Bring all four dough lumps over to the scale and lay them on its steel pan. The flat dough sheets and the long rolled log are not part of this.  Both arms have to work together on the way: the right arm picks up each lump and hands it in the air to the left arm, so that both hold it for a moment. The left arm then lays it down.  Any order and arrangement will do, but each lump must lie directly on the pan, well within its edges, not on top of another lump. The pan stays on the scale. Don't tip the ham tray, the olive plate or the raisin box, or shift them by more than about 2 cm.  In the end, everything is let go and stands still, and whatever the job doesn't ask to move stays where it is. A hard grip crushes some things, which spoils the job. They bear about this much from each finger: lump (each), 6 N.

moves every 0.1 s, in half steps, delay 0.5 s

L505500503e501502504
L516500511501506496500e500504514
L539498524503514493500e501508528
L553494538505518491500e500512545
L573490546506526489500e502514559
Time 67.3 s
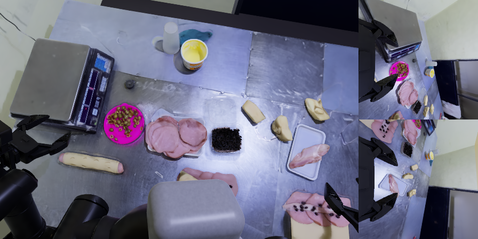C574 R625684257489557582599499514092e589697166 L404683301544559568583503444093e397695204

L590486552508532486500e504514568
L604482553508536486500e504512581
L616476551508540486500e505506590
L626468547508544488500e507500598
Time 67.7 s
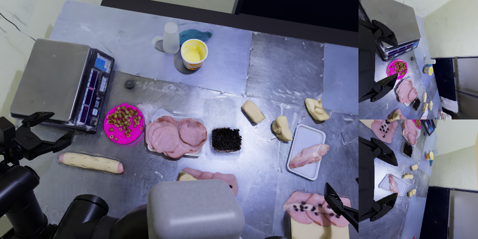C574 R625684257489557582599499514092e589697166 L409683304549557565580500440093e397696208

L631464543507544493500e505492603
L636462534508546497500e508484604
L634462522508548499500e510476604
L628466513507548503500e509466602
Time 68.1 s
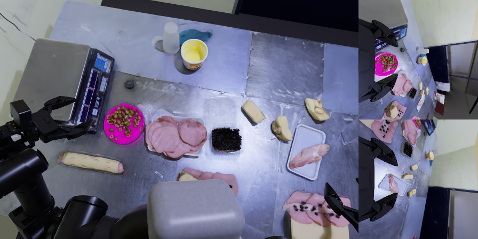C574 R625684257489557582599499514092e589697166 L428681314568549554564497423093e398698222

L621470506505544507500e509458598
L609476500504542511500e508450592
L599484495505538515500e506444584
L584492492503534518500e505440574
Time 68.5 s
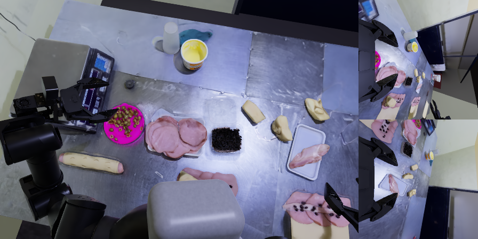C574 R625684257489557582599499514092e589697166 L454674321585542532536499407093e399696241

L567498491503530520500e503438566
L552504495501526520500e502438557
L540508497501522520500e500440549
L529512501501516520500e499442539
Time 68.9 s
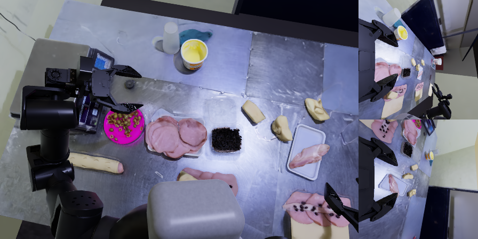C574 R625684257489557582599499514092e589697166 L477668322588546506506503400093e401688260

L517514503499512518500e497446531
L509514505499508516500e496452525
L503512506500506514500e497460519
L499510506500504512500e496466513
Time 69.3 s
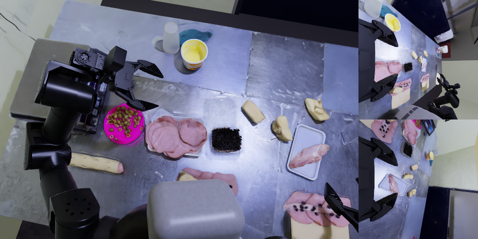C574 R625684257489557582599499514092e589697166 L490668320581557489484503401093e401676273

L497508507500502510500e497474509
L497506505501500506500e499486504
Le498494502
hold
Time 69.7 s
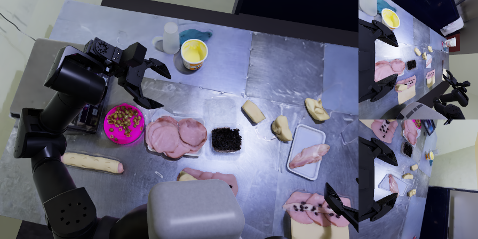C574 R625684257489557582599499514092e589697166 L494670320573566482476501403093e401667279

hold
hold
hold
R499502506e503500504
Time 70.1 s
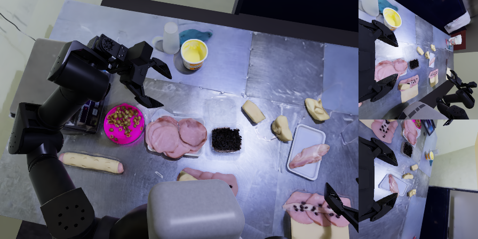C574 R625684257489557582599499514092e589697166 L494672321569570481474499403093e401662280

R498510527501496504500e513500514
R493520554499490508500e525500528
R489530579498484513500e536500543
R480542597496482513500e542498554
R473554606492480512500e545496559
R464564608488480510500e547490563
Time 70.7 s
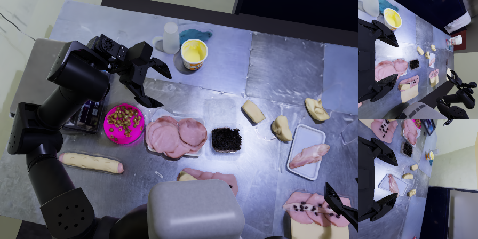C574 R625684258489557582599499514092e589697167 L494672321569570481475499403092e401662280

R461574604483480507500e547484563
R461582592478482504500e545480563
R464588577476484500500e542476558
R472588560475488498500e537474550
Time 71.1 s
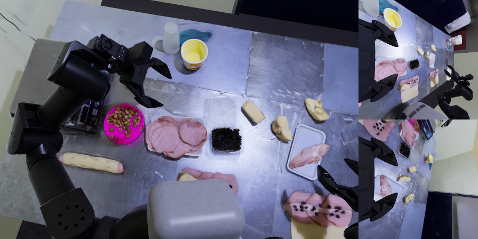C574 R623691274477557579597507524092e596696175 L494672321569570481475499403092e401662280

R483584542477492494500e532476543
R492574526478494492500e524478534
R498558513483496495500e519482525
R501534506489498496500e511488514
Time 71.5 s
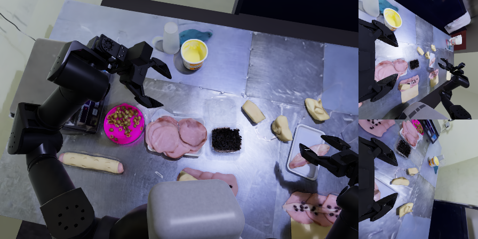C574 R616707294465566567593514534092e605693187 L494672321569570481475499403092e401662280

R502512502e505494507
hold
hold
hold
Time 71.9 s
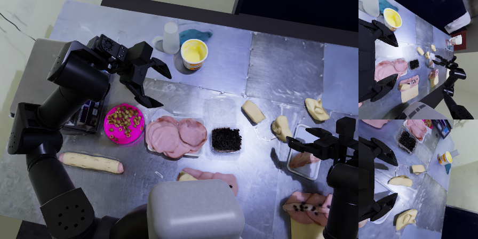C574 R614723301465576554592516537092e611688195 L494672321569570481475499403092e401662280

hold
hold
hold
R500502500500500502476 L500500500500500500480
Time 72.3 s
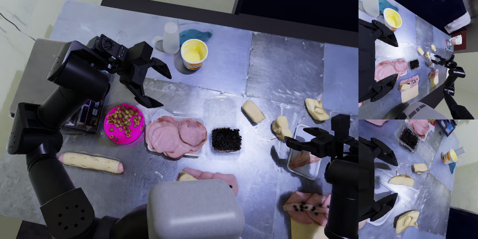C574 R614725302466579551592516537092e613687197 L494672321569570481475499403092e401662280

R500500500502500502476 L500500500500500498480
R498500500502500502480 L500500500500500498483
R498500500500500500492 L498500502500500500493e494492499
Le496490501
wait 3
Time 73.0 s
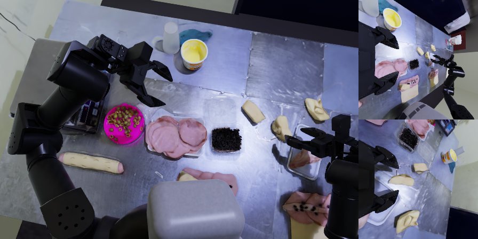C574 R614726302466578552592516537073e612687196 L494672321569570481474500403077e400662280

R493528509e489512504
R480584526e469532511
R470602525e464536514
R477560510e481520509
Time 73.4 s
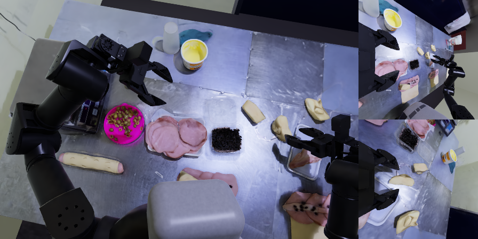C574 R614726302466578552592516537069e612688197 L494672321569570482474500403072e400661280

R494514503
hold
hold
hold
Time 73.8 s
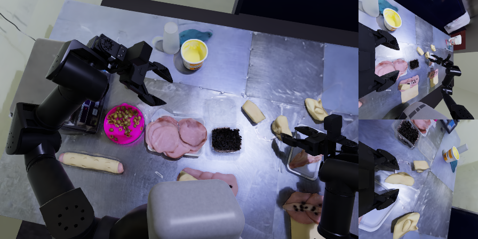C574 R612735305466578552592515537069e609691197 L494672321569570481474500403072e400661280

R500500500500500500495
R500500500500500500495
R500500500500500500495
R500500500500500500495
R500500500500500500495
R500500500500500500495
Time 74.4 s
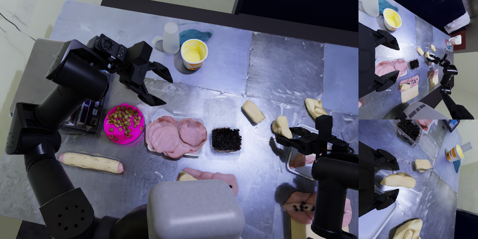C574 R610740306466578552592516537069e607693198 L494672321569570481474500403072e400661280

R500500500500500500495
R500500500500500500495
R500500500500500500495
R500500500500500500495
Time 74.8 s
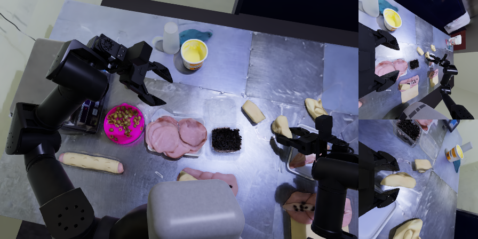C574 R610740306466578552592516537063e607693198 L494672321569570481474500403072e400661280

R500500500500500500495
R500500500500500500495
R500500500500500500495
R500500500500500500495
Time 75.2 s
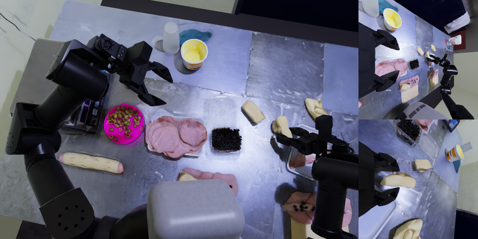C574 R610740306466578552592516537057e607693198 L494672321569570481474500403072e400661280

hold
hold
R500482500500500500508
R498464498
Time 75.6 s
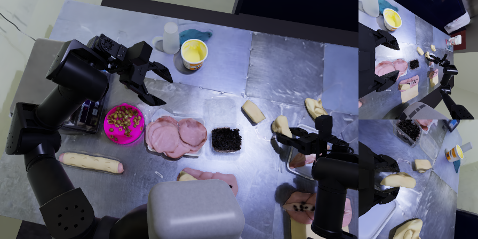C574 R610740306465578552592516537052e607693198 L494672321569570481474500403072e400661280

R492430501
R490408502
R493416505
R495438505
R494468503
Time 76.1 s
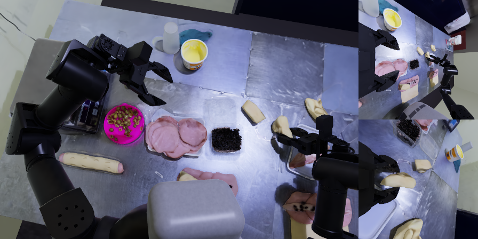C574 R610738306466579551592516536051e608692198 L494672321569570481474500403072e400661280

R496486503
R498496498
hold
hold
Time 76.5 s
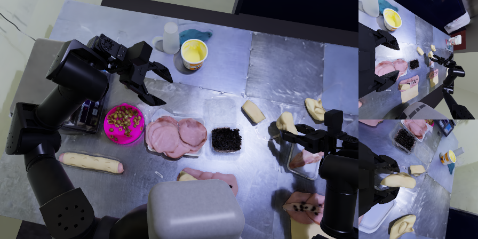C574 R608724306466579551592516536051e612688201 L494672321569570481474500403072e400661280

R489496504500496502500e501498508
R459492521503490504500e496502523
R418484544505480507500e488508547
R375470562508470511500e482510570
R342454572512460512500e475506590
R316436574514452510500e469498605
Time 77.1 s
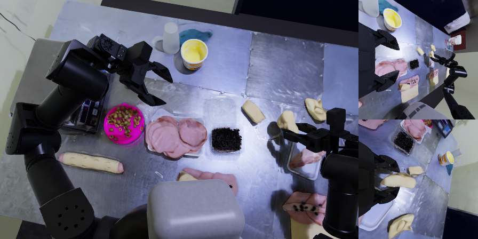C574 R608721306465578552591516537051e612687203 L494672321569570481474500403072e400661280

R300422565515446506500e463486618
R291412550516440499500e460470622
R294410527517438493500e456456623
R306414507518440485500e455442617
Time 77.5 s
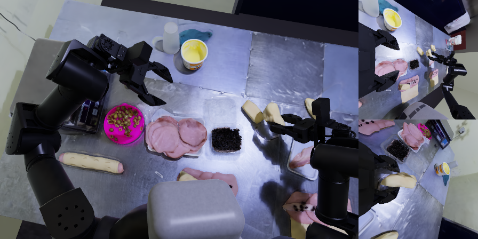C574 R589717315453574548583520552051e610688213 L494672321569570481474500403072e400661280

R326426491517442479500e453430607
R352440479514446475500e455424595
R386456473512454474500e459426578
R417470476512464474500e465434559
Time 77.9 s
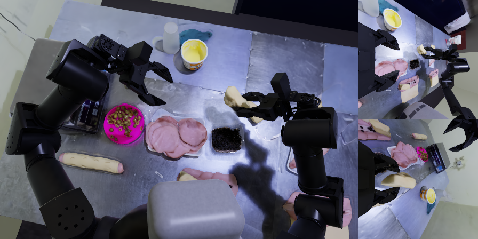C574 R548702326434568532556515581051e603684235 L494672321569570481474500403072e400661280

R444482481510476478500e475448541
R470490489506486487500e484468523
R489496496503494495500e493486509
hold
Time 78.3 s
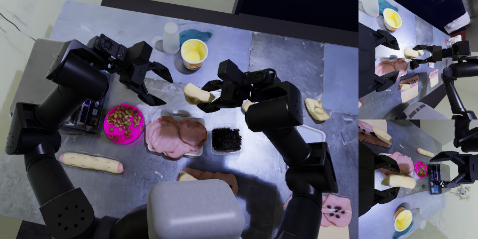C574 R515688323435575513521501598051e594672255 L494672321569570481474500403072e400661280

hold
hold
hold
L518528497e508514501
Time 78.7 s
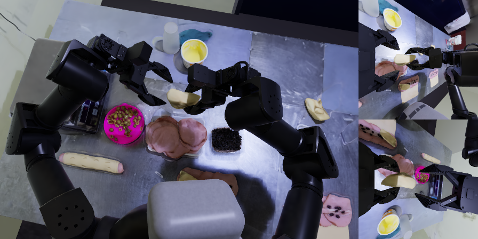C574 R505685319443582508505494600051e589663263 L494672321569570481474500403072e400661280

L549576490500500502500e522538498
L559592478e526548498
L534554476496504501500e516528499
L510516490
hold
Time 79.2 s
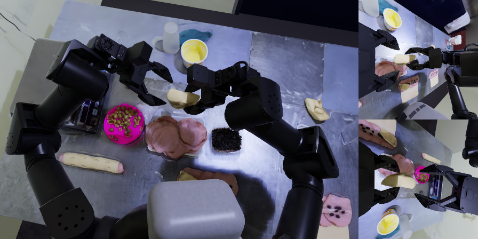C574 R504685320444582508505494600051e589663263 L494672321569570482475500403072e400662280

hold
hold
L502500498500500500495
L502500498500500498495
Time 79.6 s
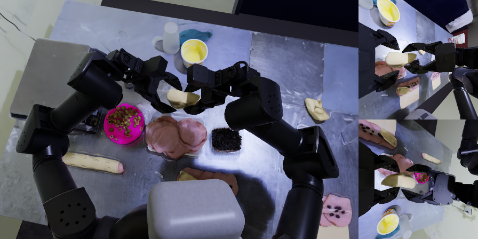C574 R504685320444582508505493600051e589663263 L502685319568571481474500403072e403668280

L500500500500500500495
L500500500500500502495
L500500500500500502495
L500500500500500500495
L500500500500500500495
L500500500500500500495
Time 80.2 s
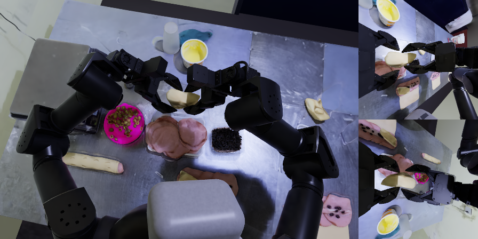C574 R504685320444582508505493600051e589663263 L502685319569570481474500403069e403668279

L500500500500500500495
L500500500500500500495
L500500500500500500495
L500500500500500500495
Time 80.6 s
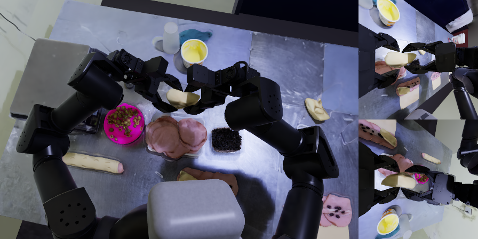C574 R504685320444582508505493600051e589663263 L502685319568571482474500403063e403668280

hold
hold
R500500500498500500516
R500500500498500500516
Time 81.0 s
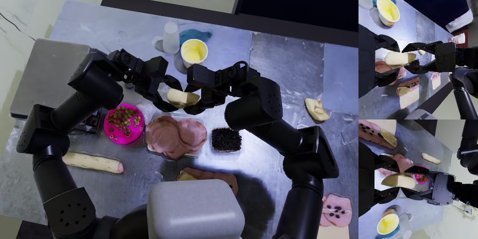C574 R504685320444582508505493600051e589663263 L502685319568571482474500403057e403668280

R500500500500500500513
R500502500500500500505
R510486498
R522470496e522466500
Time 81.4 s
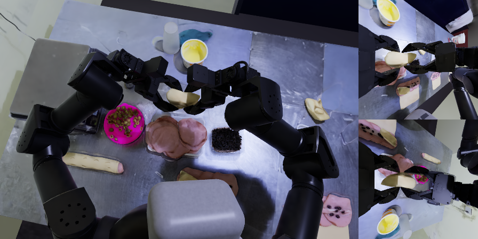C574 R504685320444582508505493600053e589663263 L502685319568571482474500403056e403668280

R538444498e536446498
R553428499
R544436498
R533452501
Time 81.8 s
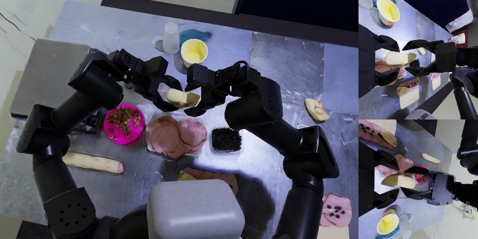C574 R505684319444582508504494600066e590662263 L502685319568571482474500403056e403668280

R516476499
R506490501e510482498
Re506488499
R505500503
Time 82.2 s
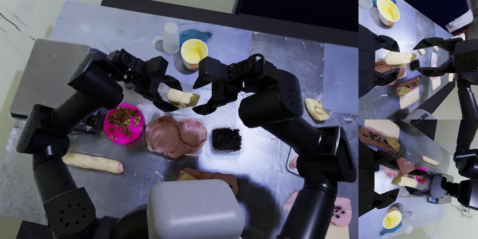C574 R512674318444582507504494600066e595654262 L502685319568571482474500403056e403668280

hold
hold
hold
hold
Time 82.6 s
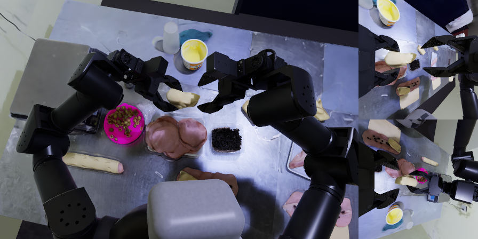C574 R515669318443582508504494600066e598650261 L502685319568571482474500403056e403668280

L491498518500494498500e498500498
L463494569497474494500e488500492
L416490636496446490500e475498482
L352488690496420489500e463496474
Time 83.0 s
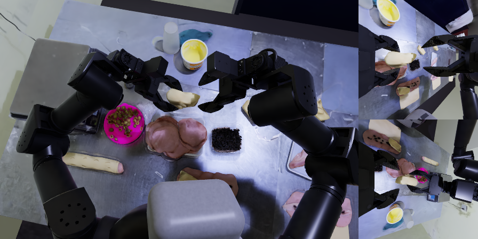C574 R515669318443582508505493600066e598649261 L502685319568571482474500403056e403668279

L284492707494404489500e455494465
L219500698490392488500e451490460
L314500611492434491500e469494475
L287506581493434493500e469492473
L210520574488412490500e461488462
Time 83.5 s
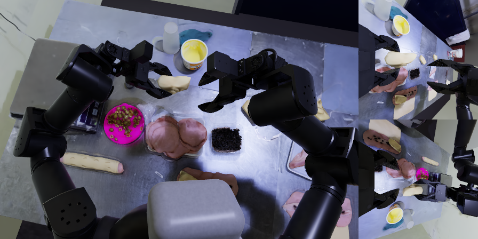C574 R515669318443582508505494600066e598649261 L491684338574567499500499400056e400668277

L271516547491434493500e469488471
L291514511491442493500e473486472
L255528489486430490500e470484469
L222530466485422493500e465480463
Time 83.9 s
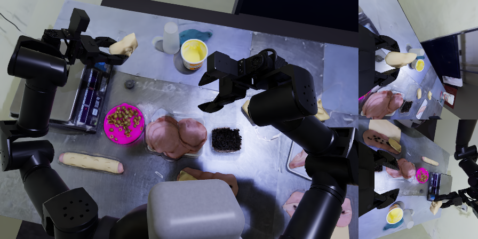C574 R515669318443582508505494600066e598649261 L447684370566564539557492418056e392666271

L304520454490444491500e475484472
L389514466495468493500e485492482
L457504485497488496500e495494493
L489496496
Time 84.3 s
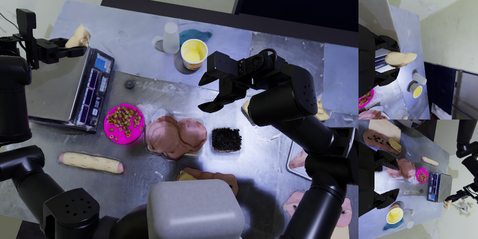C574 R515669318443582508505494600066e598649261 L399689378543565562588483456056e387665265

L498494500
L498494500
L498494500
L498496500
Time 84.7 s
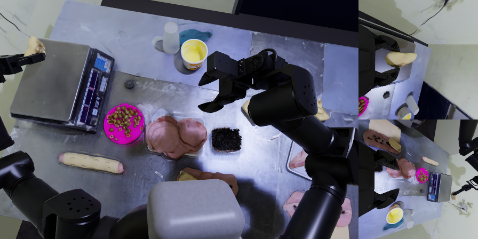C574 R515669318443582508505494600066e598649261 L364694371523568569597477491056e382662260

L498496500
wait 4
L497528505e504514497
L491586508e511538494
L492616499e514548489
L499580492e509530492
L497522496
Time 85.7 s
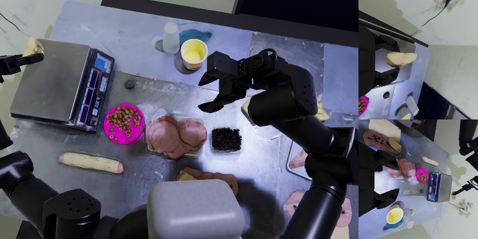C574 R515669318443582508505494600066e598649261 L363694371523569569597477491056e382662260

hold
hold
hold
hold
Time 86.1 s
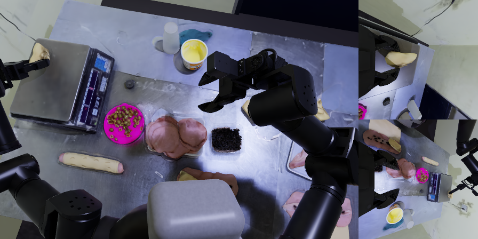C574 R515669318443582508505494600066e598649261 L362707372523568569597477491056e384667259

L500502500500500500512
L500502500502500500512
L500502500500500500510
L502506498
L499492492
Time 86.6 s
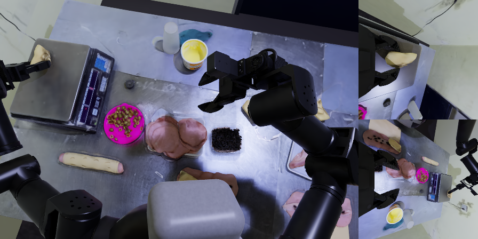C574 R515669318443582508505494600066e598649261 L362708372523568569597476491056e384668259

L494474489
L485450484
L482436479
L481442481
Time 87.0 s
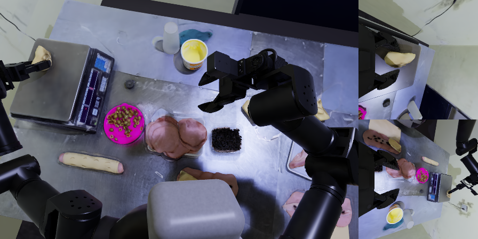C574 R515669318443582508505494600066e598649261 L362708372523568570597477491067e384667259

L485458486
L495480493
L498492498
hold
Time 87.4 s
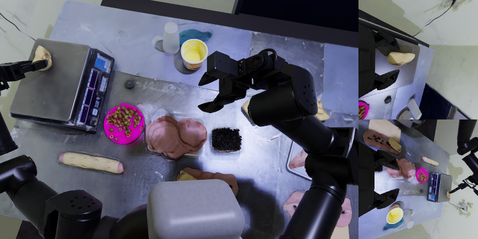C574 R515669318443582508505494600066e598649261 L360702369524568569597476491068e382665258

hold
hold
L513496506500504500500e502502502
L552484520504514501500e505502507
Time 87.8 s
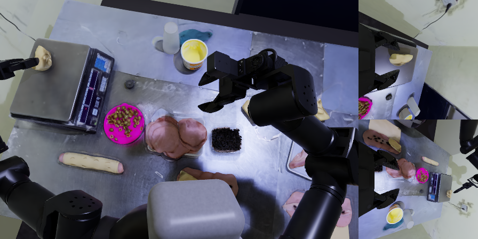C574 R515669318443582508505494600066e598649261 L358695367523568569597477491068e380661257

L606468537511530502500e511506514
L662454547515546504500e516506524
L710444541517560505500e522504533
L751438522517572505500e525502538
L777438493517580507500e529498542
L789442457516586509500e532496543
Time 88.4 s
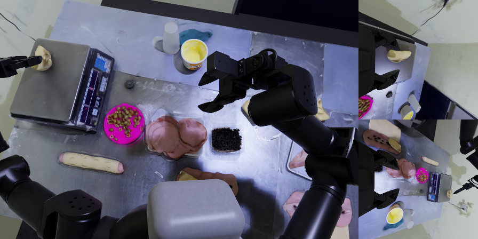C574 R515669318443582508505494600066e598649261 L365692370528567569596477483068e381661258

L786452415514590512500e534492545
L765464380514590512500e534490543
L732478353511586514500e531486539
L688492340507580517500e531484537
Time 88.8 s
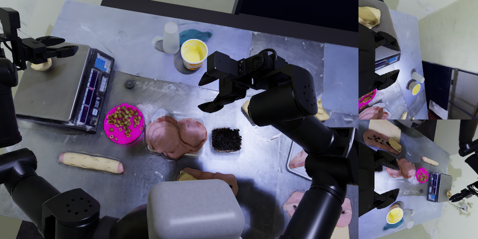C574 R515669318443582508505494600066e598649261 L409680375555560558579484441068e385662264

L643502342507574515500e528482532
L602510361504560513500e522484525
L565512394502544512500e518486519
L536506435501528508500e513492514
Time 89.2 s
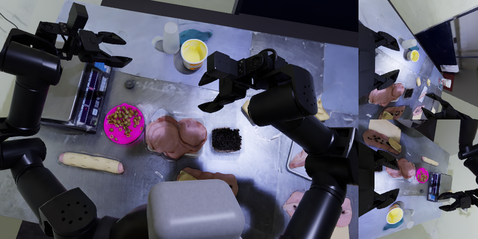C574 R515669318443582508505494600066e598649261 L464671356576561521529496404068e391660273

L514502473501512504500e507496507
L505500495
hold
hold
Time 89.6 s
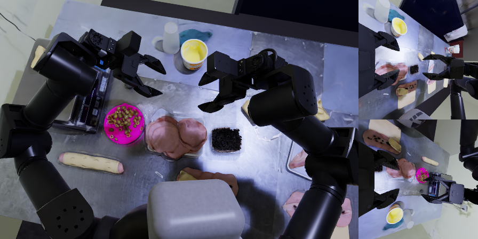C574 R515669318443582508505494600066e598649261 L491671327572568487482499402068e395657278

hold
hold
hold
hold
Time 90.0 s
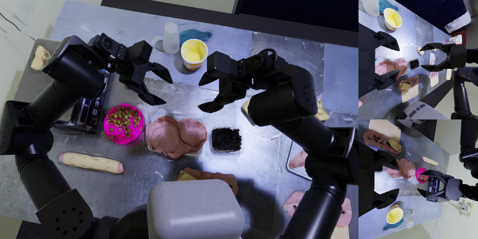C574 R515669318443582508505494600066e598650261 L494672321568570481474499403068e397656280

R502504500e502500498
R506520497e511508492
R513540494e521518480
R518562487502500500500e531528470
R521578480e540534459
R519590468500500502500e544538448
R517598457501502504500e550540437
R514604441499502506500e552538424
R510604425497504509500e553532416
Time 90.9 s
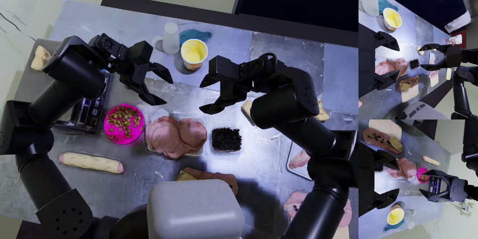C574 R517674318443582509505492600066e601652258 L494672321568570481474499403068e397656280

R505600412494506511500e552524410
R499592397492508512500e547516407
R493584388488512514500e542506403
R488570380486514515500e537496406
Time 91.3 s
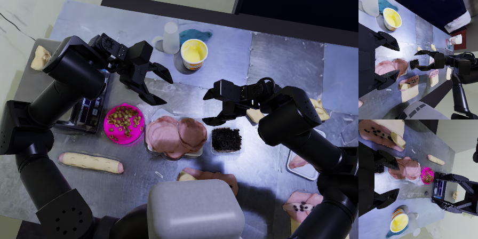C574 R520692312441580512507490599066e610658247 L494672321568570481474499403068e397656280

R488558380484516513500e531486409
R486542381482518513500e526478414
R489532386480522512500e523472421
R490524396479522510500e518466430
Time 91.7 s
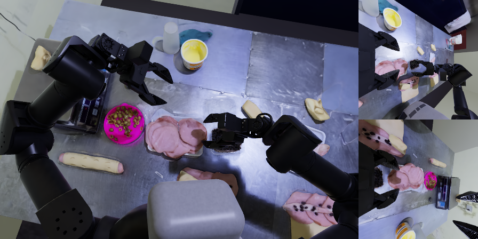C574 R521710295435575514514493599066e620662229 L494672321568570481474499403068e397656280

R492516408481520507500e512466441
R494510420483520505500e510466452
R495506436484516503500e506470462
R497504450488512502500e504478475
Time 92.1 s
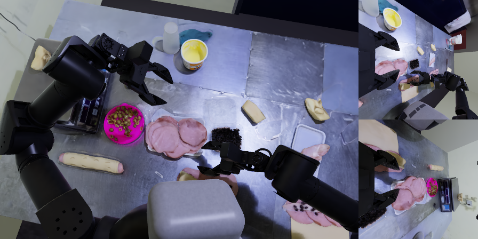C574 R518720273430570516527505596066e627659211 L494672321568570481474499403068e397656280

R497502472494508501500e501486484
R497502484e501494494
R497500494
hold
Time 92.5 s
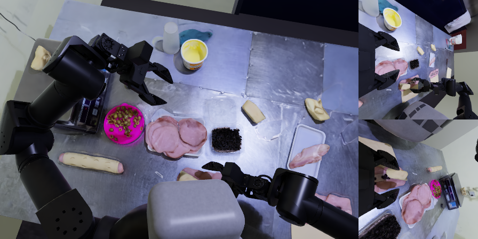C574 R517723257430568519542518589066e630653200 L494672321568570481474499403068e397656280

hold
hold
hold
R488526500e495528509
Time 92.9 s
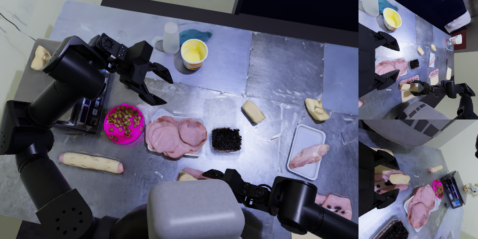C574 R517723252430569519546522586066e630650197 L494672321568570481474499403068e397656280

R463580498e482582523
R456596489e473594523
R472556480494500501500e483552509
R492516491
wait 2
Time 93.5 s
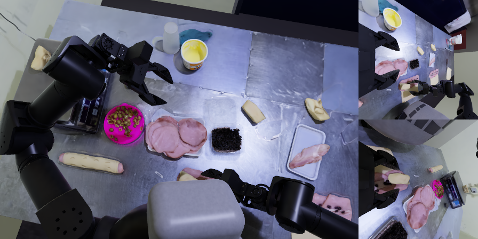C574 R515727253430569521546520587066e629653198 L494672321568570481474499404068e397656280

hold
hold
hold
R500500500500500502495
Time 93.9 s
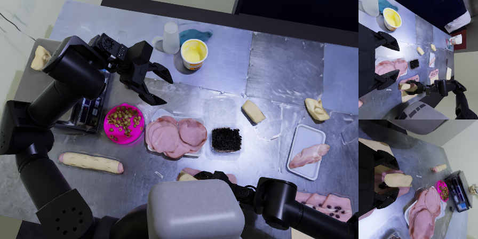C574 R510737251430569519546522586066e626664201 L494672321568570481474499404068e397656280

R500500500500502502495
R502502498500500500495
R500500498498500500495
R500500498500500500495
R500500502502500500495
R500500500500500500495
R500500498498500500495
R500500500500500500495
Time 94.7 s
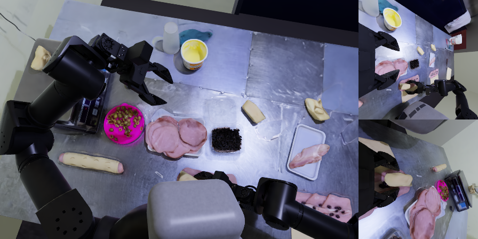C574 R511737251430569519546523586062e626664200 L494672321568570481474499404068e397656280

R500500502500500500495
R500500500500500500495
R500500500500500500495
hold
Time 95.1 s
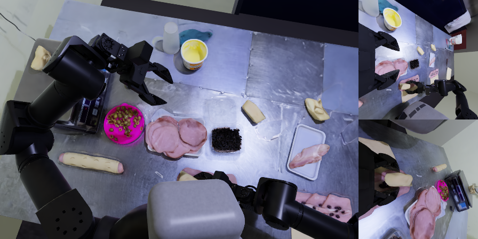C574 R511737251430569520546523586056e626664201 L494672321568570481474499404068e397656280

hold
hold
R500484502
R501470504
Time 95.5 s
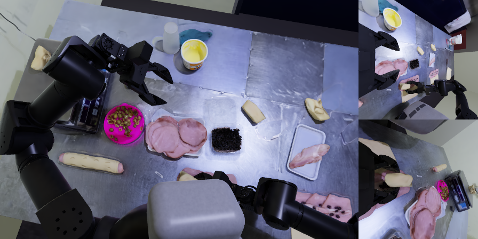C574 R511737251430569520546523586051e626664201 L494672321568570481474499404068e397656280

R500444510
R500428514
R499436516
R500452514
R501474508
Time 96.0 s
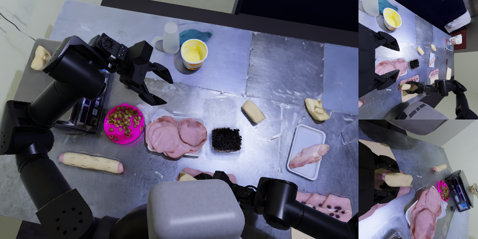C574 R511736250430569519546524586050e627663201 L494672321568570481474499404068e397656280

R501490506
hold
hold
hold
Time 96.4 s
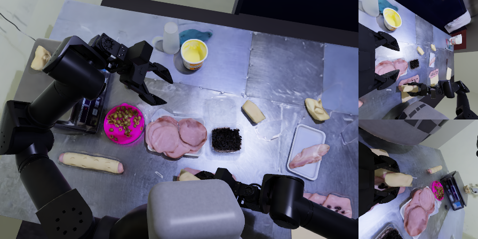C574 R511724252430569519546524585050e628659203 L494672321568570481474499404068e397656280

hold
R498498513502498500500e499504508
R498496545506494501500e494514525
R499490587513490502500e488522549
R500482628516488501500e482524572
R496464653518484499500e472520600
R494444667520480497500e463504618
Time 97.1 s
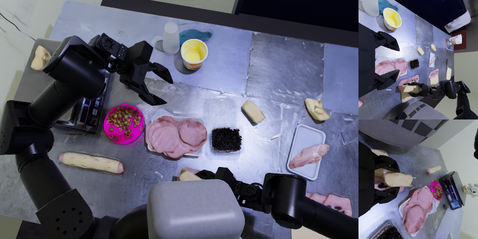C574 R511722253430569519546523586050e628658204 L494672321568570481474499404068e397656280

R489422670519478495500e457484627
R487406661517480493500e449462628
R482394641515482491500e443444619
R481394617510484488500e441432605
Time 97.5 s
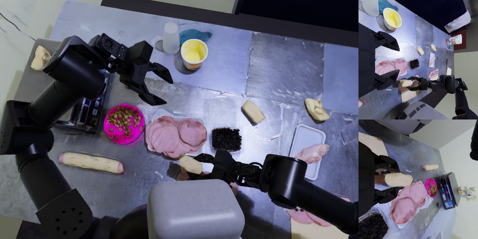C574 R510719271428567518538516591050e625662215 L494672321568570481474499404068e397656280

R483400588508486488500e444430587
R486418563507490491500e456440560
R492450538503496493500e472460535
R497480517e486482515
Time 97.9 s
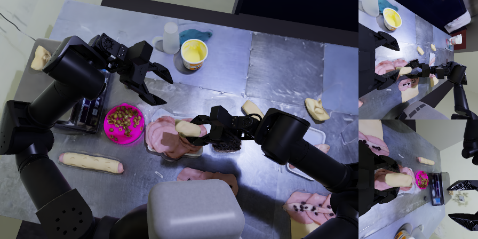C574 R507704302428568513523505597050e616658239 L494672321568570481474499404068e397656280

R501496506
hold
hold
hold
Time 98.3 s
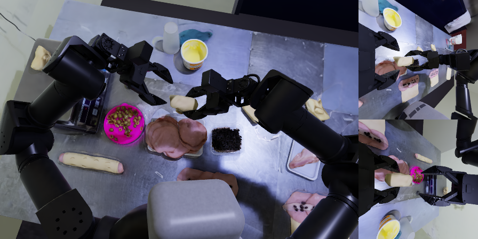C574 R504687317431572510513499599050e607647255 L494672321568570481474499404068e397656280

L518528497e506514501
L551574487e518538501
L557590478e522546500
L531554480e514528500
L507516493
hold
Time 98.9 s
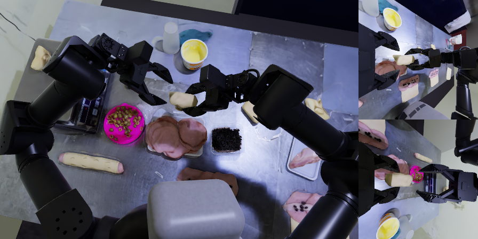C574 R504685319432573510513499599050e605645256 L494672321569570481474500403068e397657280

hold
hold
L500502502500498500495
L500500500500498498495
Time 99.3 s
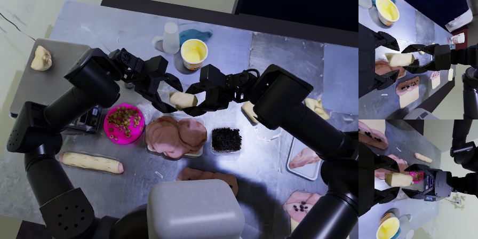C574 R504685319432573510513499599050e605645256 L502684319568570481474499404068e400663280

L500500500500500500495
L498500500500500502495
L500500500500500502495
L500500500500500500495
L500500500500500500495
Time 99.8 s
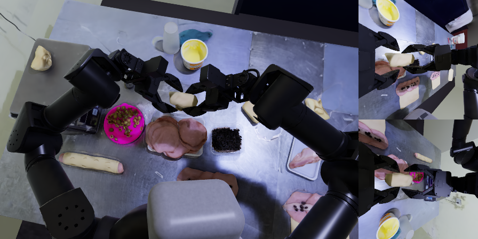C574 R504685319432573510513499599050e605645256 L502684319569570481474499403066e400663280

L500500500500500500495
L500500500500500500495
L500500500500500500495
L500500500500500500495
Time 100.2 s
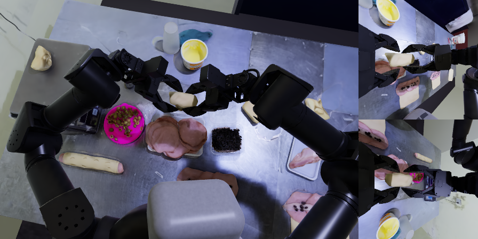C574 R504685319432573510513499599050e605645256 L502684319568571481474499403060e400663280

L500500500500500500495
L500500500500500500495
hold
hold
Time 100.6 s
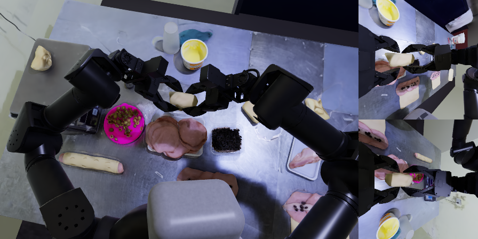C574 R504685319432573510513499599050e605645256 L502684319568571481474499403054e400663280

R498500500500500500519
R498500500500500502519 L500500500500500500508
R500500500500500500515
R502502500500500500506
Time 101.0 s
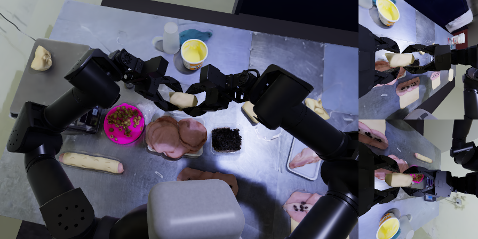C574 R504685319432573510513499599050e605645256 L502684319568571481474499403050e400663280

R511486496
R521470494
R536444496
R548428494
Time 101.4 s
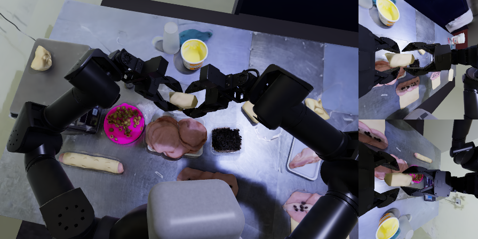C574 R504685319432572510513499599065e605645256 L502684319568571481474499403050e400663280

R542434497
R530452497
R515478495
R506492501
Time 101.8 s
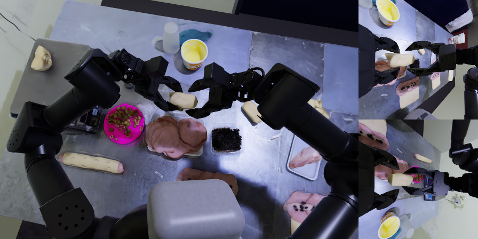C574 R507681318432572510513499599068e607643255 L502684319568571481474499403050e400663280

hold
hold
L497502505498498500500e498498498
L487508518496492501500e489490496
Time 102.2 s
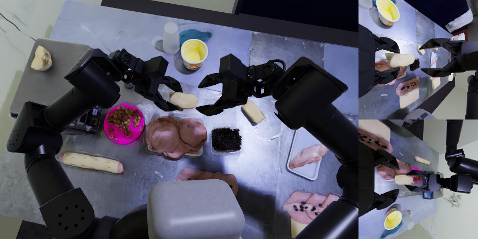C574 R514670317432572510513499599068e610638252 L502684319568571481474499403050e400663280

L470514540494482501500e478478492
L450520561494472503500e467468485
L430524579492462503500e460462480
L408524593490454502500e455456473
L382522603490444502500e452452466
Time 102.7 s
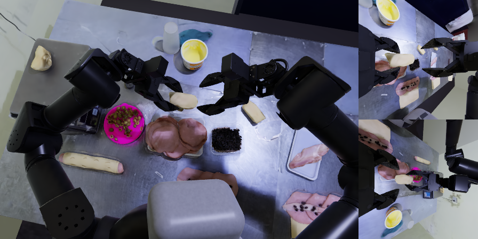C574 R514670317432572510513498599068e611637252 L502685319569570481475498403050e400662280

L355520612490436500500e448450458
L330514612492430499500e449450452
L305510608494424499500e450454446
L287502593493422497500e453458439
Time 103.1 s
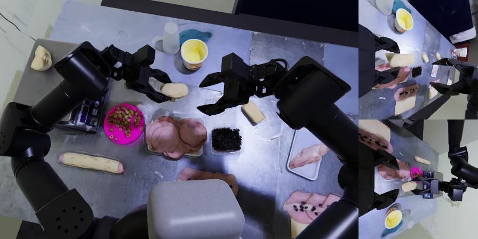C574 R514670317432572510513499599068e611637252 L492689331571570492497492400050e393656276

L273500575495422495500e459464436
L270496556495424495500e463470435
L278496532495430495500e469476440
L299496514497438494500e474482444
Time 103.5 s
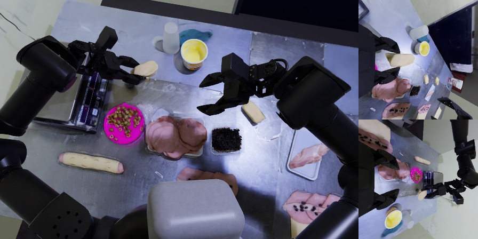C574 R514670317432572510513499599068e611637252 L463693353569569520542485410050e384647268

L332496500499448494500e479488451
L375496493499460496500e485492462
L424496493500476498500e492496477
L469498497500492498500e497498492
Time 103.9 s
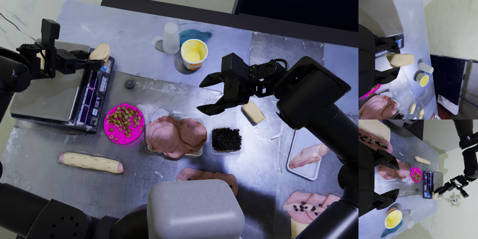C574 R514670317432572510513499599068e611637252 L419693367552569551581479445050e376640256

L492498501
L498496502
L502496502
L500496502
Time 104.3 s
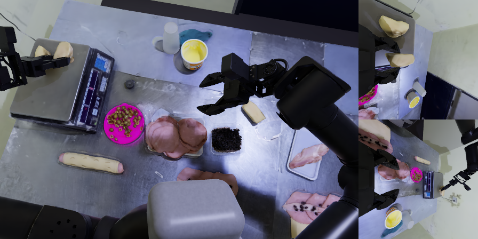C574 R514670317432572510513499599068e611637252 L389693367535568564594476476050e372638247

hold
hold
hold
L498518502e500502500
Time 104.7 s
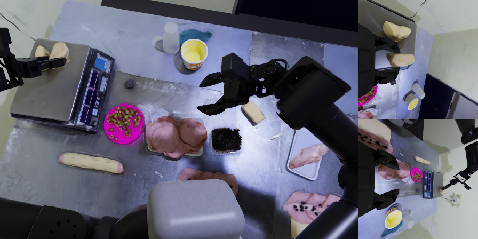C574 R514670317432572510513499599068e611637252 L387693367534568565594475478050e372638247

L495560507e501508504
L490598504e503514506
L491592493e501512506
L494550491e500506500
L497514496
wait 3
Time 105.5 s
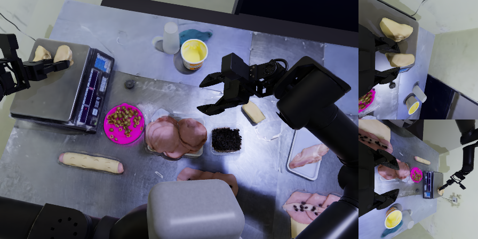C574 R514670317432572510513499599068e611637252 L386704369534567566594475477050e372639248

hold
L500502500502500500514
L500500500502498500512
L499504496498500500509
L497504496
L495486497
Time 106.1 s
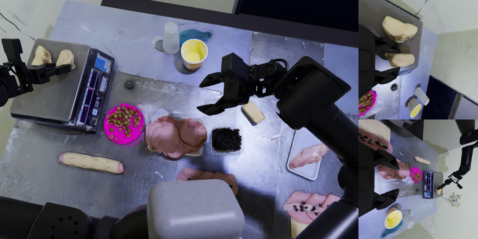C574 R514670317432572510513499599068e611637252 L385708368534568565594475477050e372640248

L493470493
L482448487500498500509
L477434484502498500509
L482438487502500502507
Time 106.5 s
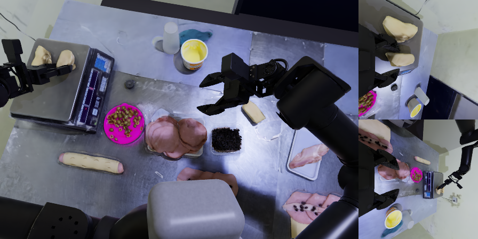C574 R514670317432572510513499599068e611637252 L385708368534568565594475477061e372640247

L486454488
L495474497
L496490501
hold
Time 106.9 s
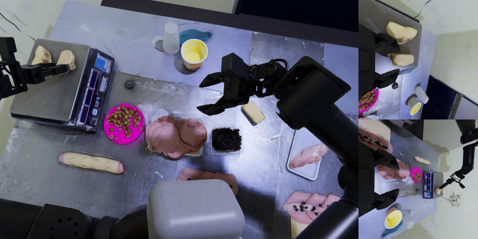C574 R514670317432572510513499599068e611637252 L383702366534569564594475478065e372638246

hold
L519496503502506500500e500500502
L575488513506522499500e505504515
L656474522510546498500e512506536
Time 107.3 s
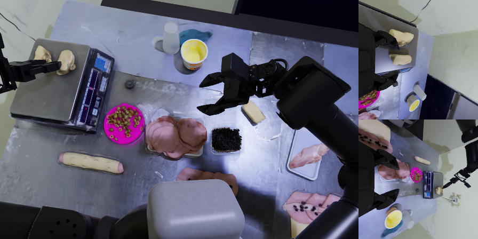C574 R514670317432572510513499599068e611637252 L381694364533568565594475478070e371637244

L730460515512568498500e520508555
L775448492516582499500e528508566
L793440456518594501500e533506572
L789438412517600503500e539502576
L764442380517600507500e545496573
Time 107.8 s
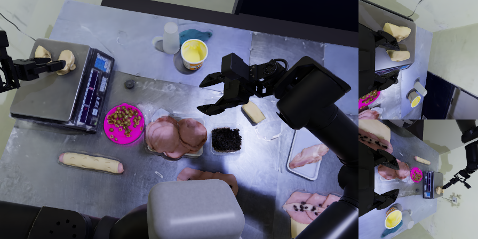C574 R514670317432572510513499599068e611637252 L390692365540567563591476467070e372637246

L723450358518596511500e546494569
L676464352516588513500e547492561
L627472367516574513500e541490550
L583482394514556512500e533490537
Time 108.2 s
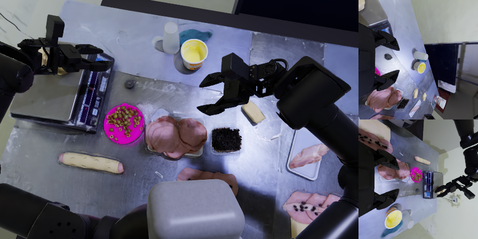C574 R514670317432572510513499599068e611637252 L444682360571562535555482419070e377639259

L546492435508532509500e520494521
L518498475503512504500e510498510
L503498495
hold
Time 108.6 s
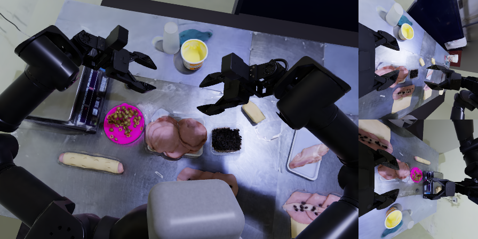C574 R514670317432572510513499599068e611637252 L485674332575566492494495400070e386638272

hold
hold
R505506503500502500500e502502498
R517522515502508502500e512512488
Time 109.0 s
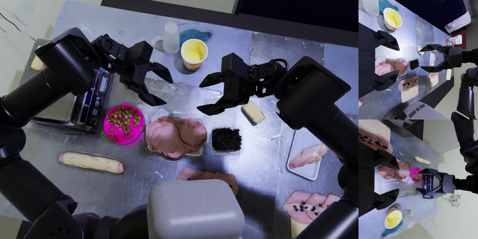C574 R514670317432572510513499599068e611637251 L494672321569570481474499403070e390637276

R536544530507518503500e524526474
R555570535507526503500e533540458
R571588537509530503500e539546445
R587602536509536503500e543548430
R604614527508540501500e543544420
R614618513508544499500e541538410
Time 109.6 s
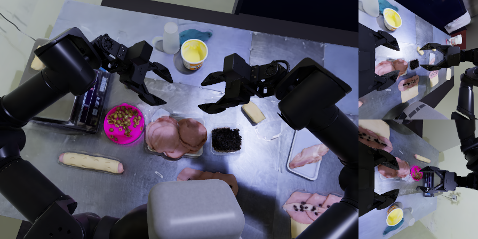C574 R517672320432572515518496598068e612639249 L494672321569570481474499403070e390637276

R623618495505544495500e536528404
R624614479505544493500e531516406
R624604469505542491500e525506408
R616592454502538489500e518496416
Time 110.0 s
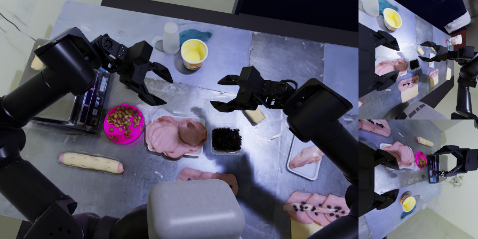C574 R533689330437568537541488590068e620647237 L494672321569570481474499403070e390637276

R603574452500534490500e514488427
R585558451501528492500e510486441
R564542461501520492500e507486456
R536528472499510496500e504492475
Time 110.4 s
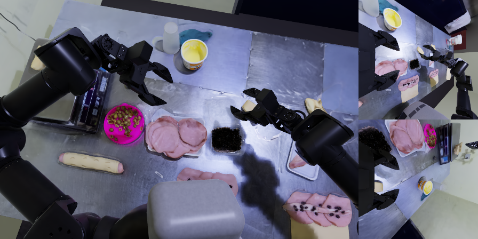C574 R559710331456566560567480571068e627652219 L494672321569570481474499403070e390637276

R510510486e500496490
R503502495
hold
hold
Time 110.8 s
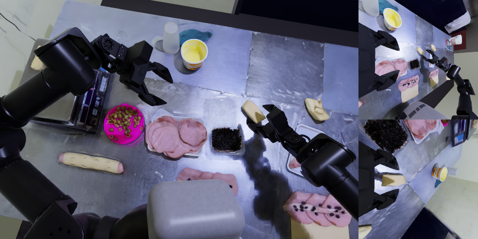C574 R580723323476567570580473553068e630650206 L494672321569570481474499403070e390637276

hold
R503526516500502500500e497518517
R505578542500506500500e487552543
R503598540498506500500e482562548
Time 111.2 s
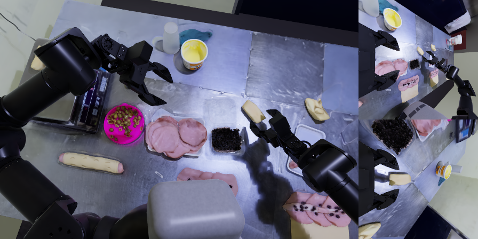C574 R583726320479568571582473551068e630650204 L494672321569570481474499403070e390637276

R498564514e488534524
R500518502
hold
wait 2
R502500500500500500495
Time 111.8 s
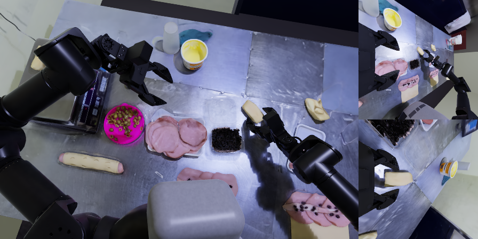C574 R583738326481568571583473549068e628657209 L494672321569570481474499403070e390637276

R502500500500500500495
R502500500500500500495
R500500500500500500495
R500502500500500500495
R500502500500500500495
R500500500500500500495
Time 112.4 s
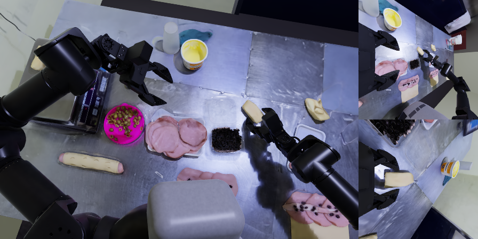C574 R583739327481568571583473549067e628658210 L494672321569570481474499403070e390637276

R500500500500500500495
R498500500500500500495
R498500500500500500495
R500500500500500500495
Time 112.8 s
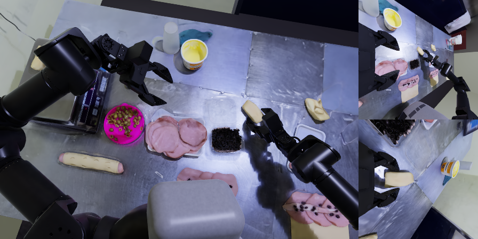C574 R583739327481568571583473549061e628658210 L494672321569570481474499403070e390637276

R500500500500500500495
hold
hold
hold
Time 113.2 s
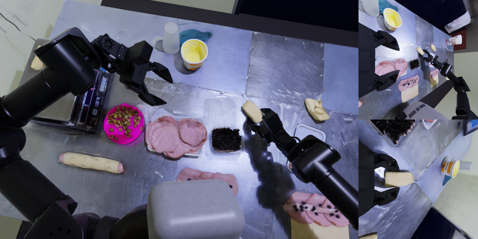C574 R583739327481568571583473548056e628658210 L494672321569570481474499403070e390637276

R498482498
R495462497
R492428501
R493404505
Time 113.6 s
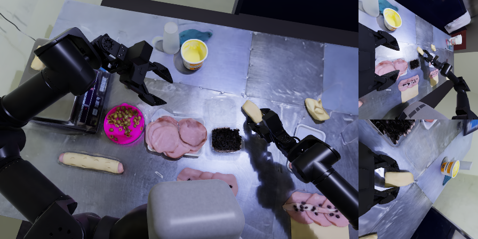C574 R583739327481568571583473548053e628657210 L494672321569570481474499403070e390637276

R493412507
R495432507
R499464504
R501480506
R501492504
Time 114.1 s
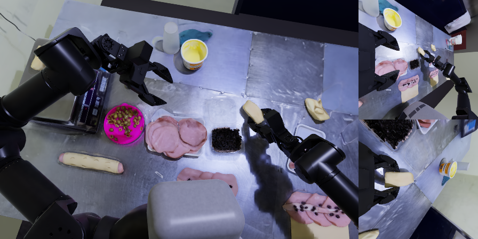C574 R582732325481569570583474549052e629654209 L494672321569570481474499403070e390637276

R501494504
R501494504
R501494504
R501494504
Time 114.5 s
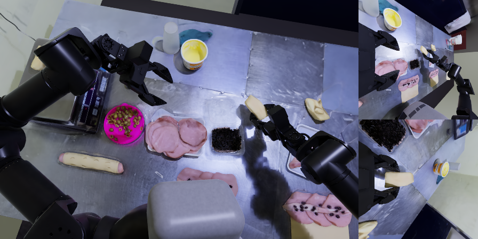C574 R581721325481568571583473549052e630651208 L494672321569570481474499403070e390637276

R500496502
hold
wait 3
R481494507498496502500e498504513
R431480522495486509500e493512542
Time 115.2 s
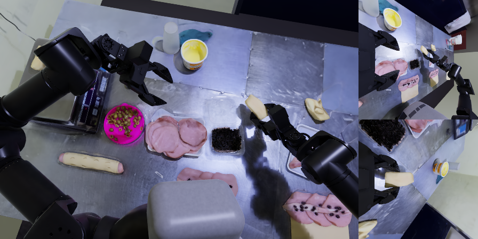C574 R581721326481568571583473549052e629651208 L494672321569570481474499403070e390637276

R364454535493470517500e483518578
R311426536492458522500e470512611
R281400523489448520500e454494634
R272384496487440516500e441472642
R287380467485440509500e430452634
R325396447488448500500e428440614
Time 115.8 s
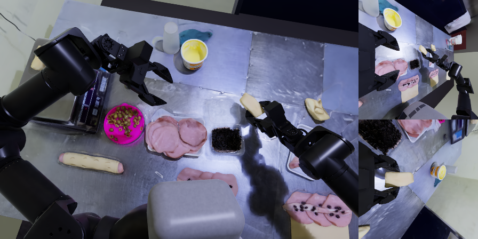C574 R571718328472569567580478555052e628651214 L494672321569570481474499403070e390637276

R371420443491458495500e437442582
R428454460493474495500e459460548
R473484484497490496500e483482519
hold
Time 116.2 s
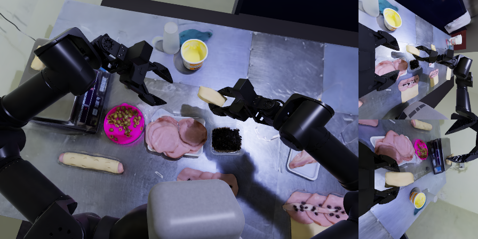C574 R527699328441569543555495584052e619650238 L494672321569570481474499403070e390637276

R502504500
hold
R502504500
R502504498
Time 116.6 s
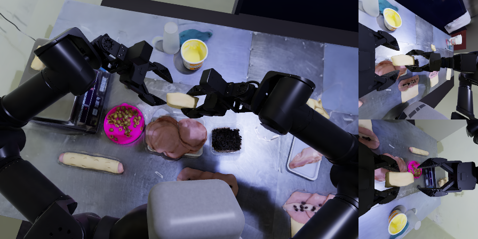C574 R504685319434571523532499595052e608641254 L494672321569570481474499403070e390637276

hold
hold
hold
L518526497e505508505
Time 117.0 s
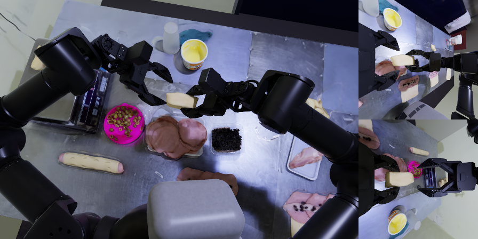C574 R504685319434572522531499595052e608640254 L494672321569570481474499403070e390637276

L549574492e517526515
L559588480500502500500e519532519
L533554480e512518510
L509514492
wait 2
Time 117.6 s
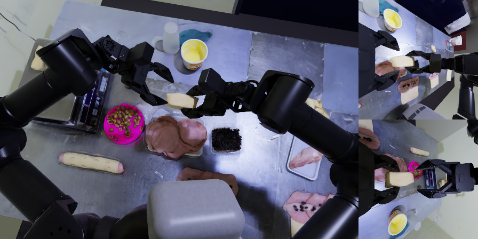C574 R504685319434572522531500595052e608640254 L496675322569570483475500403070e390638277

hold
L502498500500500498495
L502498500500500498495
L500500500500500500495
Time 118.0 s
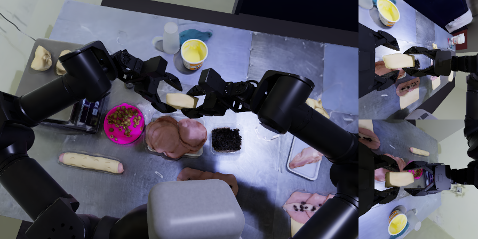C574 R504685319434572522531500595052e608640254 L502684319569570482474500403070e393641279

L498500500500500502495
L498500500500500500495
L502500500500500500495
L500502500500500500495
L500500500500500500495
L500500498500500500495
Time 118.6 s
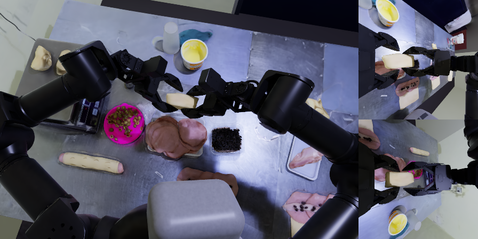C574 R504685319434572522531500595052e608640254 L502684319569570482474500403065e393641279

L500500500500500500495
L500500500500500500495
L500500500500500500495
hold
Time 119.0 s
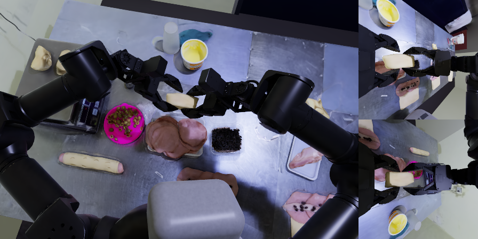C574 R504685319434572522531500595052e608640254 L502684319569570482474500403059e393641279

hold
hold
R498500498498500502517
R498500498500500502517
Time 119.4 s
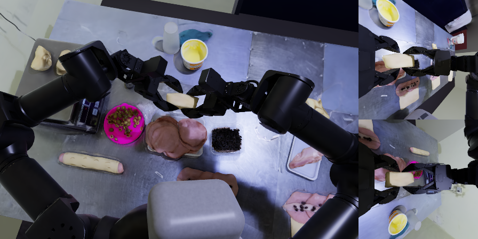C574 R504685319434572522532499595052e608640254 L502684319569570482474500403054e393641279

R500500500500500502513
R501498504500500500505
R510484498
R521470494
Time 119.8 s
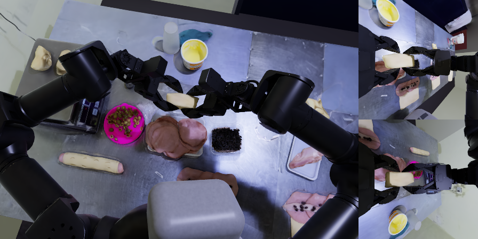C574 R504685319434572522531500595054e608640254 L502684319569570482474500403053e393641279

R537444490
R546428486
R539434491
R530452495
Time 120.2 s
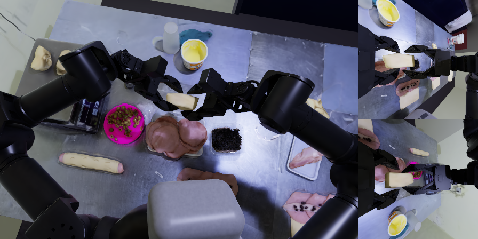C574 R504685318434572521531500595068e608640254 L502684319569570482474500403053e393641279

R515478495
R506492499
hold
hold
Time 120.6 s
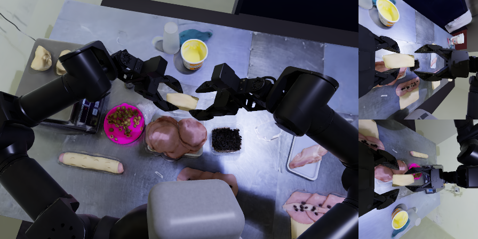C574 R511674316434572521531501595068e612635250 L502684319569570482474500403053e393641279

hold
L491502510500496500500e495500497
L467504534502484500500e483496483
L432510566504468501500e463494464
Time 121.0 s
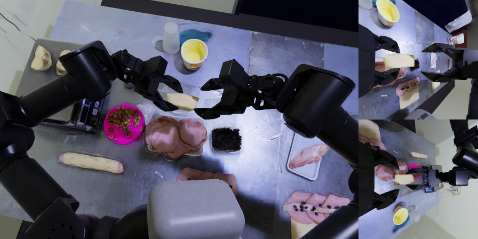C574 R514670315434572522531500595068e613633248 L502684319569570482474500403053e392641278

L390512592508452501500e447492442
L350514607511440502500e436490422
L306516610511430504500e433488406
L272514602511422504500e435490391
L236514582511416504500e440492376
L214514551511416506500e451494368
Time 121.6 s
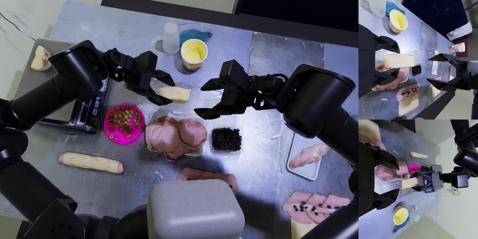C574 R514670315434572522531500595068e613633248 L493686329571570495490503401053e388640273

L206514516512416508500e463496366
L211514481510420509500e475498368
L231516447506426509500e489500376
L267512428503434508500e498502393
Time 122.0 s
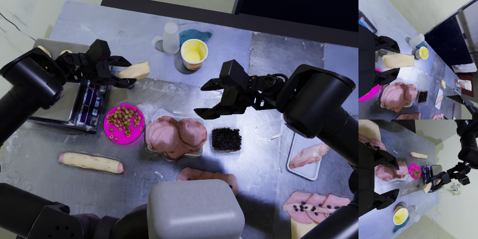C574 R514670315434572522531500595068e613633248 L453688350561571536540512409053e375638254

L310510423503446506500e505502410
L363510434503460506500e507502432
L422506457501476504500e505502461
L475502482500492500500e502502486
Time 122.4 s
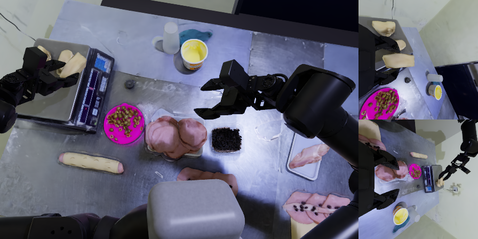C574 R514670315434572522531500595068e613633248 L395691353525569568583522448053e368637229

hold
hold
hold
hold
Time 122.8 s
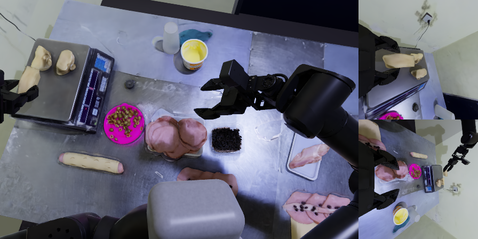C574 R514670315434572522531500595068e613633248 L359693340496568573594527480053e369638212

L498518502e500502502
L493560505e499508506
L486596500e499512508
L491590493e499510508
L497548492e499506504
L500514498
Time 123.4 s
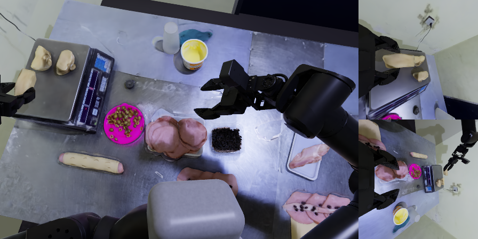C574 R514670315434572522531500595068e613633248 L358693339495568573595527482053e369638211

hold
hold
hold
hold
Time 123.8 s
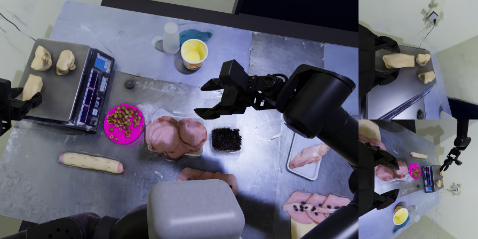C574 R514670315434572522531500595068e613633248 L356707339495568573595527482053e369640211

L498500500500500500512
L498500500502500500512
L500502500500500500510
L499504496
L503488493
L506472489
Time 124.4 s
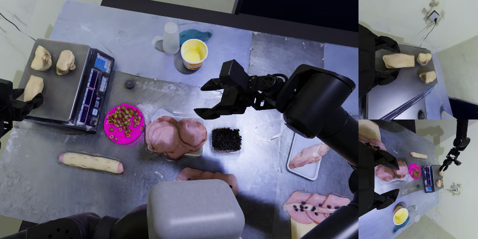C574 R514670315434572522531500595068e613633248 L356708339495568573595527482054e369640212

L511452480500500500506
L512438474500500500505
L511444480
L507458483
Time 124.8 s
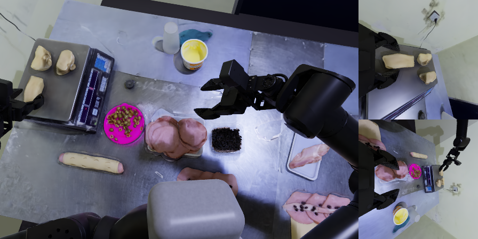C574 R514670315434572522531500595068e613633248 L356708339494568573595527482065e369640211

L504480489
L501492496
hold
hold
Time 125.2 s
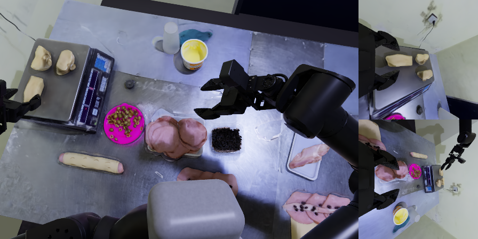C574 R514670315434572522531500595068e613633248 L358699335495568573595527482069e369639207

hold
hold
hold
hold
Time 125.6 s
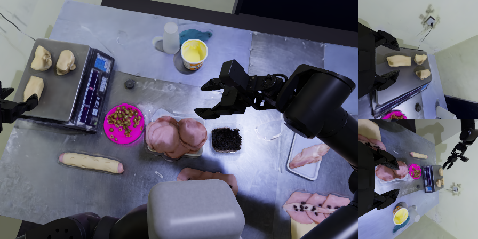C574 R514670315434572522531500595068e613633248 L359694333495568573595527482070e370638206

hold
L514498508500504500500e499500506
L552494530499516496500e494500525
L605486559499534494500e489498555
L658476579499550492500e488498581
L703468581498562490500e491498603
L737464569496570490500e498498618
L761460543494578491500e510498630
L774458512492582489500e521498636
L769456480490584491500e535498636
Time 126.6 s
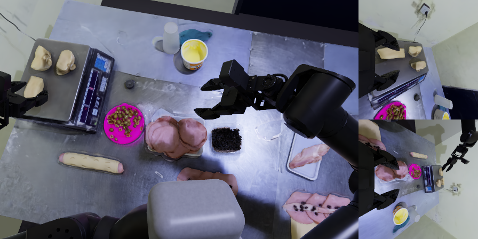C574 R514670315434572522531500595068e613633248 L374693340509569572591523466070e369638213

L753454451491584493500e547498634
L727452427491580495500e557498622
L694458410492574499500e563498609
L657464408492564501500e563498593
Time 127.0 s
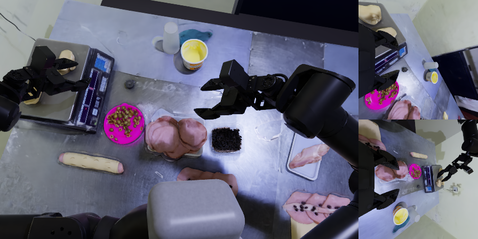C574 R514670315434572522531500595068e613633248 L422686350548570553563514424070e370637236

L620470417492552501500e557498573
L585476437494538501500e546498553
L549484463498522500500e528500532
L518492489500510500500e512500512
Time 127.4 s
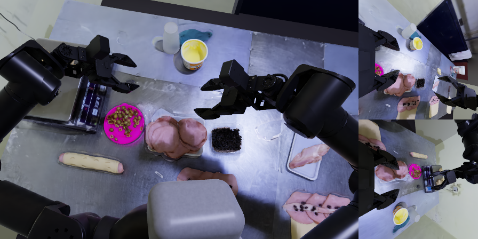C574 R514670315434572522531500595068e613633248 L471678337571570510510505401070e379637261

L504498499
hold
hold
hold
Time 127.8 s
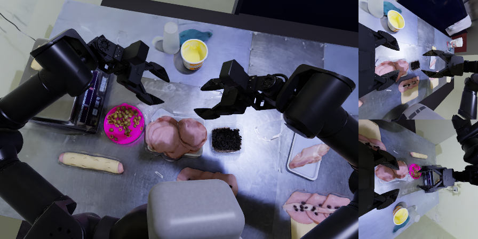C574 R514670315434572522531500595068e613633248 L492673322569570483477499403070e389637275

hold
hold
R506500509498502502500e500500500
R522506531495510507500e505506493
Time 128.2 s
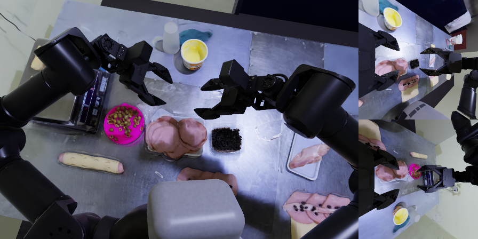C574 R514670315434572522531500595068e613633248 L494672321568570481474499403070e390637276

R552516564492520514500e514514485
R586534589487528520500e520522476
R626554608486538523500e525528469
R672576615487544520500e526532463
R717598605489548518500e529532456
R755620580490552512500e528532451
R788634544491552506500e527530447
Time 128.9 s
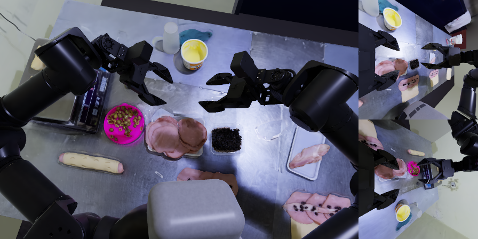C574 R520671324430567525539506592068e615634246 L494672321568570481474499404070e390637276

R801638501493550497500e525528445
R684588485495530495500e515516467
R676580460495526493500e513514467
R710580438498526488500e512516463
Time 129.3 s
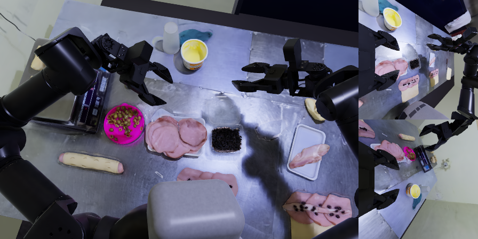C574 R557686345431559542562520576068e620640238 L494672321568570481474499404070e390637276

R760604397491536481500e516516451
R705578396491526483500e512512461
R645552412494516487500e506508475
R588530442494510491500e504504485
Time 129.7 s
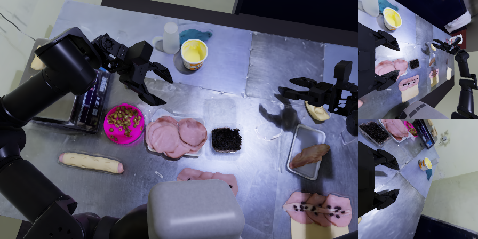C574 R605707347445561557581522555068e625645228 L494672321568570481474499404070e390637276

R534514476497504496500e501502494
R504502497
hold
hold
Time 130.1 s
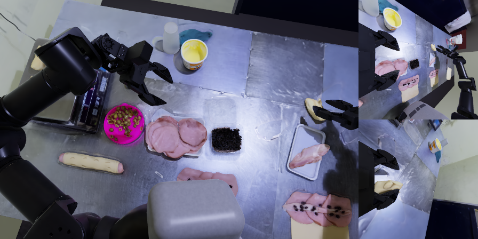C574 R648723329463568563591514538068e627647221 L494672321568570481474499404070e390637276

hold
hold
R497518509e494510513
R489556520e482532540
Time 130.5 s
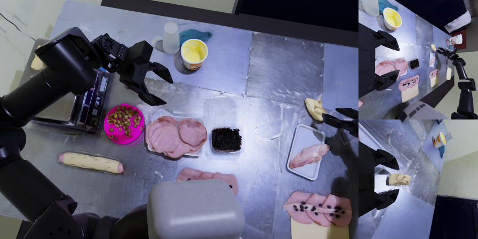C574 R655725324467570563593512535068e628648220 L494672321568570481474499404070e390637276

R480588526498498500500e469552558
R482582513e470548550
R492540503e485524521
R504510497
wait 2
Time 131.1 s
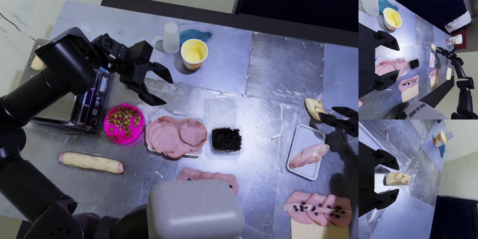C574 R654732327466569564593512536068e626651223 L494672321568570481474499404070e390637276

hold
hold
R500500502502500500495
R500500500502500500495
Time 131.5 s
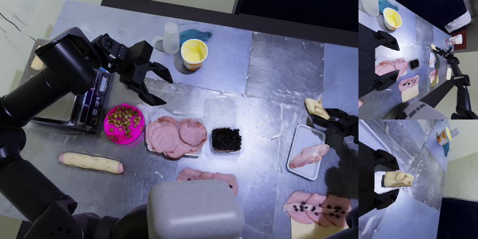C574 R652740328466570563592513536068e623656228 L494672321568570481474499404070e390637276

R500500500500500500495
R500498502500500500495
R500498502500500500495
R500500500500500500495
R500500500500500500495
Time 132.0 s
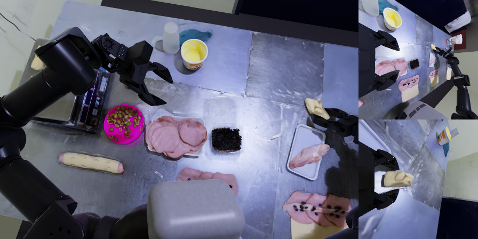C574 R652740328466570563592512536066e623656228 L494672321568570481474499404070e390637276

R500500500500500500495
R500500500500500500495
R500500500500500500495
R500500500500500500495
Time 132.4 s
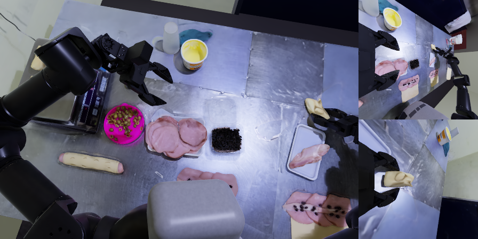C574 R652740328466570563592512536061e623656228 L494672321568570481474499404070e390637276

R500500500500500500495
hold
hold
R498482500
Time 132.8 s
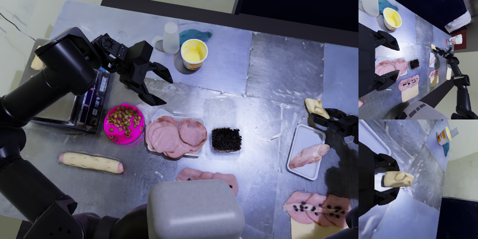C574 R652740328466570563592512536055e623656228 L494672321568570481474499404070e390637276

R496462499
R492430501
R490410502
R489418504
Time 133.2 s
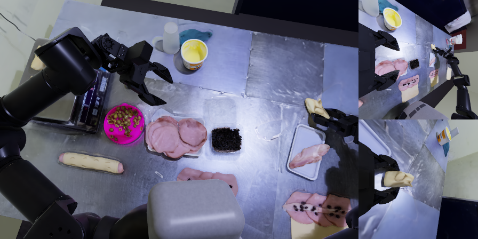C574 R652740328466570563592512536052e623656228 L494672321568570481474499404070e390637276

R491434506
R495466505
R499484506
R498496502
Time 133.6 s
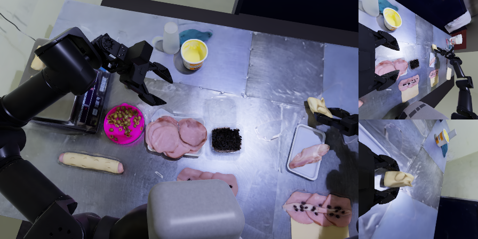C574 R651731327466571562593513536052e626651223 L494672321568570481474499404070e390637276

R500496502
R500496502
hold
hold
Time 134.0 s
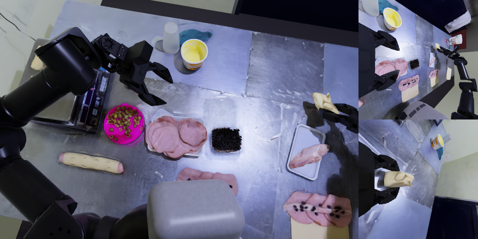C574 R650721328466570563592513536052e628645219 L494672321568570481474499404070e390637276

hold
R483496509500496500500e499500504
R435492533501490504500e495500517
R363482564501478508500e491500532
R295466584503466508500e486498547
R245448584505458507500e479496556
R209434564505450505500e474494563
R185422534506446501500e469492568
R183412497510442496500e465490569
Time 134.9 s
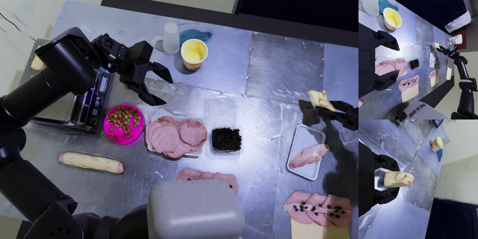C574 R642720332462570561591514540052e627645221 L494672321568570481474499404070e390637276

R199410460511442494500e460488566
R228416431515444491500e458486564
R266424410516448489500e459486556
R311436404516454487500e460488549
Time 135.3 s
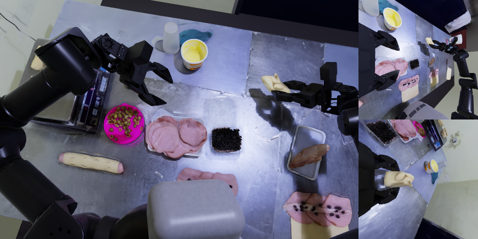C574 R590711345444567548574516565052e623644233 L494672321568570481474499404070e390637276

R355448411516462489500e464488541
R399462430515472491500e474490529
R444480455509482494500e485494517
R477490484506492497500e493498507
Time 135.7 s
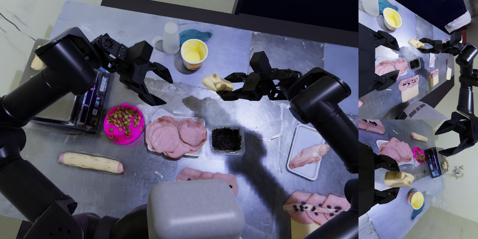C574 R532695336433568528544506589052e616642245 L494672321568570481474499404070e390637276

R496498499
hold
hold
hold
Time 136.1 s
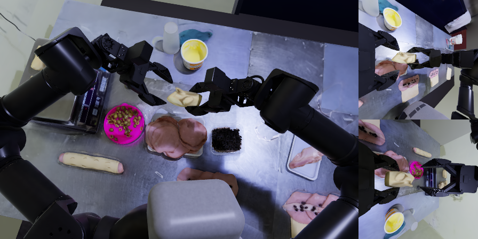C574 R506686320432571519522495597052e610640253 L494672321568570481474499404070e390637276

L518526499e505508505
L549574492e515526516
L557592480e519532517
L531556478e510520509
L507516491
hold
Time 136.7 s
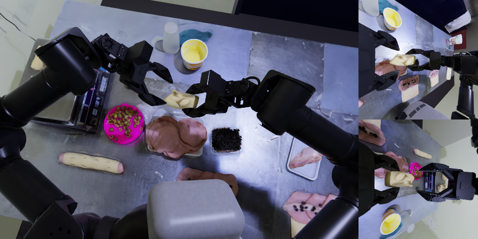C574 R504685319432571519520493598052e609640253 L494672321568570481474500403070e390637277

hold
hold
L500500500502498498495
L500500500502498498495
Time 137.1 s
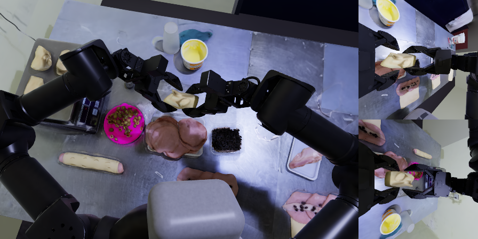C574 R504685319432571519520493598052e609640253 L502684319568571481474499404070e393641279

L498500498500500500495
L500500500500500500495
L500500502500500500495
L500500502500500500495
L500500500500500500495
L500500500500500500495
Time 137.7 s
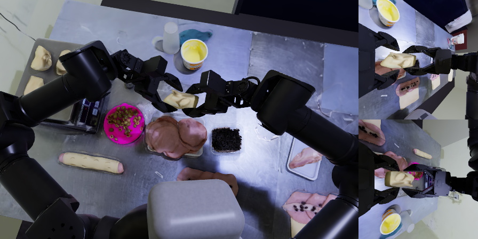C574 R504685319432571519520493598052e609640253 L502684319569570481474500403066e393641279

L500500500500500500495
L500500500500500500495
L500500500500500500495
L500500500500500500495
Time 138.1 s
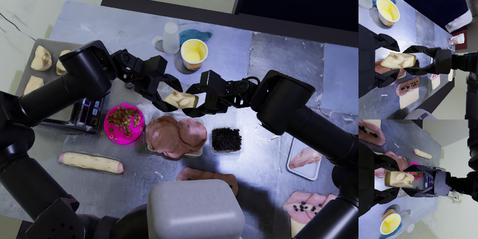C574 R504685319432571519520493598052e609640253 L502684319569570481474499403061e393641279

hold
hold
R500500498498500502540
R500500498498500502540 L500500500500500500508
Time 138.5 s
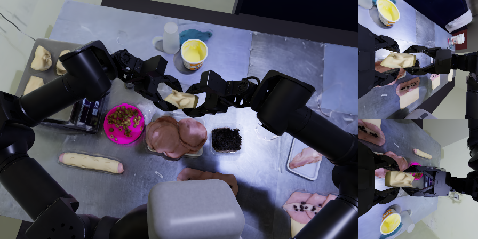C574 R504685319432571519520493598052e609640253 L502684319569570481474499403055e393641279

R502502500500500500531
R502502500500500498514
R511486496
R521472492
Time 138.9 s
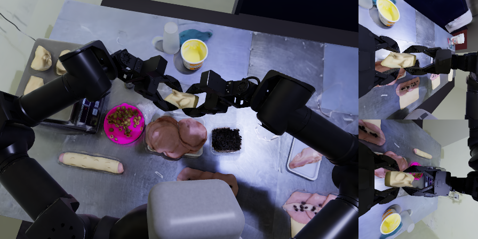C574 R504685319432571519520493598056e609640253 L502685319569570481474499403054e393641279

R537446492
R547428488
R541434493
R530450495
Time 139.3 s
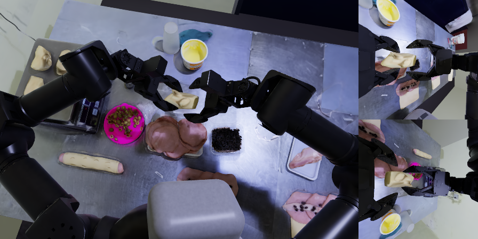C574 R504684319432571518519493598091e609639253 L502685319569570481474499403054e393641279

R515478495
R506490501
hold
hold
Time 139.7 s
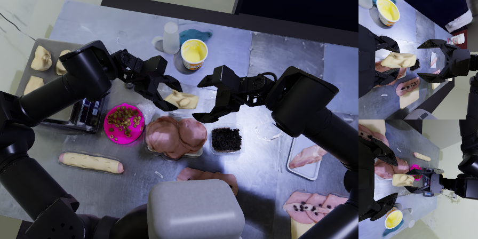C574 R511674317432571518519494598092e612635249 L502685319569570481474499403054e393641279

hold
L493500507500496500500e495498495
L468502528498482498500e481496481
L430506555495464497500e458494458
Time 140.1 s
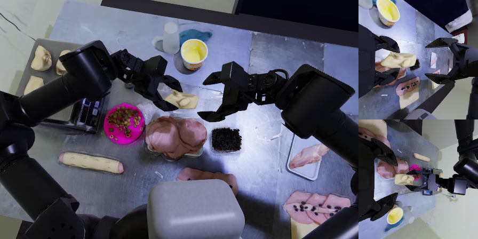C574 R514669316432571518519493598092e614632247 L502685319569570481474499403054e392641278

L388510578493446495500e442492435
L349512591491432495500e433490414
L311514591491422495500e430490398
L280516580491416493500e433490382
L254520558489412494500e441490370
L239522530489410496500e454490364
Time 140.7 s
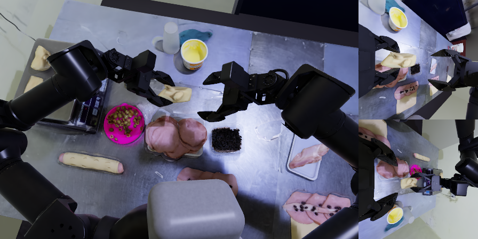C574 R514669316432571518519493598092e614632247 L493685327573568492491498400054e387640273

L242520499489414496500e469492363
L255522469489420496500e482492369
L284524448489428496500e494494381
L323520439489440496500e501496400
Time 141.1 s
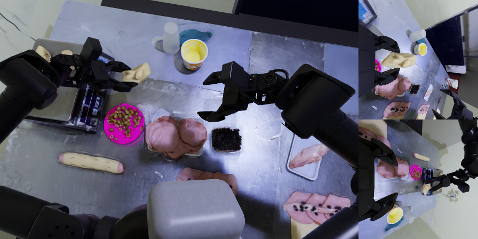C574 R514669316432571518519493598092e614632247 L455687344570565529546491412054e374638252

L371516445491456495500e506498426
L425508464496474499500e504500455
L471506483498490500500e503500479
L497502494
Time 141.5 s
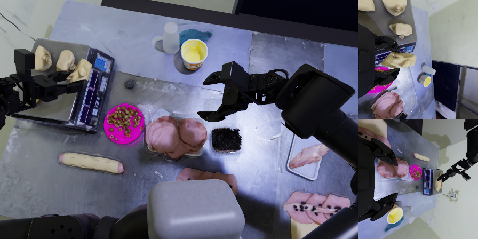C574 R514669316432571518519493598092e614632247 L405691344544567560587484454054e368636226

hold
hold
hold
hold
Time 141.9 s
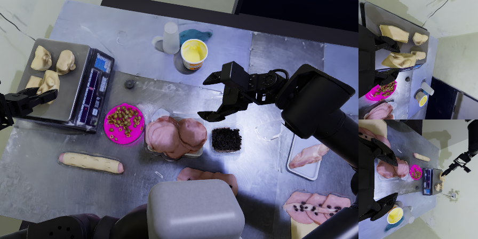C574 R514669316432571518519493598092e614632247 L382693335528569567596481480054e369636213

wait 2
L498520502e500502500
L493562505e499508504
L488596502e499514506
L493588493e499512506
L499546494e500506502
L500512500
hold
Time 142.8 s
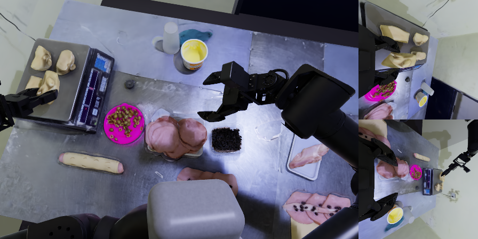C574 R514669316432571518519493598092e614632247 L382696335528568567596481480054e369636213

hold
hold
hold
L500498502502500500514
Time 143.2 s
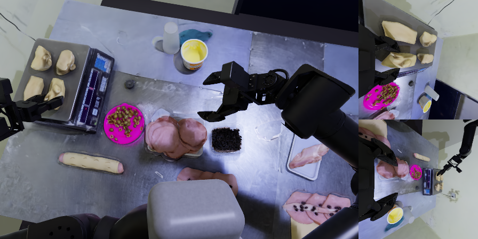C574 R514669316432571518519493598092e614632247 L381709335528569566596480480054e368638213

L500498502502500500512
L500500498500500500509
L499502496
L494480489
L489458482
L477424471502500500527
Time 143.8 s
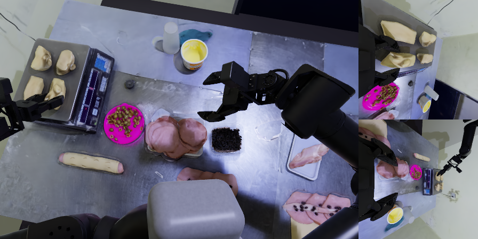C574 R514669316432571518519493598092e614632247 L381708335528569567596481480059e368638213

L471402462500500500527
L470410469502498502521
L478430479504498501509
L490468488
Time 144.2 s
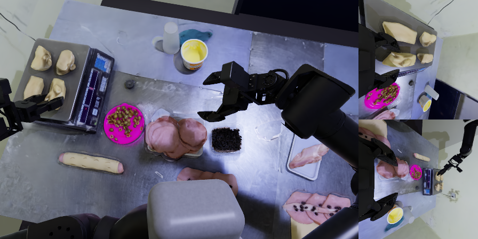C574 R514669316432571518519493598092e614632247 L380706333528569566596480480065e369638212

L495488497
hold
hold
hold
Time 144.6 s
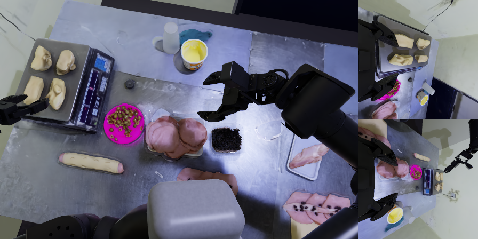C574 R514669316432571518519493598092e614632247 L375690327528569567596480480092e370635206

hold
hold
hold
hold
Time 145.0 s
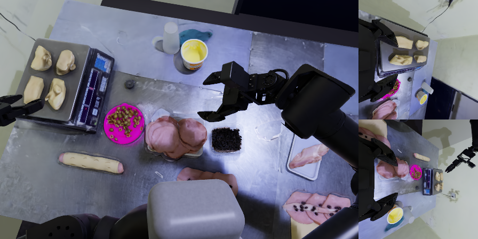C574 R514669316432571518519493598092e614632247 L375687326528569567596481480093e370634205

hold
hold
hold
hold
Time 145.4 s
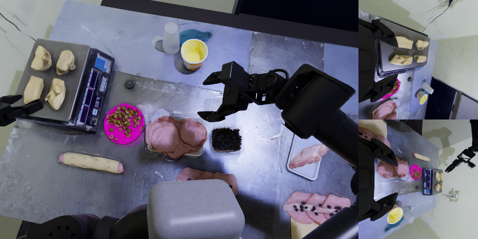C574 R514669316432571518519493598092e614632247 L375687326528569567596480480093e370634205

hold
hold
hold
hold
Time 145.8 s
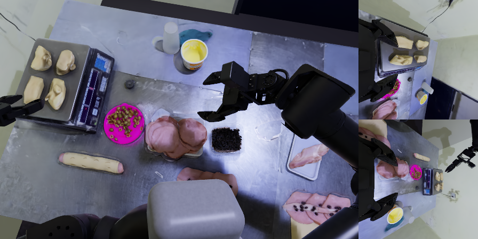C574 R514669316432571518519493598092e614632247 L375687326528569567596480480093e370634205

done
